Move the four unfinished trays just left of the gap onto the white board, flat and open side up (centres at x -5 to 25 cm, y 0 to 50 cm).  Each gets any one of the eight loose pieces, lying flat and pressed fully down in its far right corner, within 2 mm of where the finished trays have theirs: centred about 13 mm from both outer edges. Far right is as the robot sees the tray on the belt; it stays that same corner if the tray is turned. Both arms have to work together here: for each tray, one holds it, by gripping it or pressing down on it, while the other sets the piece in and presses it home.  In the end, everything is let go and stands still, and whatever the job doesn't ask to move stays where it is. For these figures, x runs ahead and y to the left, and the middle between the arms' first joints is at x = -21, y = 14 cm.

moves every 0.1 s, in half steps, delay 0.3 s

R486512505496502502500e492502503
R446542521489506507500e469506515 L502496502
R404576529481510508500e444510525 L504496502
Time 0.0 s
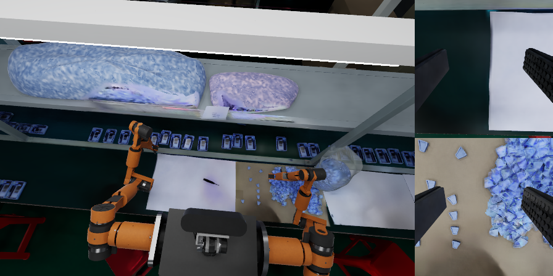C563 R610788327499597522599504490072e624769267 L414783367498600501600502491073e405756315

R378598529474512504500e426510531
R377600519474512498500e426506531
R395586512481510494500e436502526
R434554504490504495500e457502516
R474520502e483500508
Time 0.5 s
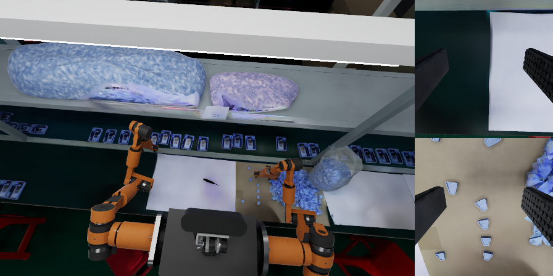C563 R590806332497600507598504481072e616771270 L414783367498600501600502491073e405756315

R492502503
R496498502
hold
hold
hold
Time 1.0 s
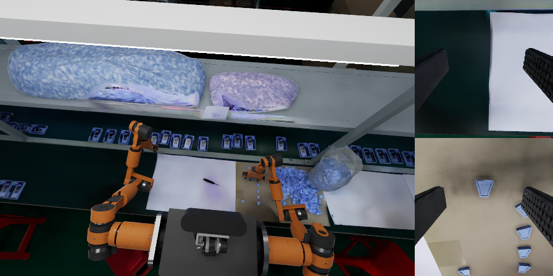C563 R579815333500600500597500478072e608771273 L414783367498600501600502491073e405756315

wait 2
L513506509502510498500e498500500
L551520532507538493500e494502499
L599538551513566487500e488502499
L633550546514580481500e486502497
L645554529512580479500e486504497
L628546513510566481500e490502499
L584530498507542487500e492502497
L530512497504514496500e496502498
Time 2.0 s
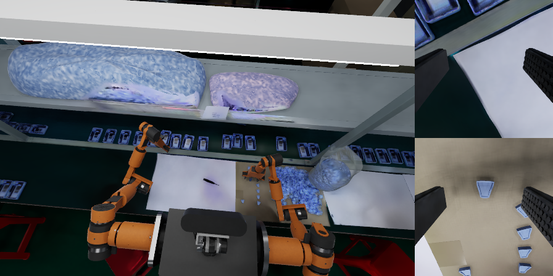C563 R579815333500600500597500478072e608771273 L438791377512599509582495443073e403756315

L504504500
hold
hold
hold
L508502501500504500500e502496504
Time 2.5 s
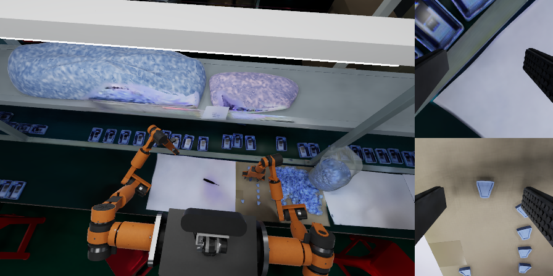C563 R579815333500600500597500477072e608771274 L453797377522597509564492424073e401756315

L531508507500516496500e505492512
L555516513501532494500e508484519
L576522515503542492500e512478525
L588526518505548488500e515474531
L592528518507550485500e517470533
L586528518509548485500e517468533
L580530519509544487500e517466533
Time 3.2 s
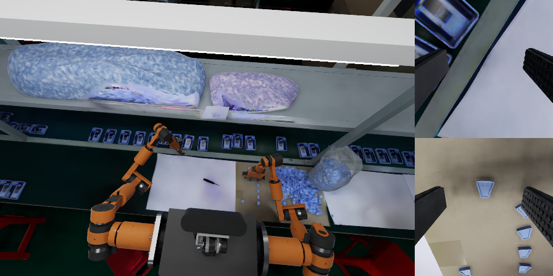C563 R579815333500600500597500477072e608771274 L465801380528596504541491409073e403752318

L566526520509538489500e517466531
L550520520509530489500e514472525
L536516517507522491500e510478519
L519510510506512495500e507486511
L509502505e502496504
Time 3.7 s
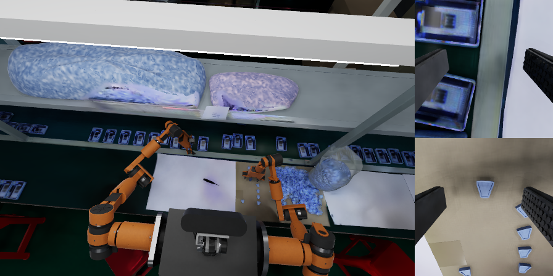C563 R579815333500600500597500477072e608771274 L486809385540592497499497400073e407745326

hold
hold
hold
hold
R502502500500502500460 L502500500500500500460
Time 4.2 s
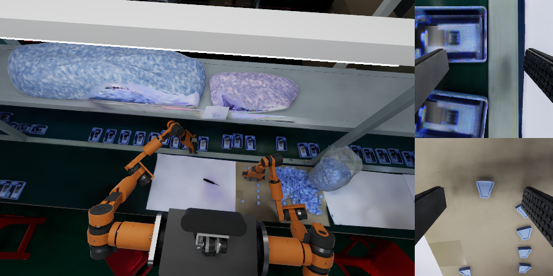C563 R579815333500600500597500477072e608771273 L490811387542591497491500400073e408742328

R502504502500502500460 L504500500500500500460
R500506500500502500465 L504500500500500500460
R502506500500502500485 L504500500500500500475
R502504500 L504502500500500500493
R502504502 L506502499
R502506502 L506502499
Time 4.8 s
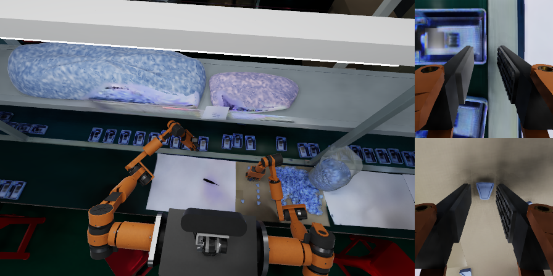C563 R579816333500600500597500476025e608771273 L490811387542590497491500400019e409742328

R502506500500502500500 L506500499
L504500500
R500504500 L504500500
R500506500 L504502500
R500506500 L506502499
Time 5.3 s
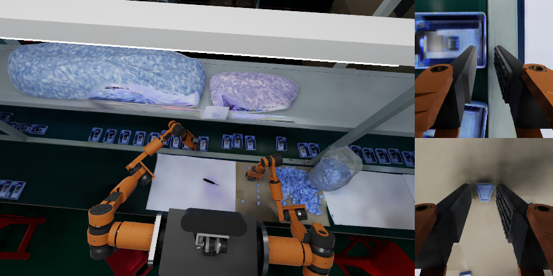C563 R579817333500600500597500476026e608771273 L492811387543590496491500400019e410742329

R500504500 L506500499
R500504500 L504502500
R500504500 L500504500
R502506500 L500506500
R502506500 L500504500
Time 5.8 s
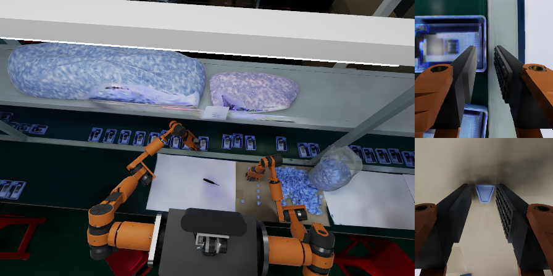C563 R579818334500600500597500476026e608772272 L493811387543590497491500400019e410742329

R500506500 L500504500
R500504500 L500506500
R500500500 L500500500
L500500500
R500500500
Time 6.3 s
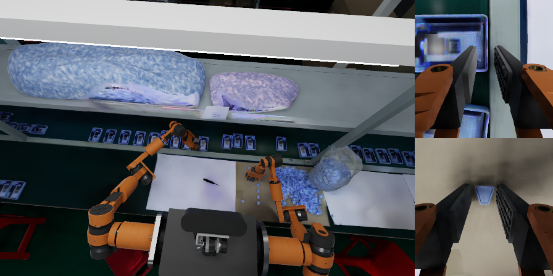C563 R579819334500600500597500475027e608772272 L493812387543590497491501400019e411742329

R500498500
hold
R500498500 L508506499
L516514499
L518520498
L514524499
L508518499
R500500500500500500484 L504508498500500500482
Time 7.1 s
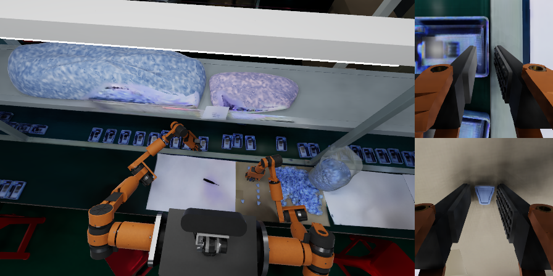C563 R579819334500600500597500475027e608772272 L495815387543590497491501400019e413743328

R502500498500500500484 L502502500500500500482
R500500500500500500489 L500506496500500500491
R500500500500500500495
R500500500500500500495
R500500500500500500495
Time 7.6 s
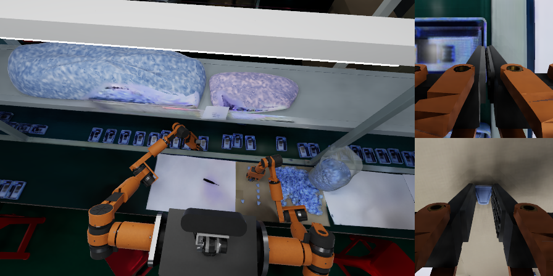C563 R579819334500600501597500475016e608772272 L496816387543590497491501400002e414743328

R500486500500500500505 L500486500
R500472500 L500472500
R492464499500496500500 L510466481510502499499
R486464495 L521464462520502498499
R479454494500494500500 L529456439520504498499
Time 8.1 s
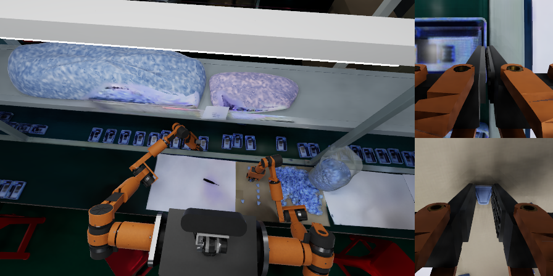C563 R579818333501600500597499475016e607771273 L496815386543590497491501400002e413744327

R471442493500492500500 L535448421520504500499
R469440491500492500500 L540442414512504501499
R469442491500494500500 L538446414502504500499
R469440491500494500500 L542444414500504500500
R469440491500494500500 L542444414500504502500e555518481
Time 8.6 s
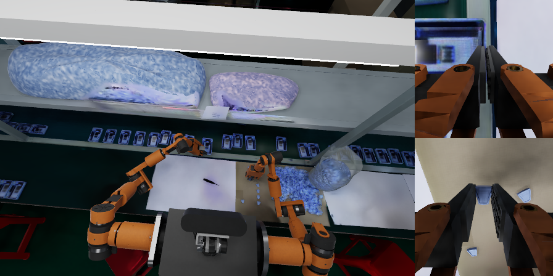C563 R574805331500600500598499480016e604769279 L504803372543590510489516402001e409751321

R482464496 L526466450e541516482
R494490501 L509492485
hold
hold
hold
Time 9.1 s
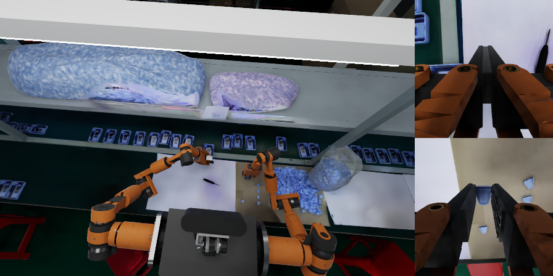C563 R568792330500600500599500485016e598765287 L513790354544589509486517402000e417755318

L500500500500500500518
L500500500500500500518
L500500500500500500516
hold
hold
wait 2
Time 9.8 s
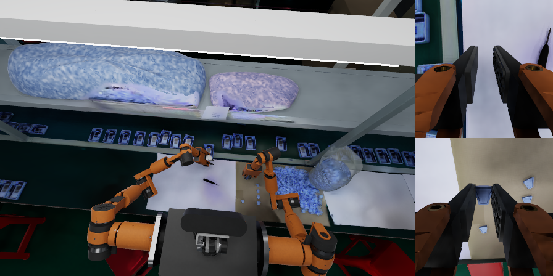C563 R568792330500600500599500485016e598765287 L513790354544589509486517402016e417754318

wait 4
L497508508498500500500e498498502
L487530531492500503500e497494506
L473552553486498505500e495490510
L464562566484496503500e493486513
L462562564484496499500e493486513
L466550551484496497500e495488512
L479530530490496497500e497490508
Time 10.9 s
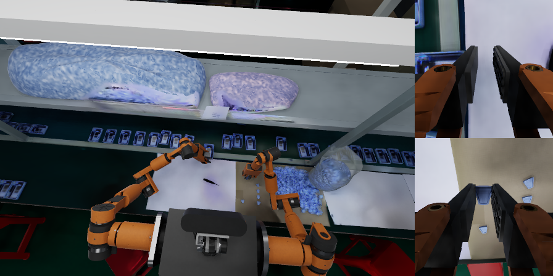C563 R568792330500600500599500485016e598765287 L509799361541591503487509401016e416753319

L493510513e498496504
hold
hold
hold
hold
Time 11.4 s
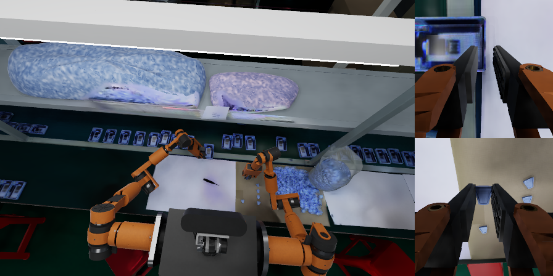C563 R568792330500600500599500485016e598765287 L502808371542591496490500401016e415751321

L506510499
L514520499
L510516499
L508516499
L510520499
L510520497
L508518499
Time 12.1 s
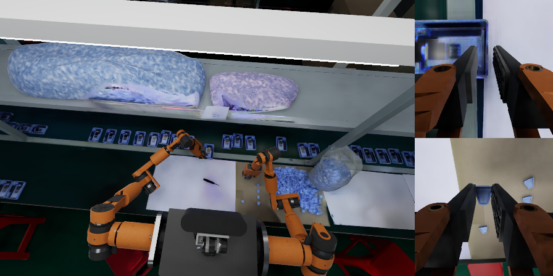C563 R568792330500600500599500485016e598765287 L504810371542590496490501401016e416752321

L504508500500498500484
L502502500500498500484
L500502500500500500492
hold
hold
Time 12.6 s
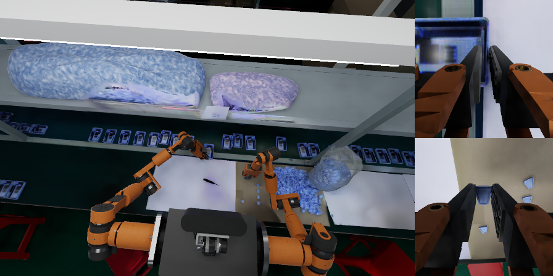C563 R568792330500600500599500485016e598765287 L506814371542590496490501400002e418752320

hold
L500486500
L500472500
L510466479
L518462460500502500499
L528454437
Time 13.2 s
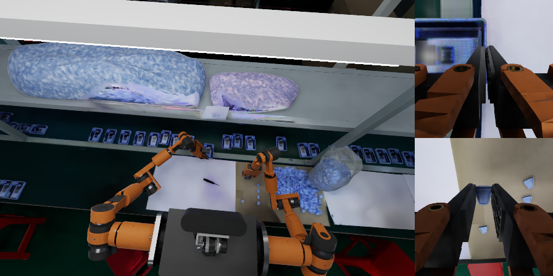C563 R568792330500600500599500485016e598765287 L506812370542591496490501401002e418753319

L537446420500504500499
L540442412
L540440412
L542442412500504500499
L542442410
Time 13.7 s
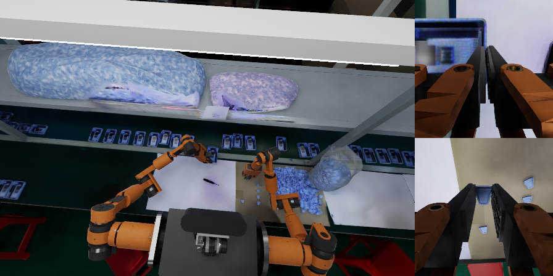C563 R568792330500600500599500485016e598765287 L514798354542590495488500401002e422754317

L523466448
L507490487
hold
hold
hold
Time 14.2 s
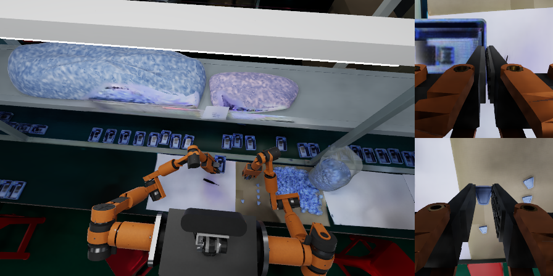C563 R568792330500600500599500485016e598765287 L522787337543590495486500401002e430757313

L507516487e507510487
L524552456498502502499e520536452
L540590414e536560408
L554600381e543572374
L557588370500502500499e544564364
L550562385500504498499e539544380
L533532425e525524419
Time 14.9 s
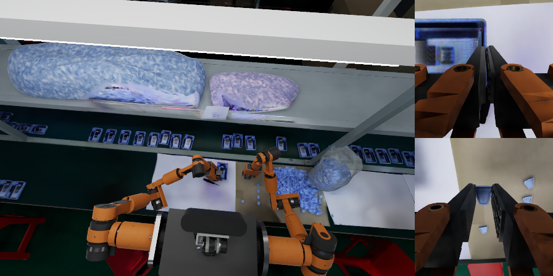C563 R568792330500600500599500485016e598765287 L528801325541591494486500401002e433763303

L513512469e509508467
L503502494
hold
hold
hold
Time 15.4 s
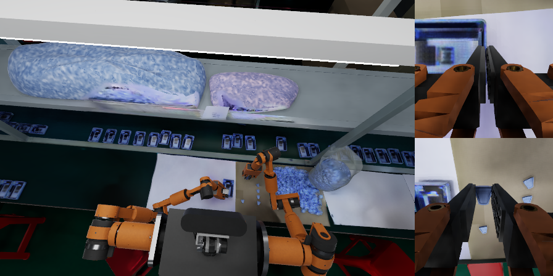C563 R568792330500600500599500485016e597765286 L536812305542591493484500401002e440772280

R461536489500496500500e486514479
R388596466500490500500e459534445
R375604453500488500500e452534440
R433554470500492500500e475518466
R485512493
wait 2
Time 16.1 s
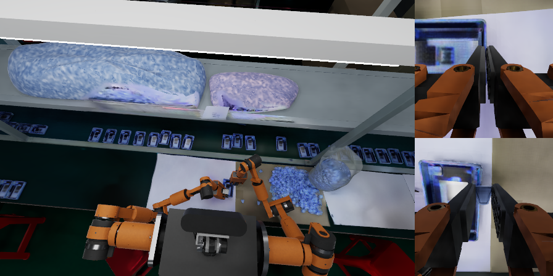C563 R548808323500600500600500491016e592770278 L536812305542591493484500401002e440772280

hold
R500502500
R500504500 L500502500
R500504502
R498504502
R498504502 Le507502485
R498504502 L500502500e509502483
R500506502500502500500
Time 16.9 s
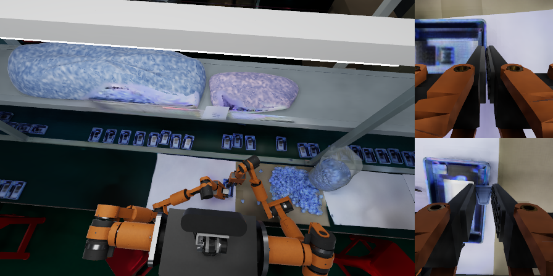C563 R548809323500600500600500491016e591770278 L536812305542591493484500401002e441772280

R500506502 L500502500
R498504500
R498504500 L500504500
R498504502
R500504502
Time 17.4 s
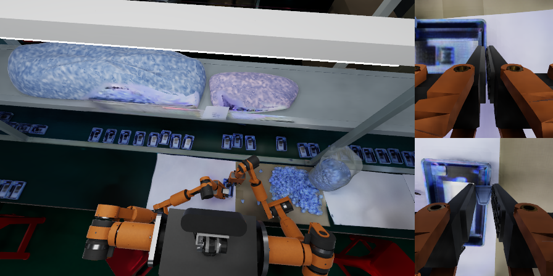C563 R548810324500600500599500490016e591770277 L537812306542591493484500401002e441773279

R500504500
R498504502 L500502500
R498502504
R498502504 L500504500
R498502504 Le503502490
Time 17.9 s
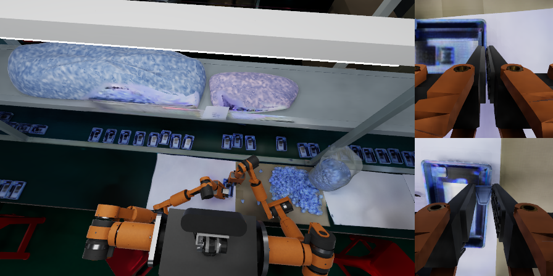C563 R548811324500600500599500490016e591770277 L536813305542591493484500401002e441773279

R498500504 Le505502490
R498500504 L500502500
R498502504 L500504500
R496502504 L500504500
R498500504
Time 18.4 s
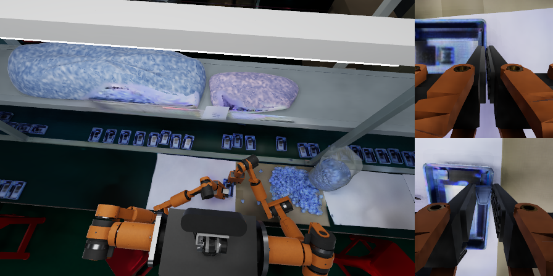C563 R548812325500600500599500489016e591770278 L537813306542591493484500401002e442773277

L500504500
L500506500
L500504500
L500504500
L500506500
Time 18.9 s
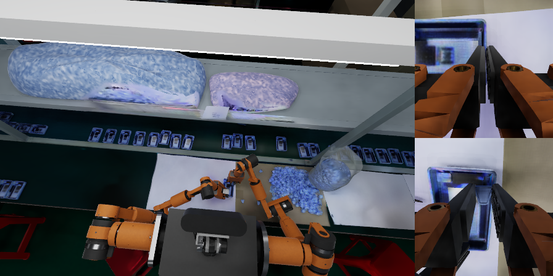C563 R547812326500600500599500489016e590770278 L537814306542591494484500401002e442773277

L500506500
L500506500
L500504500
L498506500
L500506500
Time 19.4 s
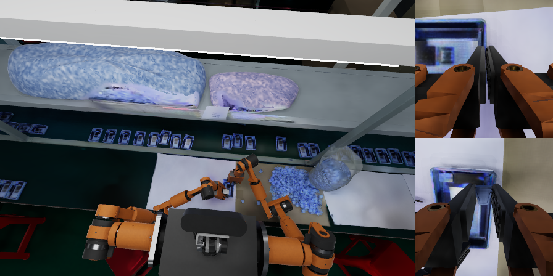C563 R547812326500600500599500489016e590770278 L537815305542590493484500401002e441773277

L500500500
L500500500
L498500500
L498498500
hold
R500504504
R501506508
R501506510500498500500
R501506510
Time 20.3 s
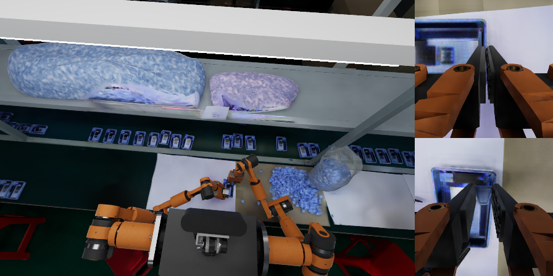C563 R547812326500600500599500489016e590770278 L537815305542590493484500401002e441773277

R501502506
R500502502
R500506502
R500506502
R500502502500500500514
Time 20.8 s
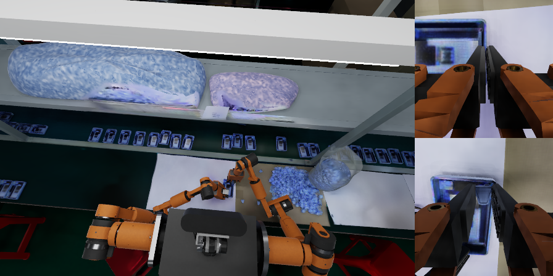C563 R547813328500600500600500490016e591769279 L537815305542590493484500401002e441773277

R500500502500500500507
hold
hold
hold
hold
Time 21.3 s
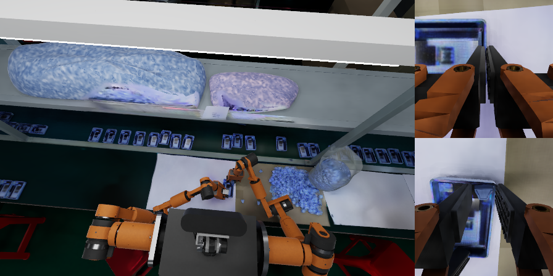C563 R547814329500600500600500490024e591769279 L537815305542590493484500401002e441773277

R497488492500506500500
R497474486500514500500
R497482492500510500500
R498496498
hold
hold
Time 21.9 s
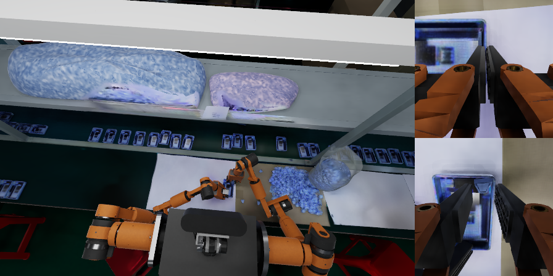C563 R547811327501600500599499485024e590769279 L537815305542590493484500401001e441773277

hold
R500500500500500500476
R500500500500500500476
R500500500500500500488
hold
hold
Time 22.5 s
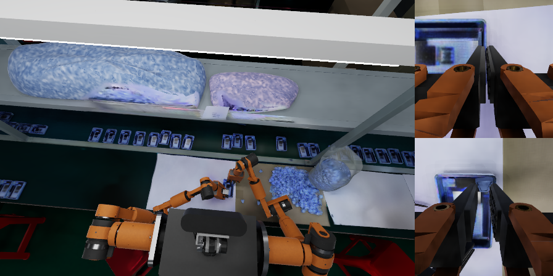C563 R547811327501600500599500485006e589769279 L537815305542590493484500401001e441773277

hold
R500502500
R500504500
hold
R500504500
R500504500
R500504500
R502506500
R502506500
R500506500
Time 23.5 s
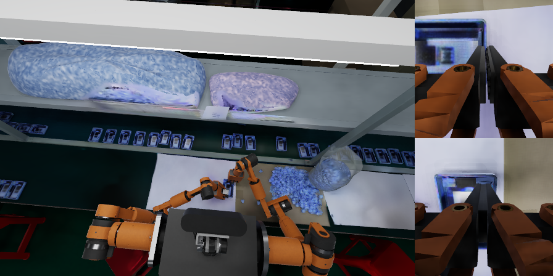C563 R547811327500600500599500484000e589770278 L537815305542590493484500401002e441773277

R500504500
R500504500
R500506500
R500506500
R500506500
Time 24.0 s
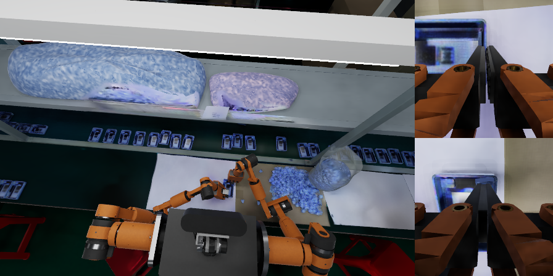C563 R547813327500600500599500484000e589770278 L537815305542590493484500401001e441773277

R500504500
R500504500
R500506500
R500506500
R502506500
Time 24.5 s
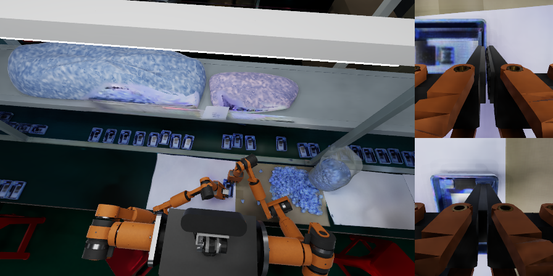C563 R547814327500600500599500484000e590770277 L537815305542590493484500401001e441773277

R502504500
R500504500
R500506500
R500506500
R500506500
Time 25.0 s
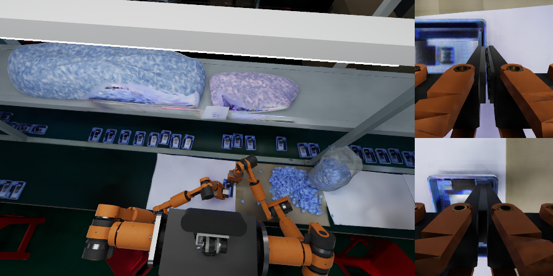C563 R547815327500600500599500484000e590770277 L537815305542590493484500401002e441773277

R500504500
R500504500
R500500500
R500500500
R500500500
R502498500
hold
R500496500
R500492500
R500488500 L500500500500500500514
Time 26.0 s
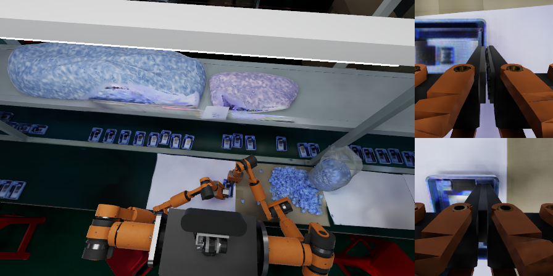C563 R547816327500600501599500484000e590771276 L537815305542590493484500401002e441773277

R500486500 L500500500500500500512
R500478500 L500486500500500500510
R500470500 L500472500
R514466497500496500528 L483466514500500500506
R530464493500492500528 L468462529500502500506
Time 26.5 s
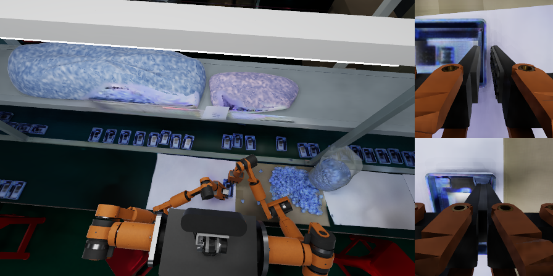C563 R547813327501600500599499484000e591770278 L536815305541591493484500401011e441773278

R549454490500492500523 L448452547500502500505
R563444484500492500506 L433442558500502500500
R569440484500492500500 L427440563
R569440484500492500500 L425440563500504500500e456480574
R541466492 L457466538e466486551
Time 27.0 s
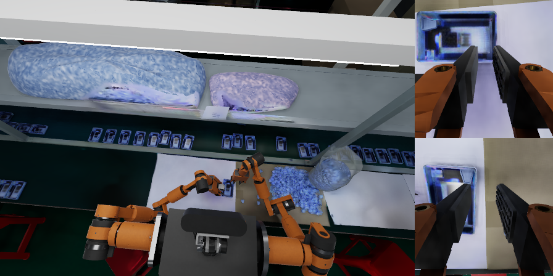C563 R556801324501600500600499490026e594768281 L526803314542591492483500401016e439771284

R510494499 L491492509
hold
hold
hold
L495508507500502502500e492500505
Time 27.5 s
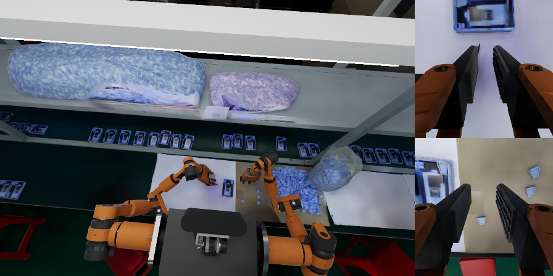C563 R565793322501600500600499493026e601766284 L516796323541591492481500402016e432768296

L478528528501506506500e476494522
L455550558501512508500e454486542
L428566591499514512500e435474562
L406568615497510512500e422462575
L388556635497506506500e415450578
L377536650496500500500e410442576
L371516654498494496500e414434570
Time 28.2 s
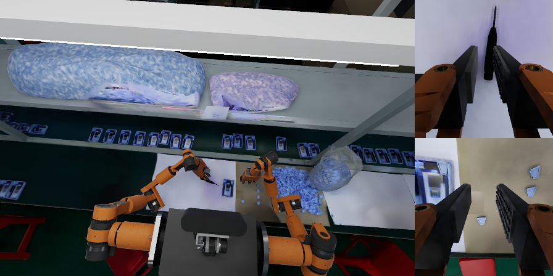C563 R565793322501600500600499493026e601766284 L503809340533594487471497404016e421763306

L375490652501490492500e417432562
L388478635503486490500e428436547
L413472604505488490500e445450531
L445478563505492493500e467470517
L478492524e487488507
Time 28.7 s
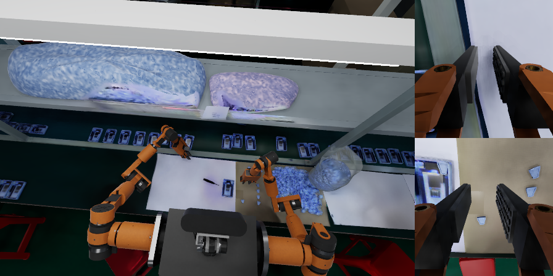C563 R565793322501600500600499493026e601766284 L473813375537592487474497404016e402749321

L498498504
hold
hold
hold
R500526478502498498500e516514474
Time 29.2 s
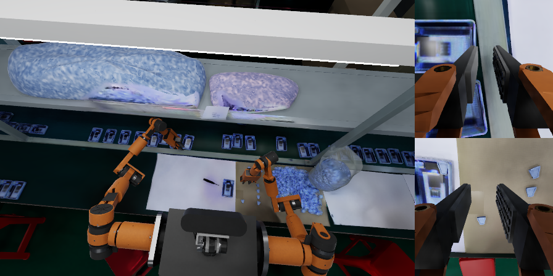C563 R565793322501600500600499493026e602767282 L463810387541591492479501402016e394743325

R495582420504490498500e551540417
R485618359500482500500e575552371
R484592367496484502500e561536392
R494538434496494500500e526512451
R499508486
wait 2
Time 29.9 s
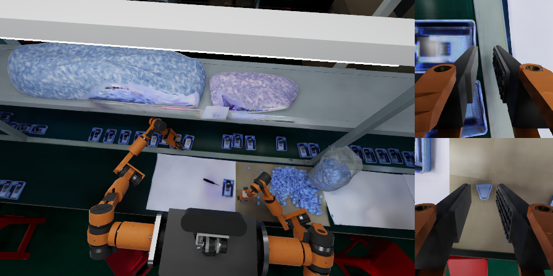C563 R563813298501600500600499504026e612775264 L463810387541591492479501402016e395743325

hold
R504506502 L503506510
R504514504500498502500 L508514517
R506518503 L512516519
R504512502 L509508513
R502510500 L508512503
R500516500 L510520499
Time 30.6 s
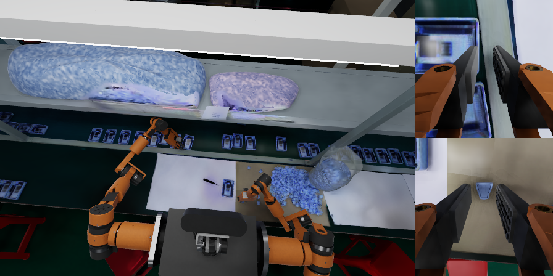C563 R563815299500600501600500504026e614775262 L465812389541591491479500402016e397742326

R500516500 L510520497
R500512500 L508518499
R500506500500498498484 L504510500500500500484
R502502500500498498484 L502502500500500500484
R500500500500500500489 L500500500498500500492
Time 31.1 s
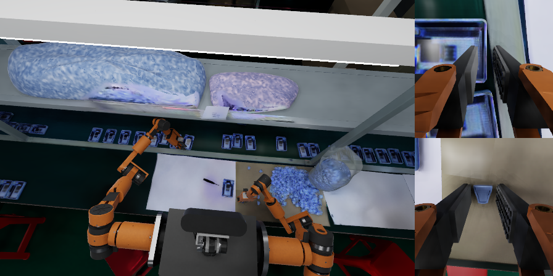C563 R563818299499600500600500504027e616775260 L467816390541591492479501402016e399742327

R500500500500500500495
R500500500500500500495
R500500500500500500495
R500486500500500500505 L500486500
R500472500 L500472500
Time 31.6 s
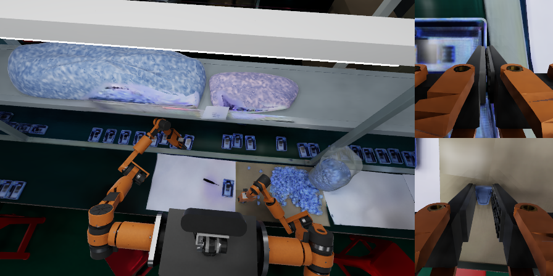C563 R563819299500600500600500505016e615775260 L467816390541591491479500402001e400742327

R496466502500510500500 L508466481510504499499
R492464505500520500500 L517464460520506498499
R489452509500522502500 L520460432520512500499
R487444511500520500500 L527448417518518500499
R483440512500520500500 L532444411510518501499
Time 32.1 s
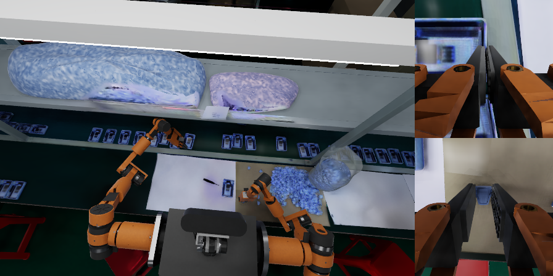C563 R563814299501600499600499500016e613775263 L469810387542591496477506403002e397744325

R481440512500522502500 L536444408502514502499
R483438512502522500500 L536442410502514502499
R485440511500520500500 L536440410502514502499
R491466507500512500500 L520466450500508500499
R494492503e501494512 L505494490
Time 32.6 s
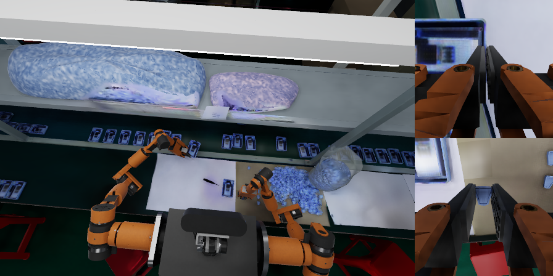C563 R559797302501600500597499477016e601772273 L478794363541591499463515408002e392751318

Re510498505
hold
hold
hold
L510518475498502502499e509512491
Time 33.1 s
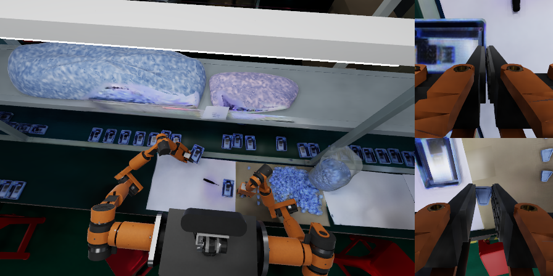C563 R558792303501600500596499471016e596770278 L481790356541591498460515410002e395753316

L538558408493506507499e531542463
L567590329487510509499e556574429
L590590271482512506499e571590397
L593562265482510500499e572582385
L579526302486508495499e561562396
L550506369491504495499e542538428
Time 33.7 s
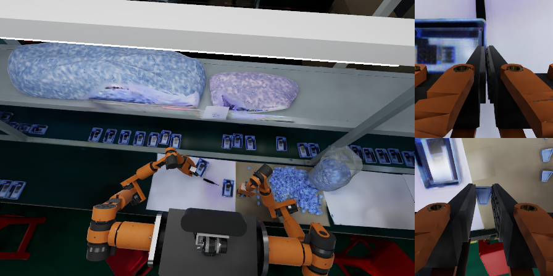C563 R558792303501600500596499471016e596770278 L491803331536593490455507411002e401761308

L521498448e515514469
L503500492
hold
hold
hold
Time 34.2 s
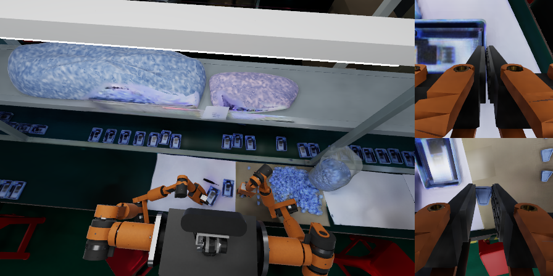C563 R558792303501600500596499471016e595770278 L505809294537591479451500413002e412774289

R478508504498502502500e488502497
R425526515498510504500e451504490
R371546522498518502500e414502482
R349558518498520500500e395498475
R365554512502516498500e405494474
R406536504504508498500e434494480
R464512499e473498492
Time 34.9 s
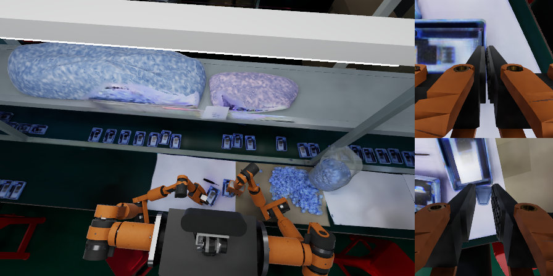C563 R539799307499600499592500462016e585770276 L505809294537591479451500413002e412774289

R494502501
hold
hold
hold
R500506500 L500506500
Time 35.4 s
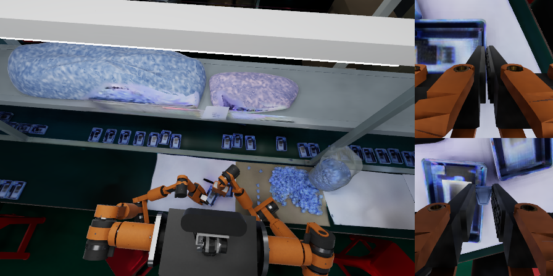C563 R523806307500600501590500457016e573770272 L505809294537591479451500413002e413774287

R502512500 L502510500
R502514500 L500512500e520516458
R502514500500502500500 L500512500e529520445
R502512500 L504510496
R502510500e515500511 L500510498
R500510500e515498513 L500508500e521510464
R500508500 L500508500e528510457
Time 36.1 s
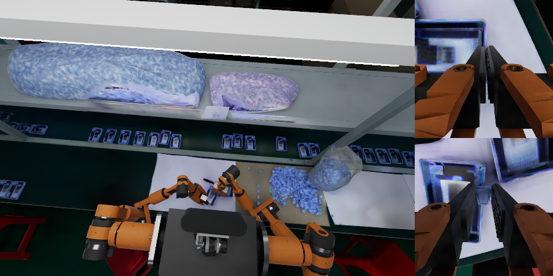C563 R524808308500600501590501456016e574770272 L505812295537591480451500413002e416776282

R502506502 L502506496
R502506502 L500506498
R500506500 L500506500
R500504500 Le518504476
R500502502e509496511 Le524504472
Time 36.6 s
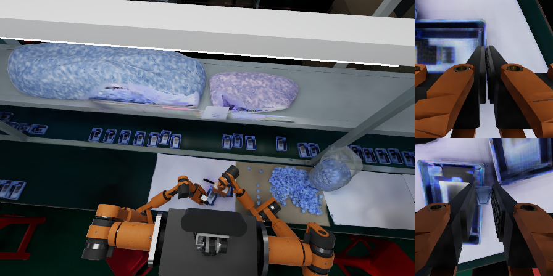C563 R524810308500600501590500456016e577771273 L505813295537591480452501413002e419778276

R498502504e509496515
R498502504 L500502498
R498500504
R499500506 L500502500
R498502504 Le514502483
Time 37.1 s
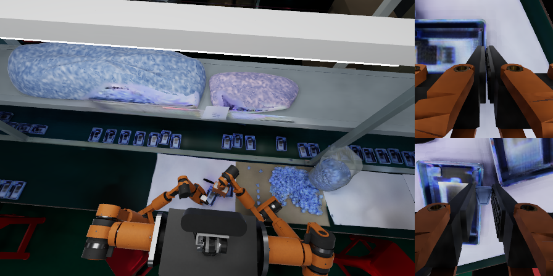C563 R524812308500600501590500456016e578770274 L505814295537591480452501412002e421778272

R498502504 L500502500e514502483
R498500504e507494513
R498500504e507494515 L500504500
R501500506
R500500504
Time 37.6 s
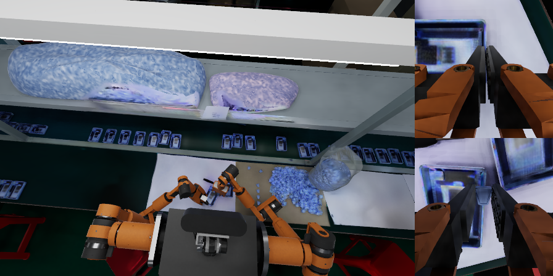C563 R523812309500600501590500456016e578770275 L505815295537591480452501412002e422779270

hold
hold
hold
hold
hold
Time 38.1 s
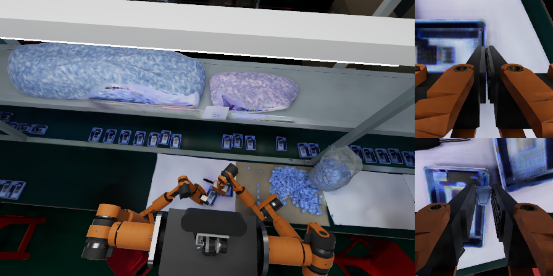C563 R523812310500600501590500456016e579769276 L505815295537591480452501412002e422779270

R499502506
R499504512
R499504512
R499504510
R499502508
R499504506
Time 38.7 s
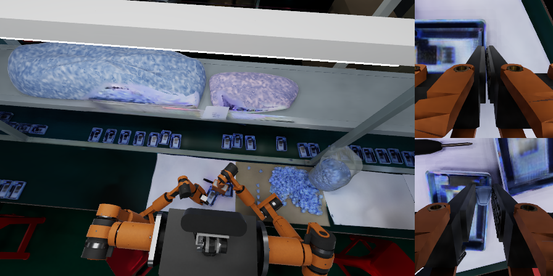C563 R523813311500600501590500456016e579769277 L505815295537591480452501413002e423779270

R499506506e507496513
R498504504e509496513
R500502504500500500514
R500500500500500500507
hold
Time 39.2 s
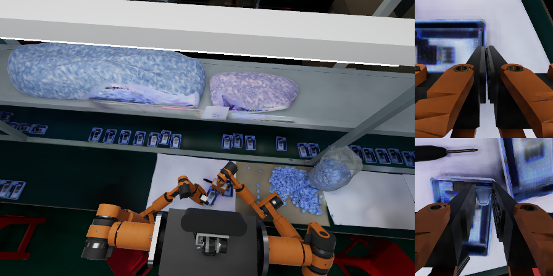C563 R523814313500600501590500456016e580768279 L505815295537591480452501413002e423779270

hold
hold
hold
R495488494500508500500
R491476489500514500500
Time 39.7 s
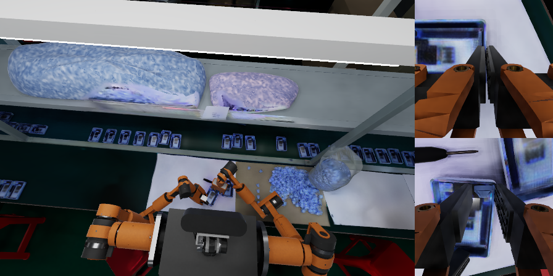C563 R523814314500600501590500456024e580768279 L505815295537591480452501413002e423779270

R493484493500508500500
R500496498
hold
hold
hold
hold
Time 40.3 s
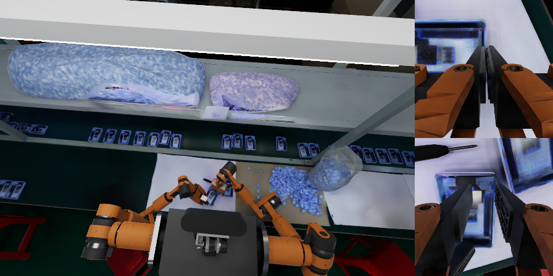C563 R522811312500600500587500451024e578768279 L505815295537591480452501413002e423779270

R500500500500500500476
R500500500500500500476
R500500500500500500488
hold
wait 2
R500502500
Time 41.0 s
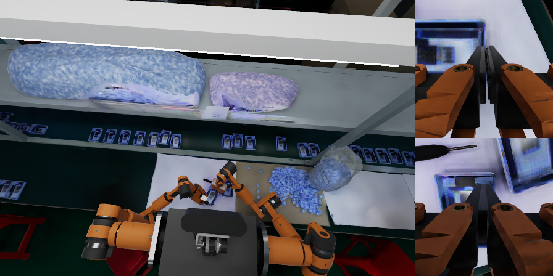C563 R522811312500600500587500451000e578768279 L505815295537591480452501413002e423779270

R500504500
R500504500
R500504500
R500506500
R500506500
R500504500e509496511
R500504500e511496513 Le509500491
R500504502 Le509500489
R500506500
R500506500
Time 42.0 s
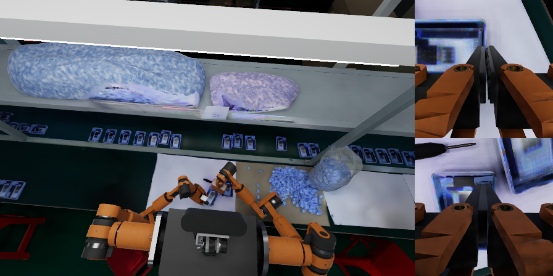C563 R522812312500600501587500450000e580768279 L505815295537591480451501413002e423779270

R498504500
R498504500
R500504500
R500506500
R500506500e509498509
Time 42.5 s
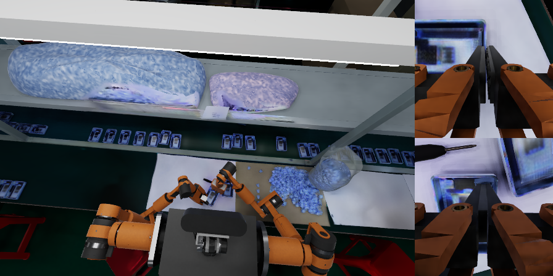C563 R522813312500600501587500450000e580768280 L505815295537591480452501413002e424779269

R500504500e509496509
R500504502
R500506500
R500506500
R500504500
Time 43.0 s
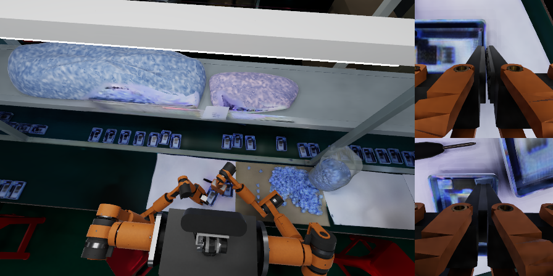C563 R522815312500600501587500451000e582768280 L505815295537591480452501413002e424779269

R500504500
R500504500
R500504500
R498506500
R500500500
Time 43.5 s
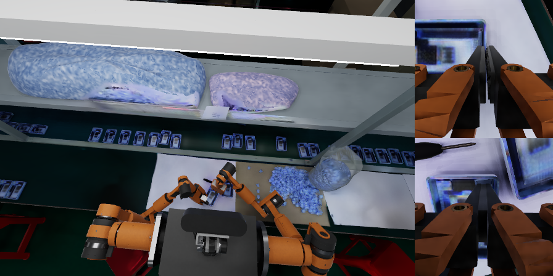C563 R522816312500600501587500450000e582768280 L505815295537591480452501413002e424779269

R500500500
R500500500
R500498500
R500496500
hold
R500496500
R500492500
R500488500 L500500500500500500514
R500488500 L500500500500500500512
R500478500 L500486500500500500510
R500470500 L500472500
R511466509500498500528 L498466522500490500506
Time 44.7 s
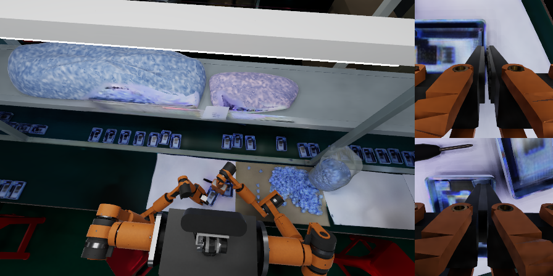C563 R523815312501600500587500450000e582768281 L505815295537591480451501413006e424779269

R524464520500496500528 L494462545500482500506
R541452532500494500523e528476544 L490452569500480500505
R552444540500494500506e535472551 L488442587500480500500
R554442541500494500500 L489440595500482500500e502472586
R556440543 L489438599500480498500e491466595
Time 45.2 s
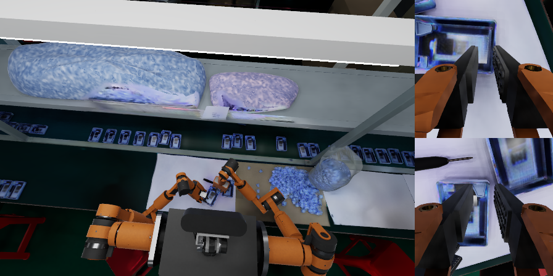C563 R526806315501600500588499452024e582765286 L503808301538591483459500409016e427777273

R530466525 L493464555502490500500
R509490509 L497490516
hold
hold
hold
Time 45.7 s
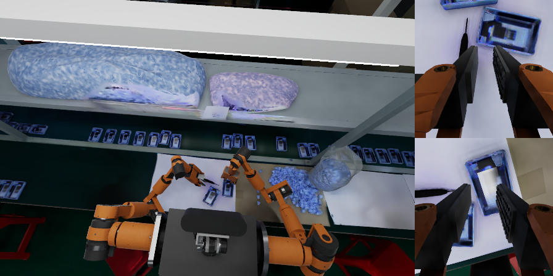C563 R538793324501600500589499455026e589759296 L501794321541591489472501404016e429771290

hold
L497506506e492500505
L484524526498504504500e476494520
L466544551499506508500e453486540
L445558579499504510500e433478556
L423564601497502510500e418468568
L401560627495496507500e406454575
L385546647496488502500e400442575
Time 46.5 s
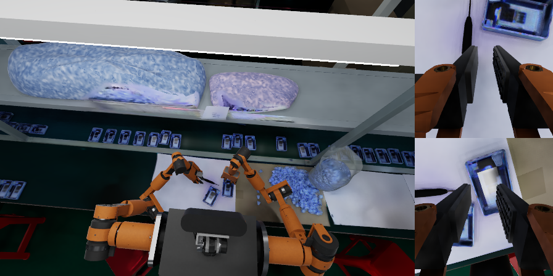C563 R538793324501600500589499455026e589759296 L495804331536592486469498405016e419768297

L371530654498482500500e402434569
L364508659502478496500e405428561
L371490648503474492500e416430548
L379476633505474491500e427436537
L406476599505480493500e448452525
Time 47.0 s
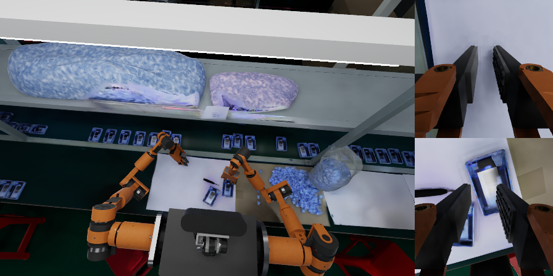C563 R538793324501600500589499455026e589759296 L464815368536592488479495402016e396755314

L441480560506486495500e467472511
L478490524504494498500e486490503
L496498504
hold
hold
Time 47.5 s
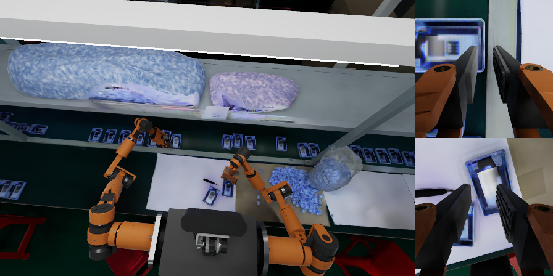C563 R538793324501600500589499455026e590759296 L443810391542591498495501400016e383743321

hold
R513510513500496500500e516500503
R551536550498492498500e557496509
R601564591498492498500e602488513
R639576614498494500500e629482510
R665572618e633474504
R653554595502500500500e612474496
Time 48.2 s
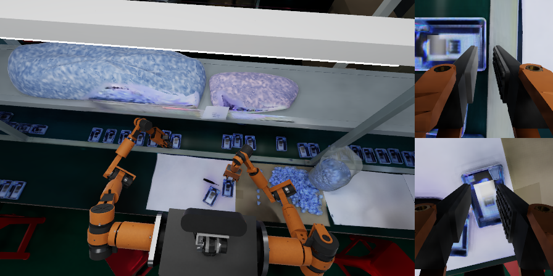C563 R547801333500600499592499461026e600757297 L443810391542591498495501400016e382743321

R608532561e576482493
R546512522e530494495
R509502505
hold
hold
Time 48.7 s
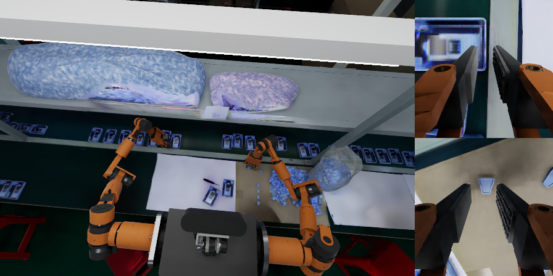C563 R578813353501600499592499462026e623753297 L443809391542591498495501400016e382743321

hold
R502510500 L506510499
R504522500 L514520499
R504518500 L512516499
R502514500 L508516499
R502516500 L510520499
R500514498 L510520499
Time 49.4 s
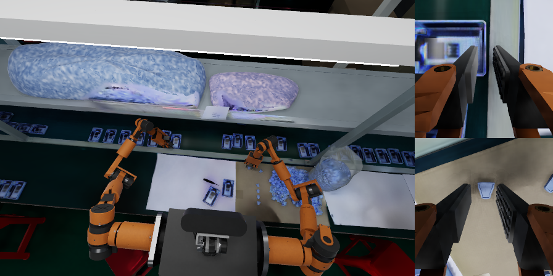C563 R578815354500600500593499462026e624753297 L445812391542591499494501400016e383744321

R500510500e493512489 L508518499
R500506500502500500484e493510491 L504510500498500500484
R500502498500500502484 L502502500498500500484
R500502500500500500489 L500500500500500500492
R500500500500500500495
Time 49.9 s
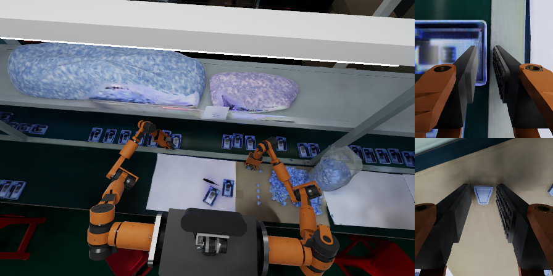C563 R579819354501600500593499462024e623755295 L447816391542591498494500400012e385745320

R500500500500500500495
R500500500500500500495
R500486500500500500505 L500486500
R500472500 L500472500
R490464497500494500500 L515466485510500499499
R479462494500486500500 L529464469520500498499
R465452491500484500500 L543456444522502498499
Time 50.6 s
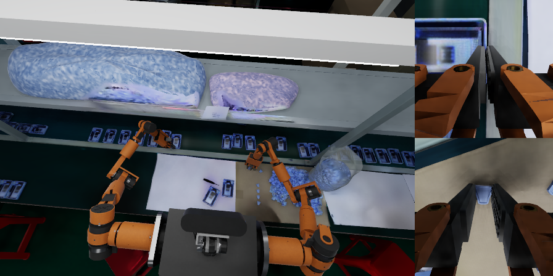C563 R579816354501600500593499462016e623754296 L447814390542591497494500400002e385747319

R457444486500486500500 L552450431518502498499
R453442486500484500500e462492522 L560442428512504499499
R453442486500484500500e456492520 L563444422
R469466493500492502500 L536468457
R492492499 L509492489
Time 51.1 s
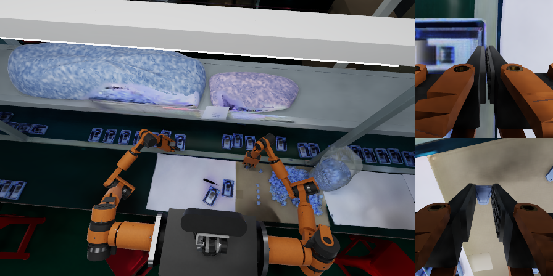C563 R570803350501600499597499475016e619751300 L459800377543589512494516401002e381753310

hold
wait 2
L522508494496500500499e512502505
L578530477490500499499e547508514
L648552452484500495499e590514520
L696558428480500498499e623514523
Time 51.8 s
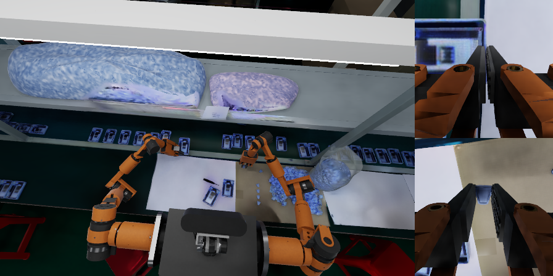C563 R566798350500600500598500479016e614751302 L465797371544589511493516401002e385755310

L725552407482502502499e649506523
L724536398490504501499e652496516
L698522402496506502499e637486510
L653510420500506502499e613482504
L590502454e568486500
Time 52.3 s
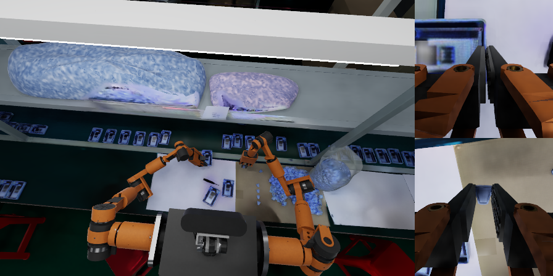C563 R566798350500600500598500479016e614751302 L510810353544590498494500400002e410757314

L536498481e528494499
L506498497
hold
hold
hold
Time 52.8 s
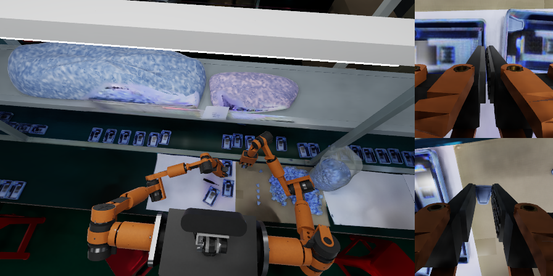C563 R566798350500600500598500479016e612751303 L537813339543590496491499400002e432755315

R477512512500494500500e478502504
R427542539500478500500e429504510
R394562550500468500500e395504512
R409552532500472500500e410502506
R457522510500488500500e460500502
R490502501
hold
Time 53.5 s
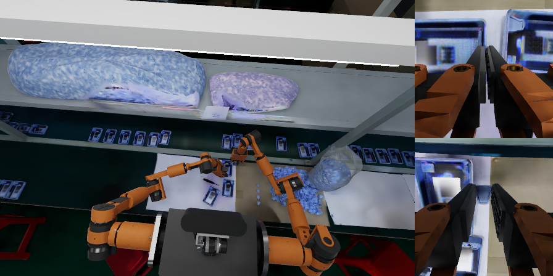C563 R551807357500600500600500496016e601751304 L537812339543590496491499400002e432755315

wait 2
R500504502 L500502500
R502506502 L500506500
R502506502500502500500 L500506500e519520470
R500506502 L500506500e523526462
R500506502 L500506498
R500506500e489508491 L502504498
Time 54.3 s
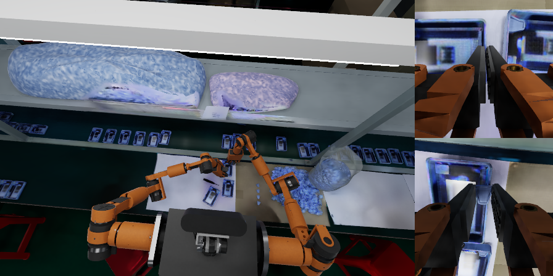C563 R548810358500600500600500498016e597751304 L537813340543590496491500400002e432755315

R500506500500502500500e487510489 L500504500
Le514510481
R500502502 Le516512478
R498500504 L502502496
R498500504
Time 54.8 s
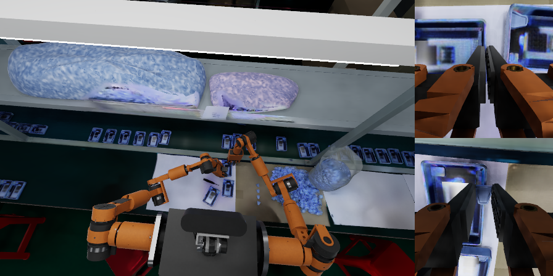C563 R548811359500600500600500497016e595752303 L537814340543590496491500400002e434758310

R498502504 L500502500
R498502504
R496500504e486504495 L500502500
R496500504e486504495 Le511506487
R496502502 L500502500e511506487
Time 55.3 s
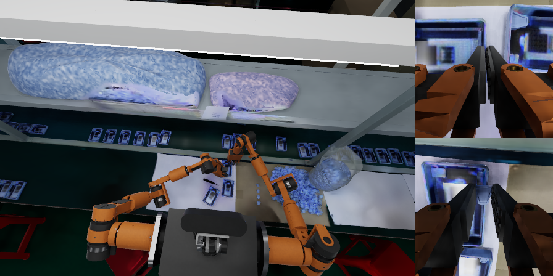C563 R548812359500600500600500496016e595752303 L537814339543590496491500400002e436760308

R498500502
hold
hold
hold
hold
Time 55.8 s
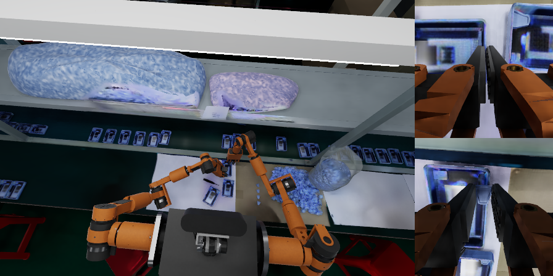C563 R548812360500600500600500496016e593752303 L537814340543590496491500400002e437760306

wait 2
R499502506
R495504510500498500500
R493504513
R495504510502498500500
R495502509502496500500
R497502506
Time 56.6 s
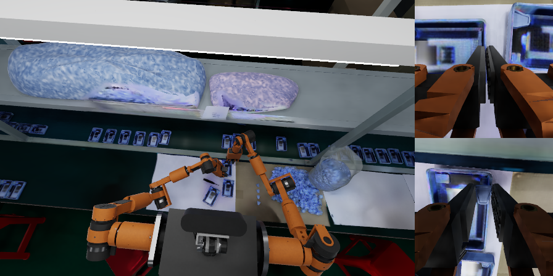C563 R547812362500600500600500497016e592752303 L537815340543590496491500400002e437760306

R498504504
R498506502e486504495
R498504502e483504493
R498502500498500500514
R500500500500500500507
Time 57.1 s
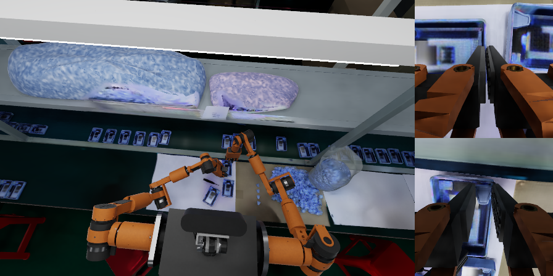C563 R546813364500600501600500499016e591751304 L537815340543590496491500400002e437760306

hold
hold
hold
hold
R499488494500510500500
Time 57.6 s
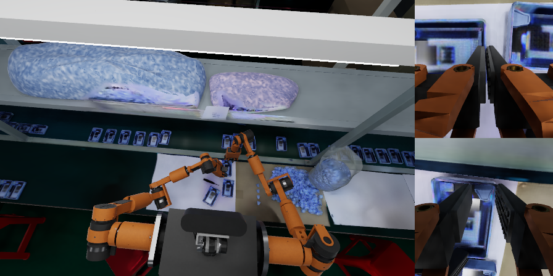C563 R546814364500600500600500499024e589751303 L537815340543590496491500400002e437760306

R497474488500518500500
R499484492500510500500
R500496498
hold
hold
R500500500500500500476
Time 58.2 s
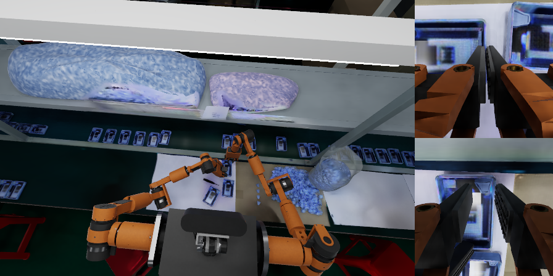C563 R546811363500600501600500492024e589752303 L537815340543590496491500400002e437760306

R500500500500500500476
R500500500500500500488
hold
hold
hold
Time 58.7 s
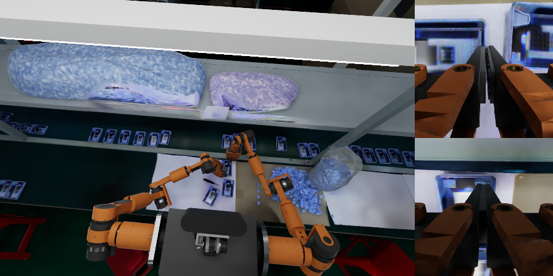C563 R546811363500600501600500492000e589752303 L537815340543590496491500400002e437760306

R500502500
R500504500
R500506500
R500506500
R500506500
R500504500
R500504500
R500506500
R502506500
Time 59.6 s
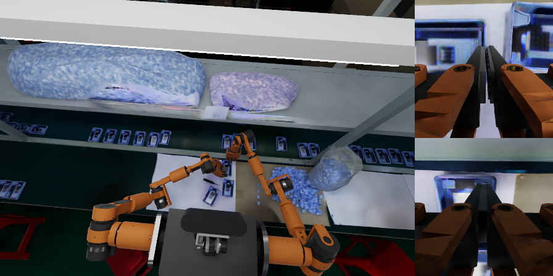C563 R546812362500600501600500491000e589752303 L537815340543590496491500400002e437760306

R500506500
R500506500e490504495
R500504500e490504495
R500504498
R500506500
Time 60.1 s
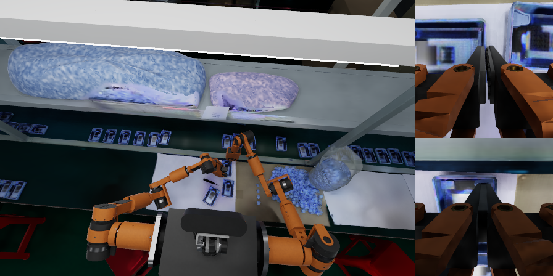C563 R546813363500600501600500491000e589752302 L537815340543590496491500400002e437760306

R500506500
R500504500
R500506500
R500506500
R500506500
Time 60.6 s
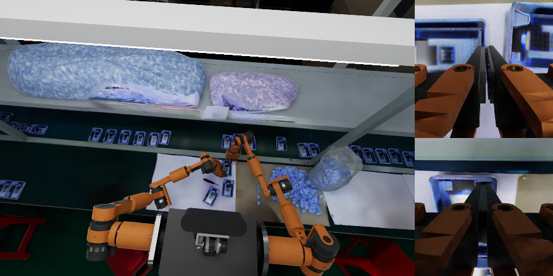C563 R546814362500600501600500491000e588753301 L537815340543590496491500400002e437760306

R500504500
R500504500
R500506500
R500506500
R500504500
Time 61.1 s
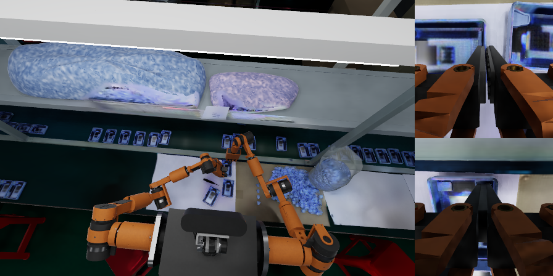C563 R546815362500600501600500491000e588753301 L537815340543590496491500400002e437760306

R500504500
R500506500
R500500500
R500500500
R500500498
R500498500
hold
R502496500
R502492500
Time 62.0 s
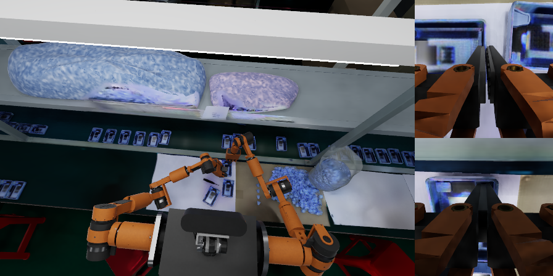C563 R546816362500600501600500491000e587754301 L537815340543590496491500400002e437760306

R500490500 L500500500500500500514
R500488500 L500500500500500500512
R500478500 L500486500500500500510
R500470500 L500472500
R522464494500510500528 L481464510500502500506
R541464488500520500528 L462464520500502500506
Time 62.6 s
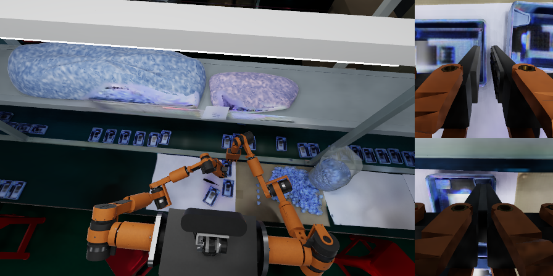C563 R546813362501600500600499492000e588753301 L537814339542590496491500400012e436760307

R530478495500514500524 L471480515500502500505
R508496499500502500506 L492496503
hold
hold
L467502517498500502500e480500506
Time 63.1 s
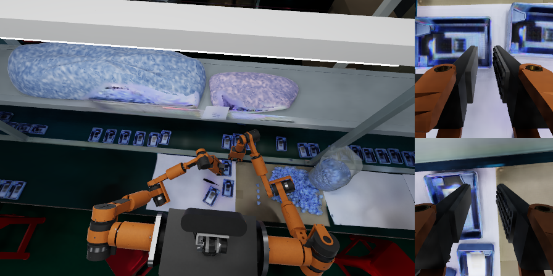C563 R551806361500600500598500483027e591753302 L532807342543590496490500400016e433759309

L385502559496500504500e428498523
L298488603496500504500e369490536
L258462618500502500500e343476538
L276440604504502498500e354468529
L355448563504500498500e407474516
L440474525e460488506
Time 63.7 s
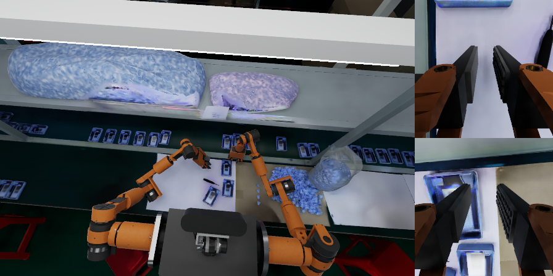C563 R551806361500600500598500483027e591753302 L496804359541591493488498401016e416757314

L488494505
hold
hold
hold
L492506505e494496503
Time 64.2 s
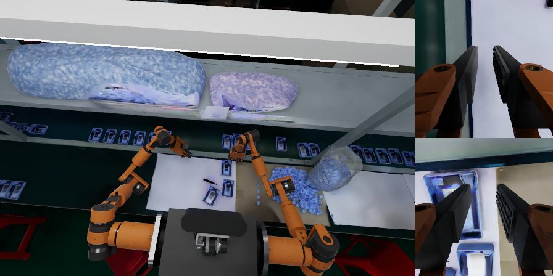C563 R551806361500600500598500483027e591753302 L477797368542591495488500401016e398753317

L466524519498506502500e475486508
L429542537496510504500e455470518
L394548554496508504500e436458522
L369548566496504502500e426448521
L350542574e421440519
L348528572502496498500e425440515
L353514565504492496500e430444508
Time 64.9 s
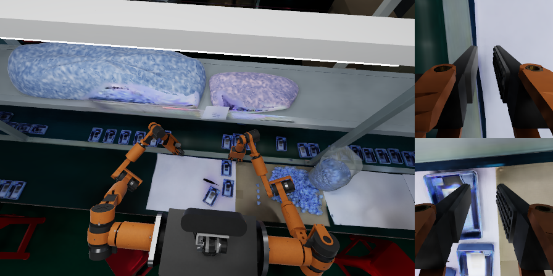C563 R551806361500600500598500483027e591753302 L460807376540591489480497402016e389747320

L378506551504492498500e448456505
L425500533504494500500e470472503
L471498515e486490499
L496500502
hold
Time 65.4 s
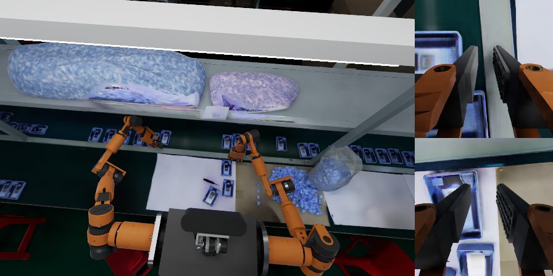C563 R551806361500600500598500483027e591753302 L424813392541591493484499401016e372733323

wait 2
R516504497500510502500e507508493
R561512488498538504500e530526473
R618522477498566504500e554542451
R663528463498584500500e570550431
R686530449496590498500e575548423
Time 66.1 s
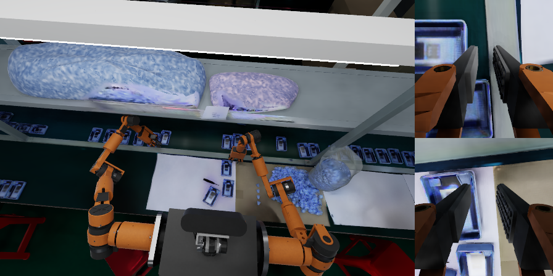C563 R556807360498600500595502470027e595756298 L422812393541591494485500401016e371732324

R670522445498578496500e566538430
R613512462500550496500e544522454
R545504484500520498500e516508482
R508500495
R500500500
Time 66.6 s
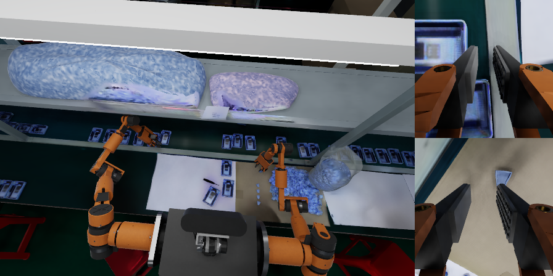C563 R595813350500600500557500418027e608765284 L422812393541591494485500401016e371732324

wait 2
R502506500 L501498512
R504510500 L502498524
R506512497 L505496528
R506514497 L505494530
R504510500500502500500 L504496522
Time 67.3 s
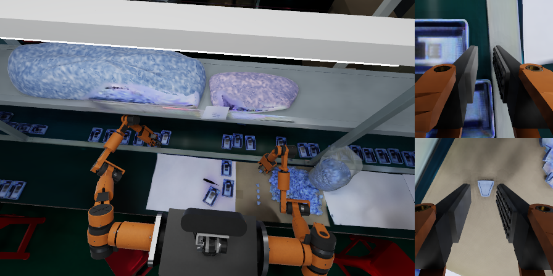C563 R598814348500600500553500415027e610766281 L423812395542591494485500401016e373731325

R502508500 L507508507
R500512500 L510520499
R500512500 L510518499
R500510500 L508516497
R500510500 L508518499
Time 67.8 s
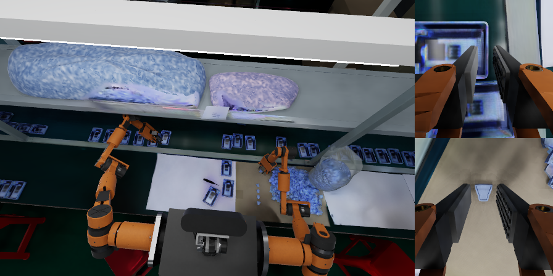C563 R599816348500600500552500415027e611767280 L424812400542591494485501401016e377728329

R500506500500500500484 L506512499500502500484
R500502500500500500484 L502502500500500500484
R500500500500500500489 L500500500500500500492
R500500500500500500495
R500500500500500500495
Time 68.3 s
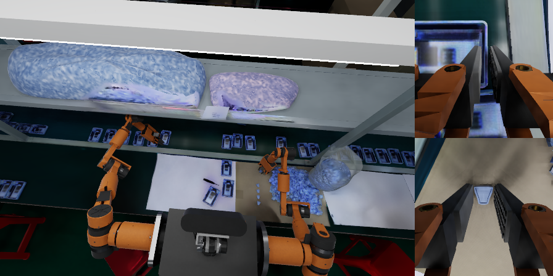C563 R599818348500600500552500415016e611768279 L426817399542591494485500401001e379730329

R500500500500500500495
R500486500500500500505 L500486500
R500472500 L500472500
R478466504500490500500 L517466488510498499499
R457464508500480500500 L536464479520498498499
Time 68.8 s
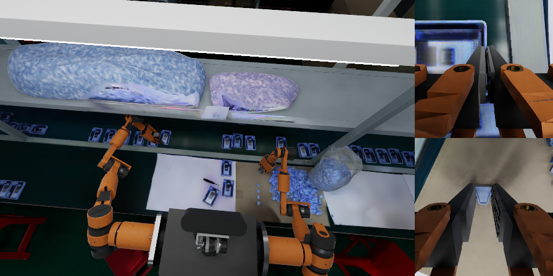C563 R599818348500600500552500415016e610767280 L426816399542591494484500401002e378731328

R429452512500472500500 L552460457520500498499
R413442514500468500500 L570448450520498498499
R405438517500466500500 L576446447510498499499
R401438517500464500500 L577446445
R401438517500464500500 L580442447502498500499
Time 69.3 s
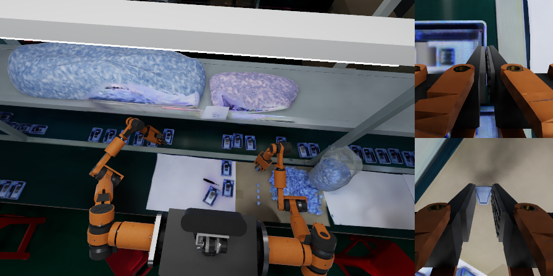C563 R588808349500600500565499424016e606764287 L436805394543590506487513402002e370736320

R401438517502466500500 L582440446
R445466511502482500500 L546468472
R484490503 L512492495
hold
hold
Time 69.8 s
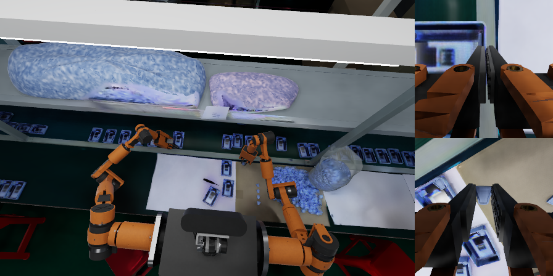C563 R564793354500600501585500447016e593755299 L456791380544590510489516402002e370740318

hold
L525518486496498500499e518512500
L590562448488496501499e562540502
L664596401480498504499e614566500
L711600365480500504499e652576490
L727574349486500499499e663570477
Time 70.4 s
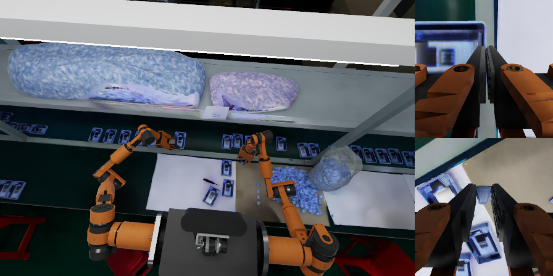C563 R562792354500600501585500448016e592755300 L461793378543590509490514401002e376742318

L701538363492502497499e644552471
L630512406e594528477
L553500463e537510491
L510500495
hold
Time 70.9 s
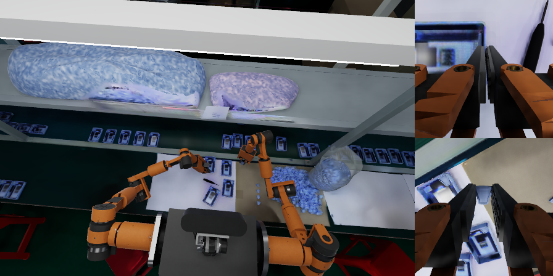C563 R562792354500600501585500448016e592755300 L514812342542590496491500400002e409758314

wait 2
R482508506500492502500e490498503
R440526520498476502500e464492505
R392546530498460502500e435484510
R366558528500448502500e420478507
R361564519502446500500e416476504
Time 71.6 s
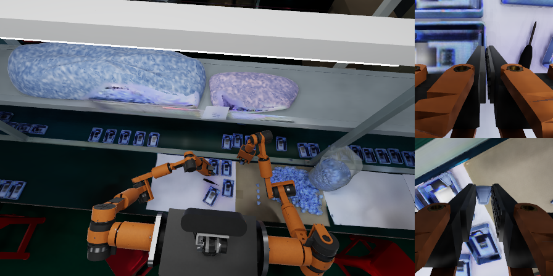C563 R558795356500600500589500455016e588754300 L515812341542591496490500400002e413759313

R382554509502454498514e426478501
R424534503502470498500e450482501
R470512501500490500496e480492500
R494502501500498500488
R500500500500500500491
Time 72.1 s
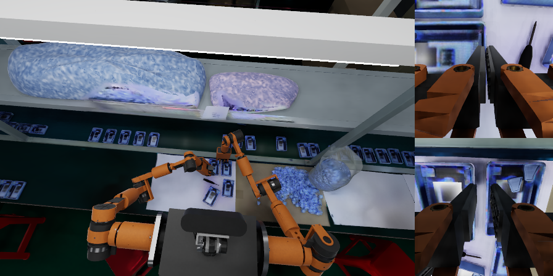C563 R527809360500600500600500496023e572749301 L515812341542591496491500400002e413759313

hold
hold
hold
R512500499500502500516
R524500498500504500516
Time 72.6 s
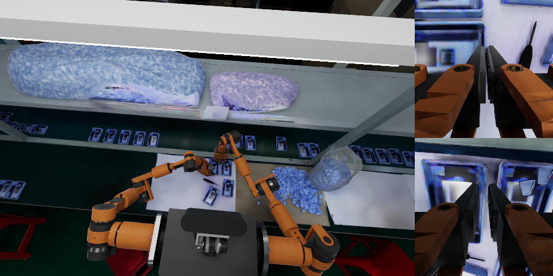C563 R527809360500600500600500496009e570749301 L515812341542591496491500400002e413759313

R528502495500506500511
R526502496500506500500
R524500496500506500500
R522500496
R520502496500504500500
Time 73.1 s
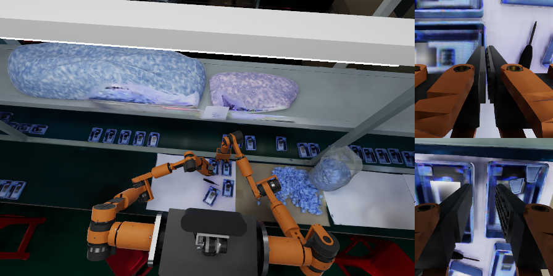C563 R532809360500600500600500493024e573751300 L515812341542591496491500400002e413759313

R518502498e522504504
R514504499500506500500e520502504
R514506499500506500500
R512506497500504500500
R510506497500506500500
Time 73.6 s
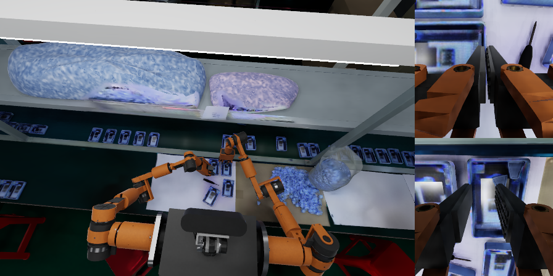C563 R536810359500600500599500489024e577753299 L515812341542591496491500400002e413759313

R510506499
R508504499500504500500
R508504499
R506504499500504500500
R506504499
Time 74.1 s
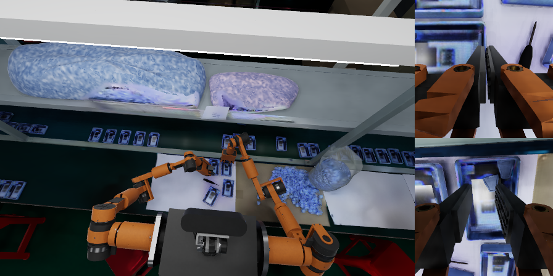C563 R539811359500600500599500485024e580754299 L515812341542591496491500400002e413759313

R504502498e512498505
R504504500e510498505
R502504500
R500504500
R502504500
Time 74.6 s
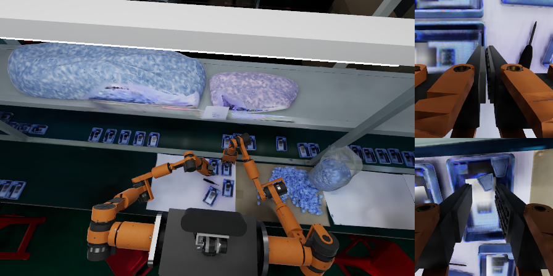C563 R540812358500600500598500483024e581755298 L515812341542591496491500400002e413759313

R502506500
R500506500
R500504500
R500504500
R500504500
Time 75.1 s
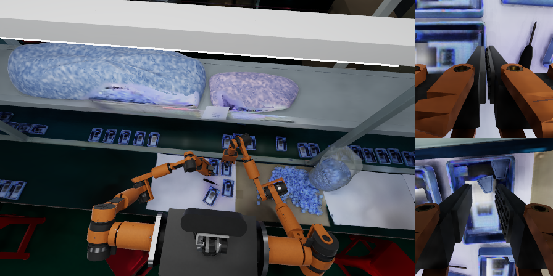C563 R540813358500600501598500482024e582755298 L515812341542591496491500400002e413759313

R500504500
R502506500
Re509496505
Re507496507
hold
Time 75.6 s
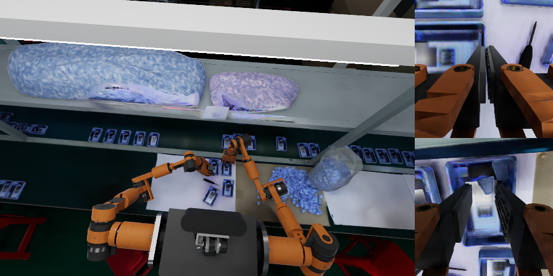C563 R540814359500600501598501482024e582755298 L515812341542591496491500400002e413759313

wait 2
R500502500
R498504500
R500504500
R500504500
R500506500
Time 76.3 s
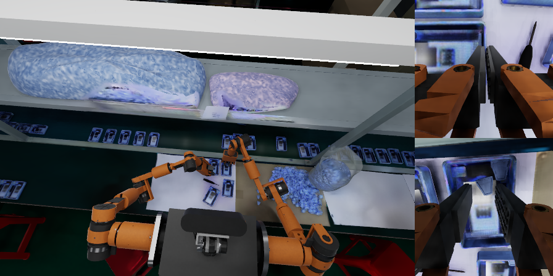C563 R541815358500600501598500483024e583755298 L515812341542591496491500400002e413759313

R500506500
R500504500
R500504500
R500506500
R500506500
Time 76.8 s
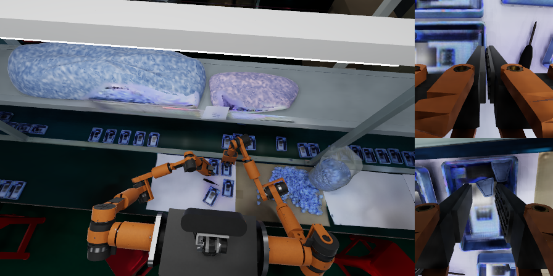C563 R540816359500600501598500483024e583755298 L515812341542591496491500400002e413759313

R500504500
R502504500
R500506500
R500506500
hold
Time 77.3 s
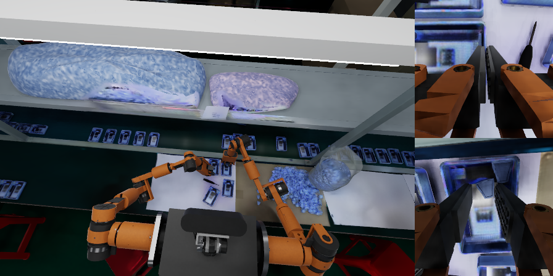C563 R540817359500600501598501482024e583756298 L515812341542591496491500400002e413759313

hold
hold
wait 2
R500500500500500500487
R500500500500502500487
R500486500500500500491
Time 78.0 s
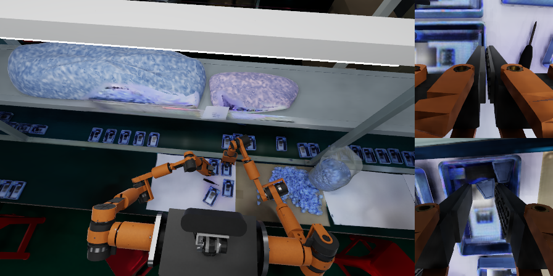C563 R540817359500600501598501482024e583756298 L515812341542591496491500400002e413759313

R500474500
R496458500
R492442501
R494464501500502500506
R498490502
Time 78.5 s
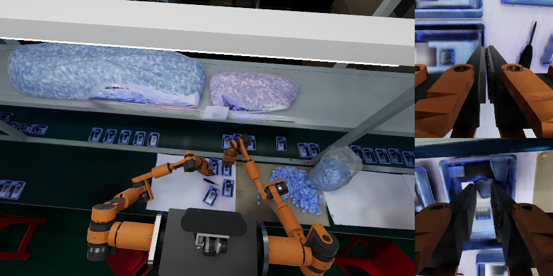C563 R541815358500600500598500483015e583755298 L515812341542591496491500400002e413759313

hold
hold
hold
hold
R470500501e483490508
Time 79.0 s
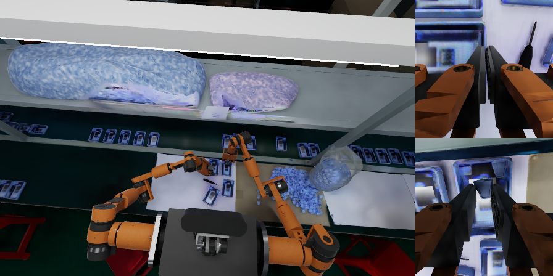C563 R540808359500600500598500482015e581752301 L515812341542591496491500400002e413759313

R418504501500504500500e451472514
R410502500e445468515
R454498498e471482509
R490498501
hold
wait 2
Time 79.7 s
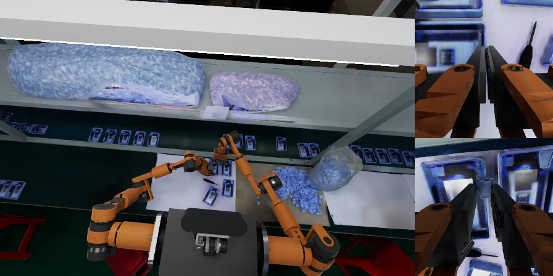C563 R526809359500600500598500481015e574749303 L515812341542591496491500400002e413759313

R498504500500502500500 L500504500
R498508502 L500506500
R498508502500502500500 L500504500e519524468
R498508500 L500504500e526530459
R498508500500502500500 L502506496
R498506502 L500504498
R498504502 L500504500e514514479
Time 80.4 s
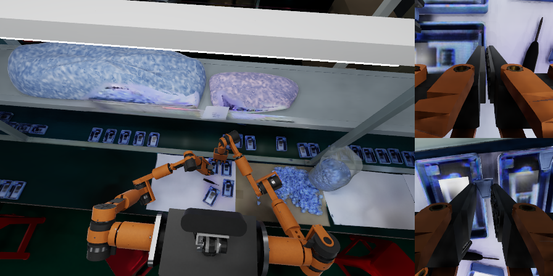C563 R526810359500600501598500479015e574748303 L515814341542591496491500400002e415761310

R498504500500502500500 Le520516474
R500504500 L502504496
R500502502
R498502504
R496502504 Le511508485
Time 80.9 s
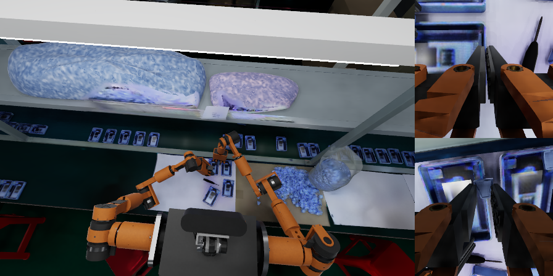C563 R525811360500600501597500477015e573749303 L515814342542591496491500400002e419764306

R496500504 L500502500e513510483
R498500504
R498502504
R499502506 L500502500
R499500506
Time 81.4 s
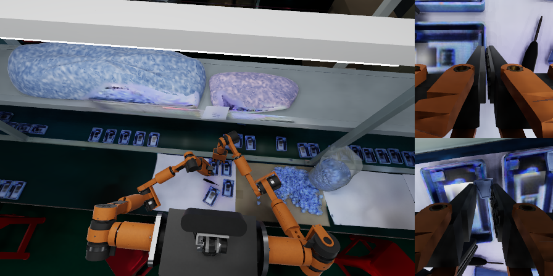C563 R525812360500600500597500477015e573748303 L515814341542591496491500400002e420765304

hold
hold
hold
hold
hold
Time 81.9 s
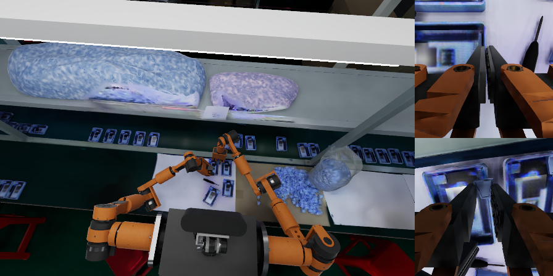C563 R525812361500600500597500477015e572747304 L515815342542591496491500400002e420765303

R494502505
R493504509
R493504509500498500500
R495504509
R495504507
R496502504500498500500
R498504504
R498506504
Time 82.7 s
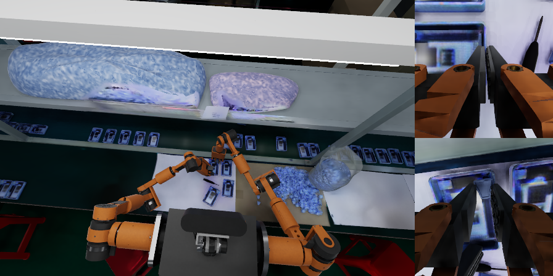C563 R523813363500600500597500478015e571746304 L515815342542591496491500400002e420766303

R498506502
R500502500500500500514
R500500500500500500508
R500500502500500500505
hold
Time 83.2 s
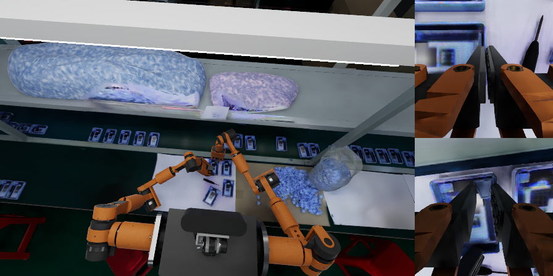C563 R523814364500600500598500478016e570745305 L515815342542591496491500400002e420766303

hold
hold
R500488500500486500500
R500474500500474500500
R502484500500484500500
R502496502
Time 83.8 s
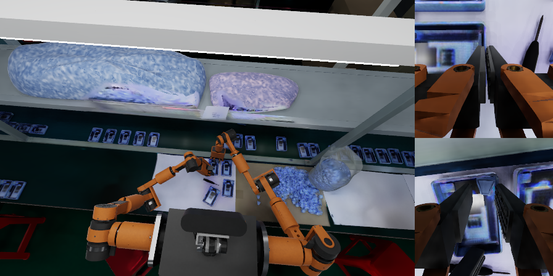C563 R523814364500600500598500481024e570745305 L515815342542591496491500400002e420766303

hold
hold
hold
R500498500500500500476
R500500500500500500476
R500500500500500500488
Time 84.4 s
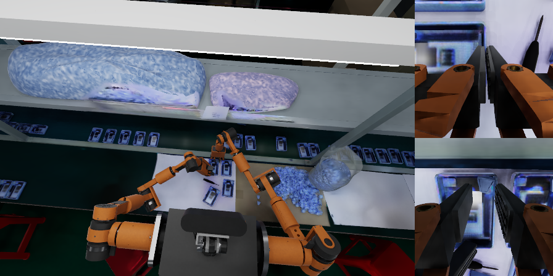C563 R523811364500600500600500490024e571744306 L515815342542591496491500400002e420766303

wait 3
R500502500
R500504500
R500504500
R500504500
R500506500
R500506500
R500506500
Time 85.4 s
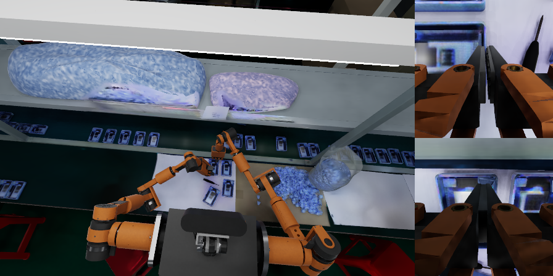C563 R523811364500600500600500490000e571744306 L515815342542591496491500400002e420766303

R500504500
R500504500 Le505504491
R500506500 Le507506491
R500506500
R500506500
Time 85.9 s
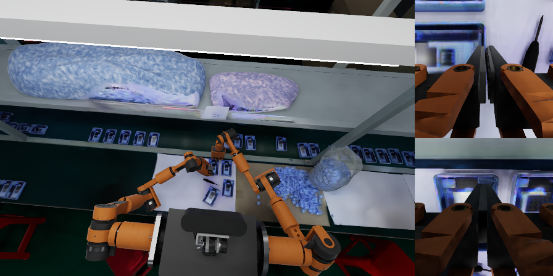C563 R523813364500600500600500490000e571744306 L515815342542591496491500400002e421766303

R500504500
R500504500
R500506500
R500506500
R500504500
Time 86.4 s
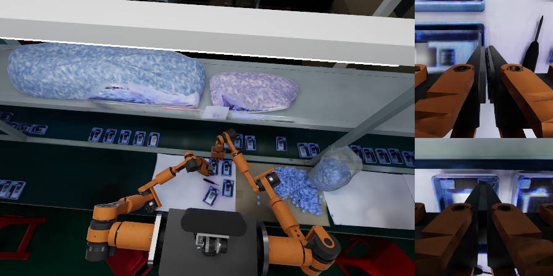C563 R523814364500600500600500490000e571745305 L515815342542591496491500400002e421766302

R500504500
R500506500
R500506500
R500506500
R500504500
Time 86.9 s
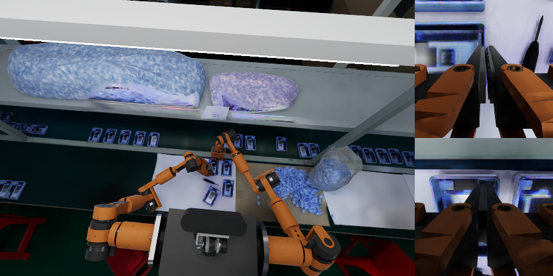C563 R523815364500600500600500490000e571745305 L515815342542591496491500400002e421766302

R500504500
R500506500
R500506500
R500500500
R500500500
R500500500
R500498500
R502498498
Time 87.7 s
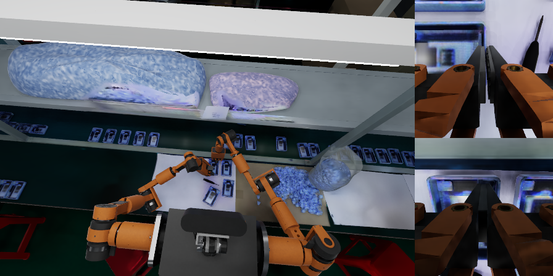C563 R523816364500600500600500490000e571745305 L515815342542591496491500400002e422766302

hold
R500496500
R500492500
R500488500 L500500500500500500514
R500488500 L500500500500500500512
R500478500 L500486500500500500510
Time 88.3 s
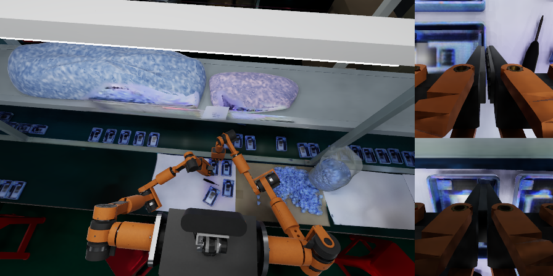C563 R523816364500600500600500491000e571745305 L515815342542591496491500400002e422766302

R500470500 L500472500
R505464488500500500540 L486462501500500500533
R510458475500500500540 L470458503500500500533
R518454460500500500533 L446454507500500500523
R528454449500500500513 L430452508500500500506
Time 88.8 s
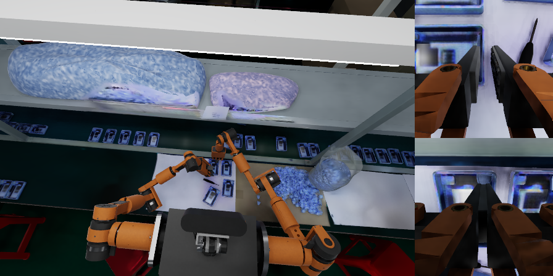C563 R523809363500600500600500491007e572745305 L514810341542591496491500400021e420765303

R517474468 L456472506
R503494492 L490494501
hold
hold
hold
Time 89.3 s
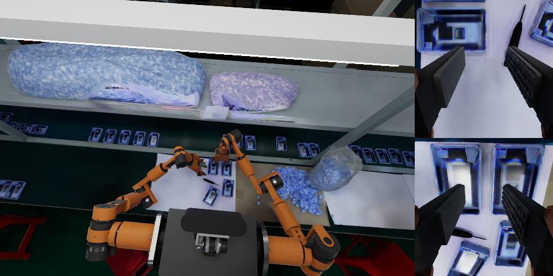C563 R527800355500600501600500491039e576748304 L503801343542591497491500400043e415764306

hold
hold
hold
hold
hold
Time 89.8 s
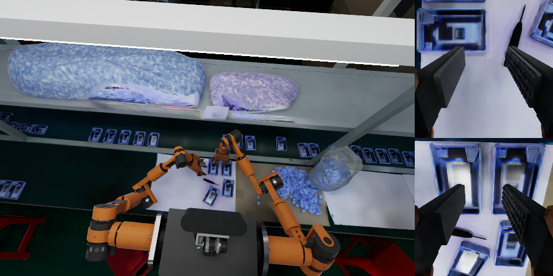C563 R527800355500600501600500491039e576748303 L503801343542591497491500400043e415764306

hold
hold
hold
hold
hold
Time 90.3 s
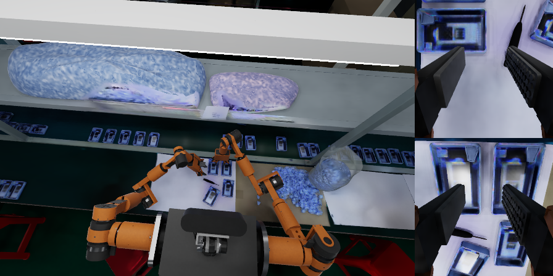C563 R527800355500600500600500491039e576748303 L503801343542591497491500400043e415764306

done
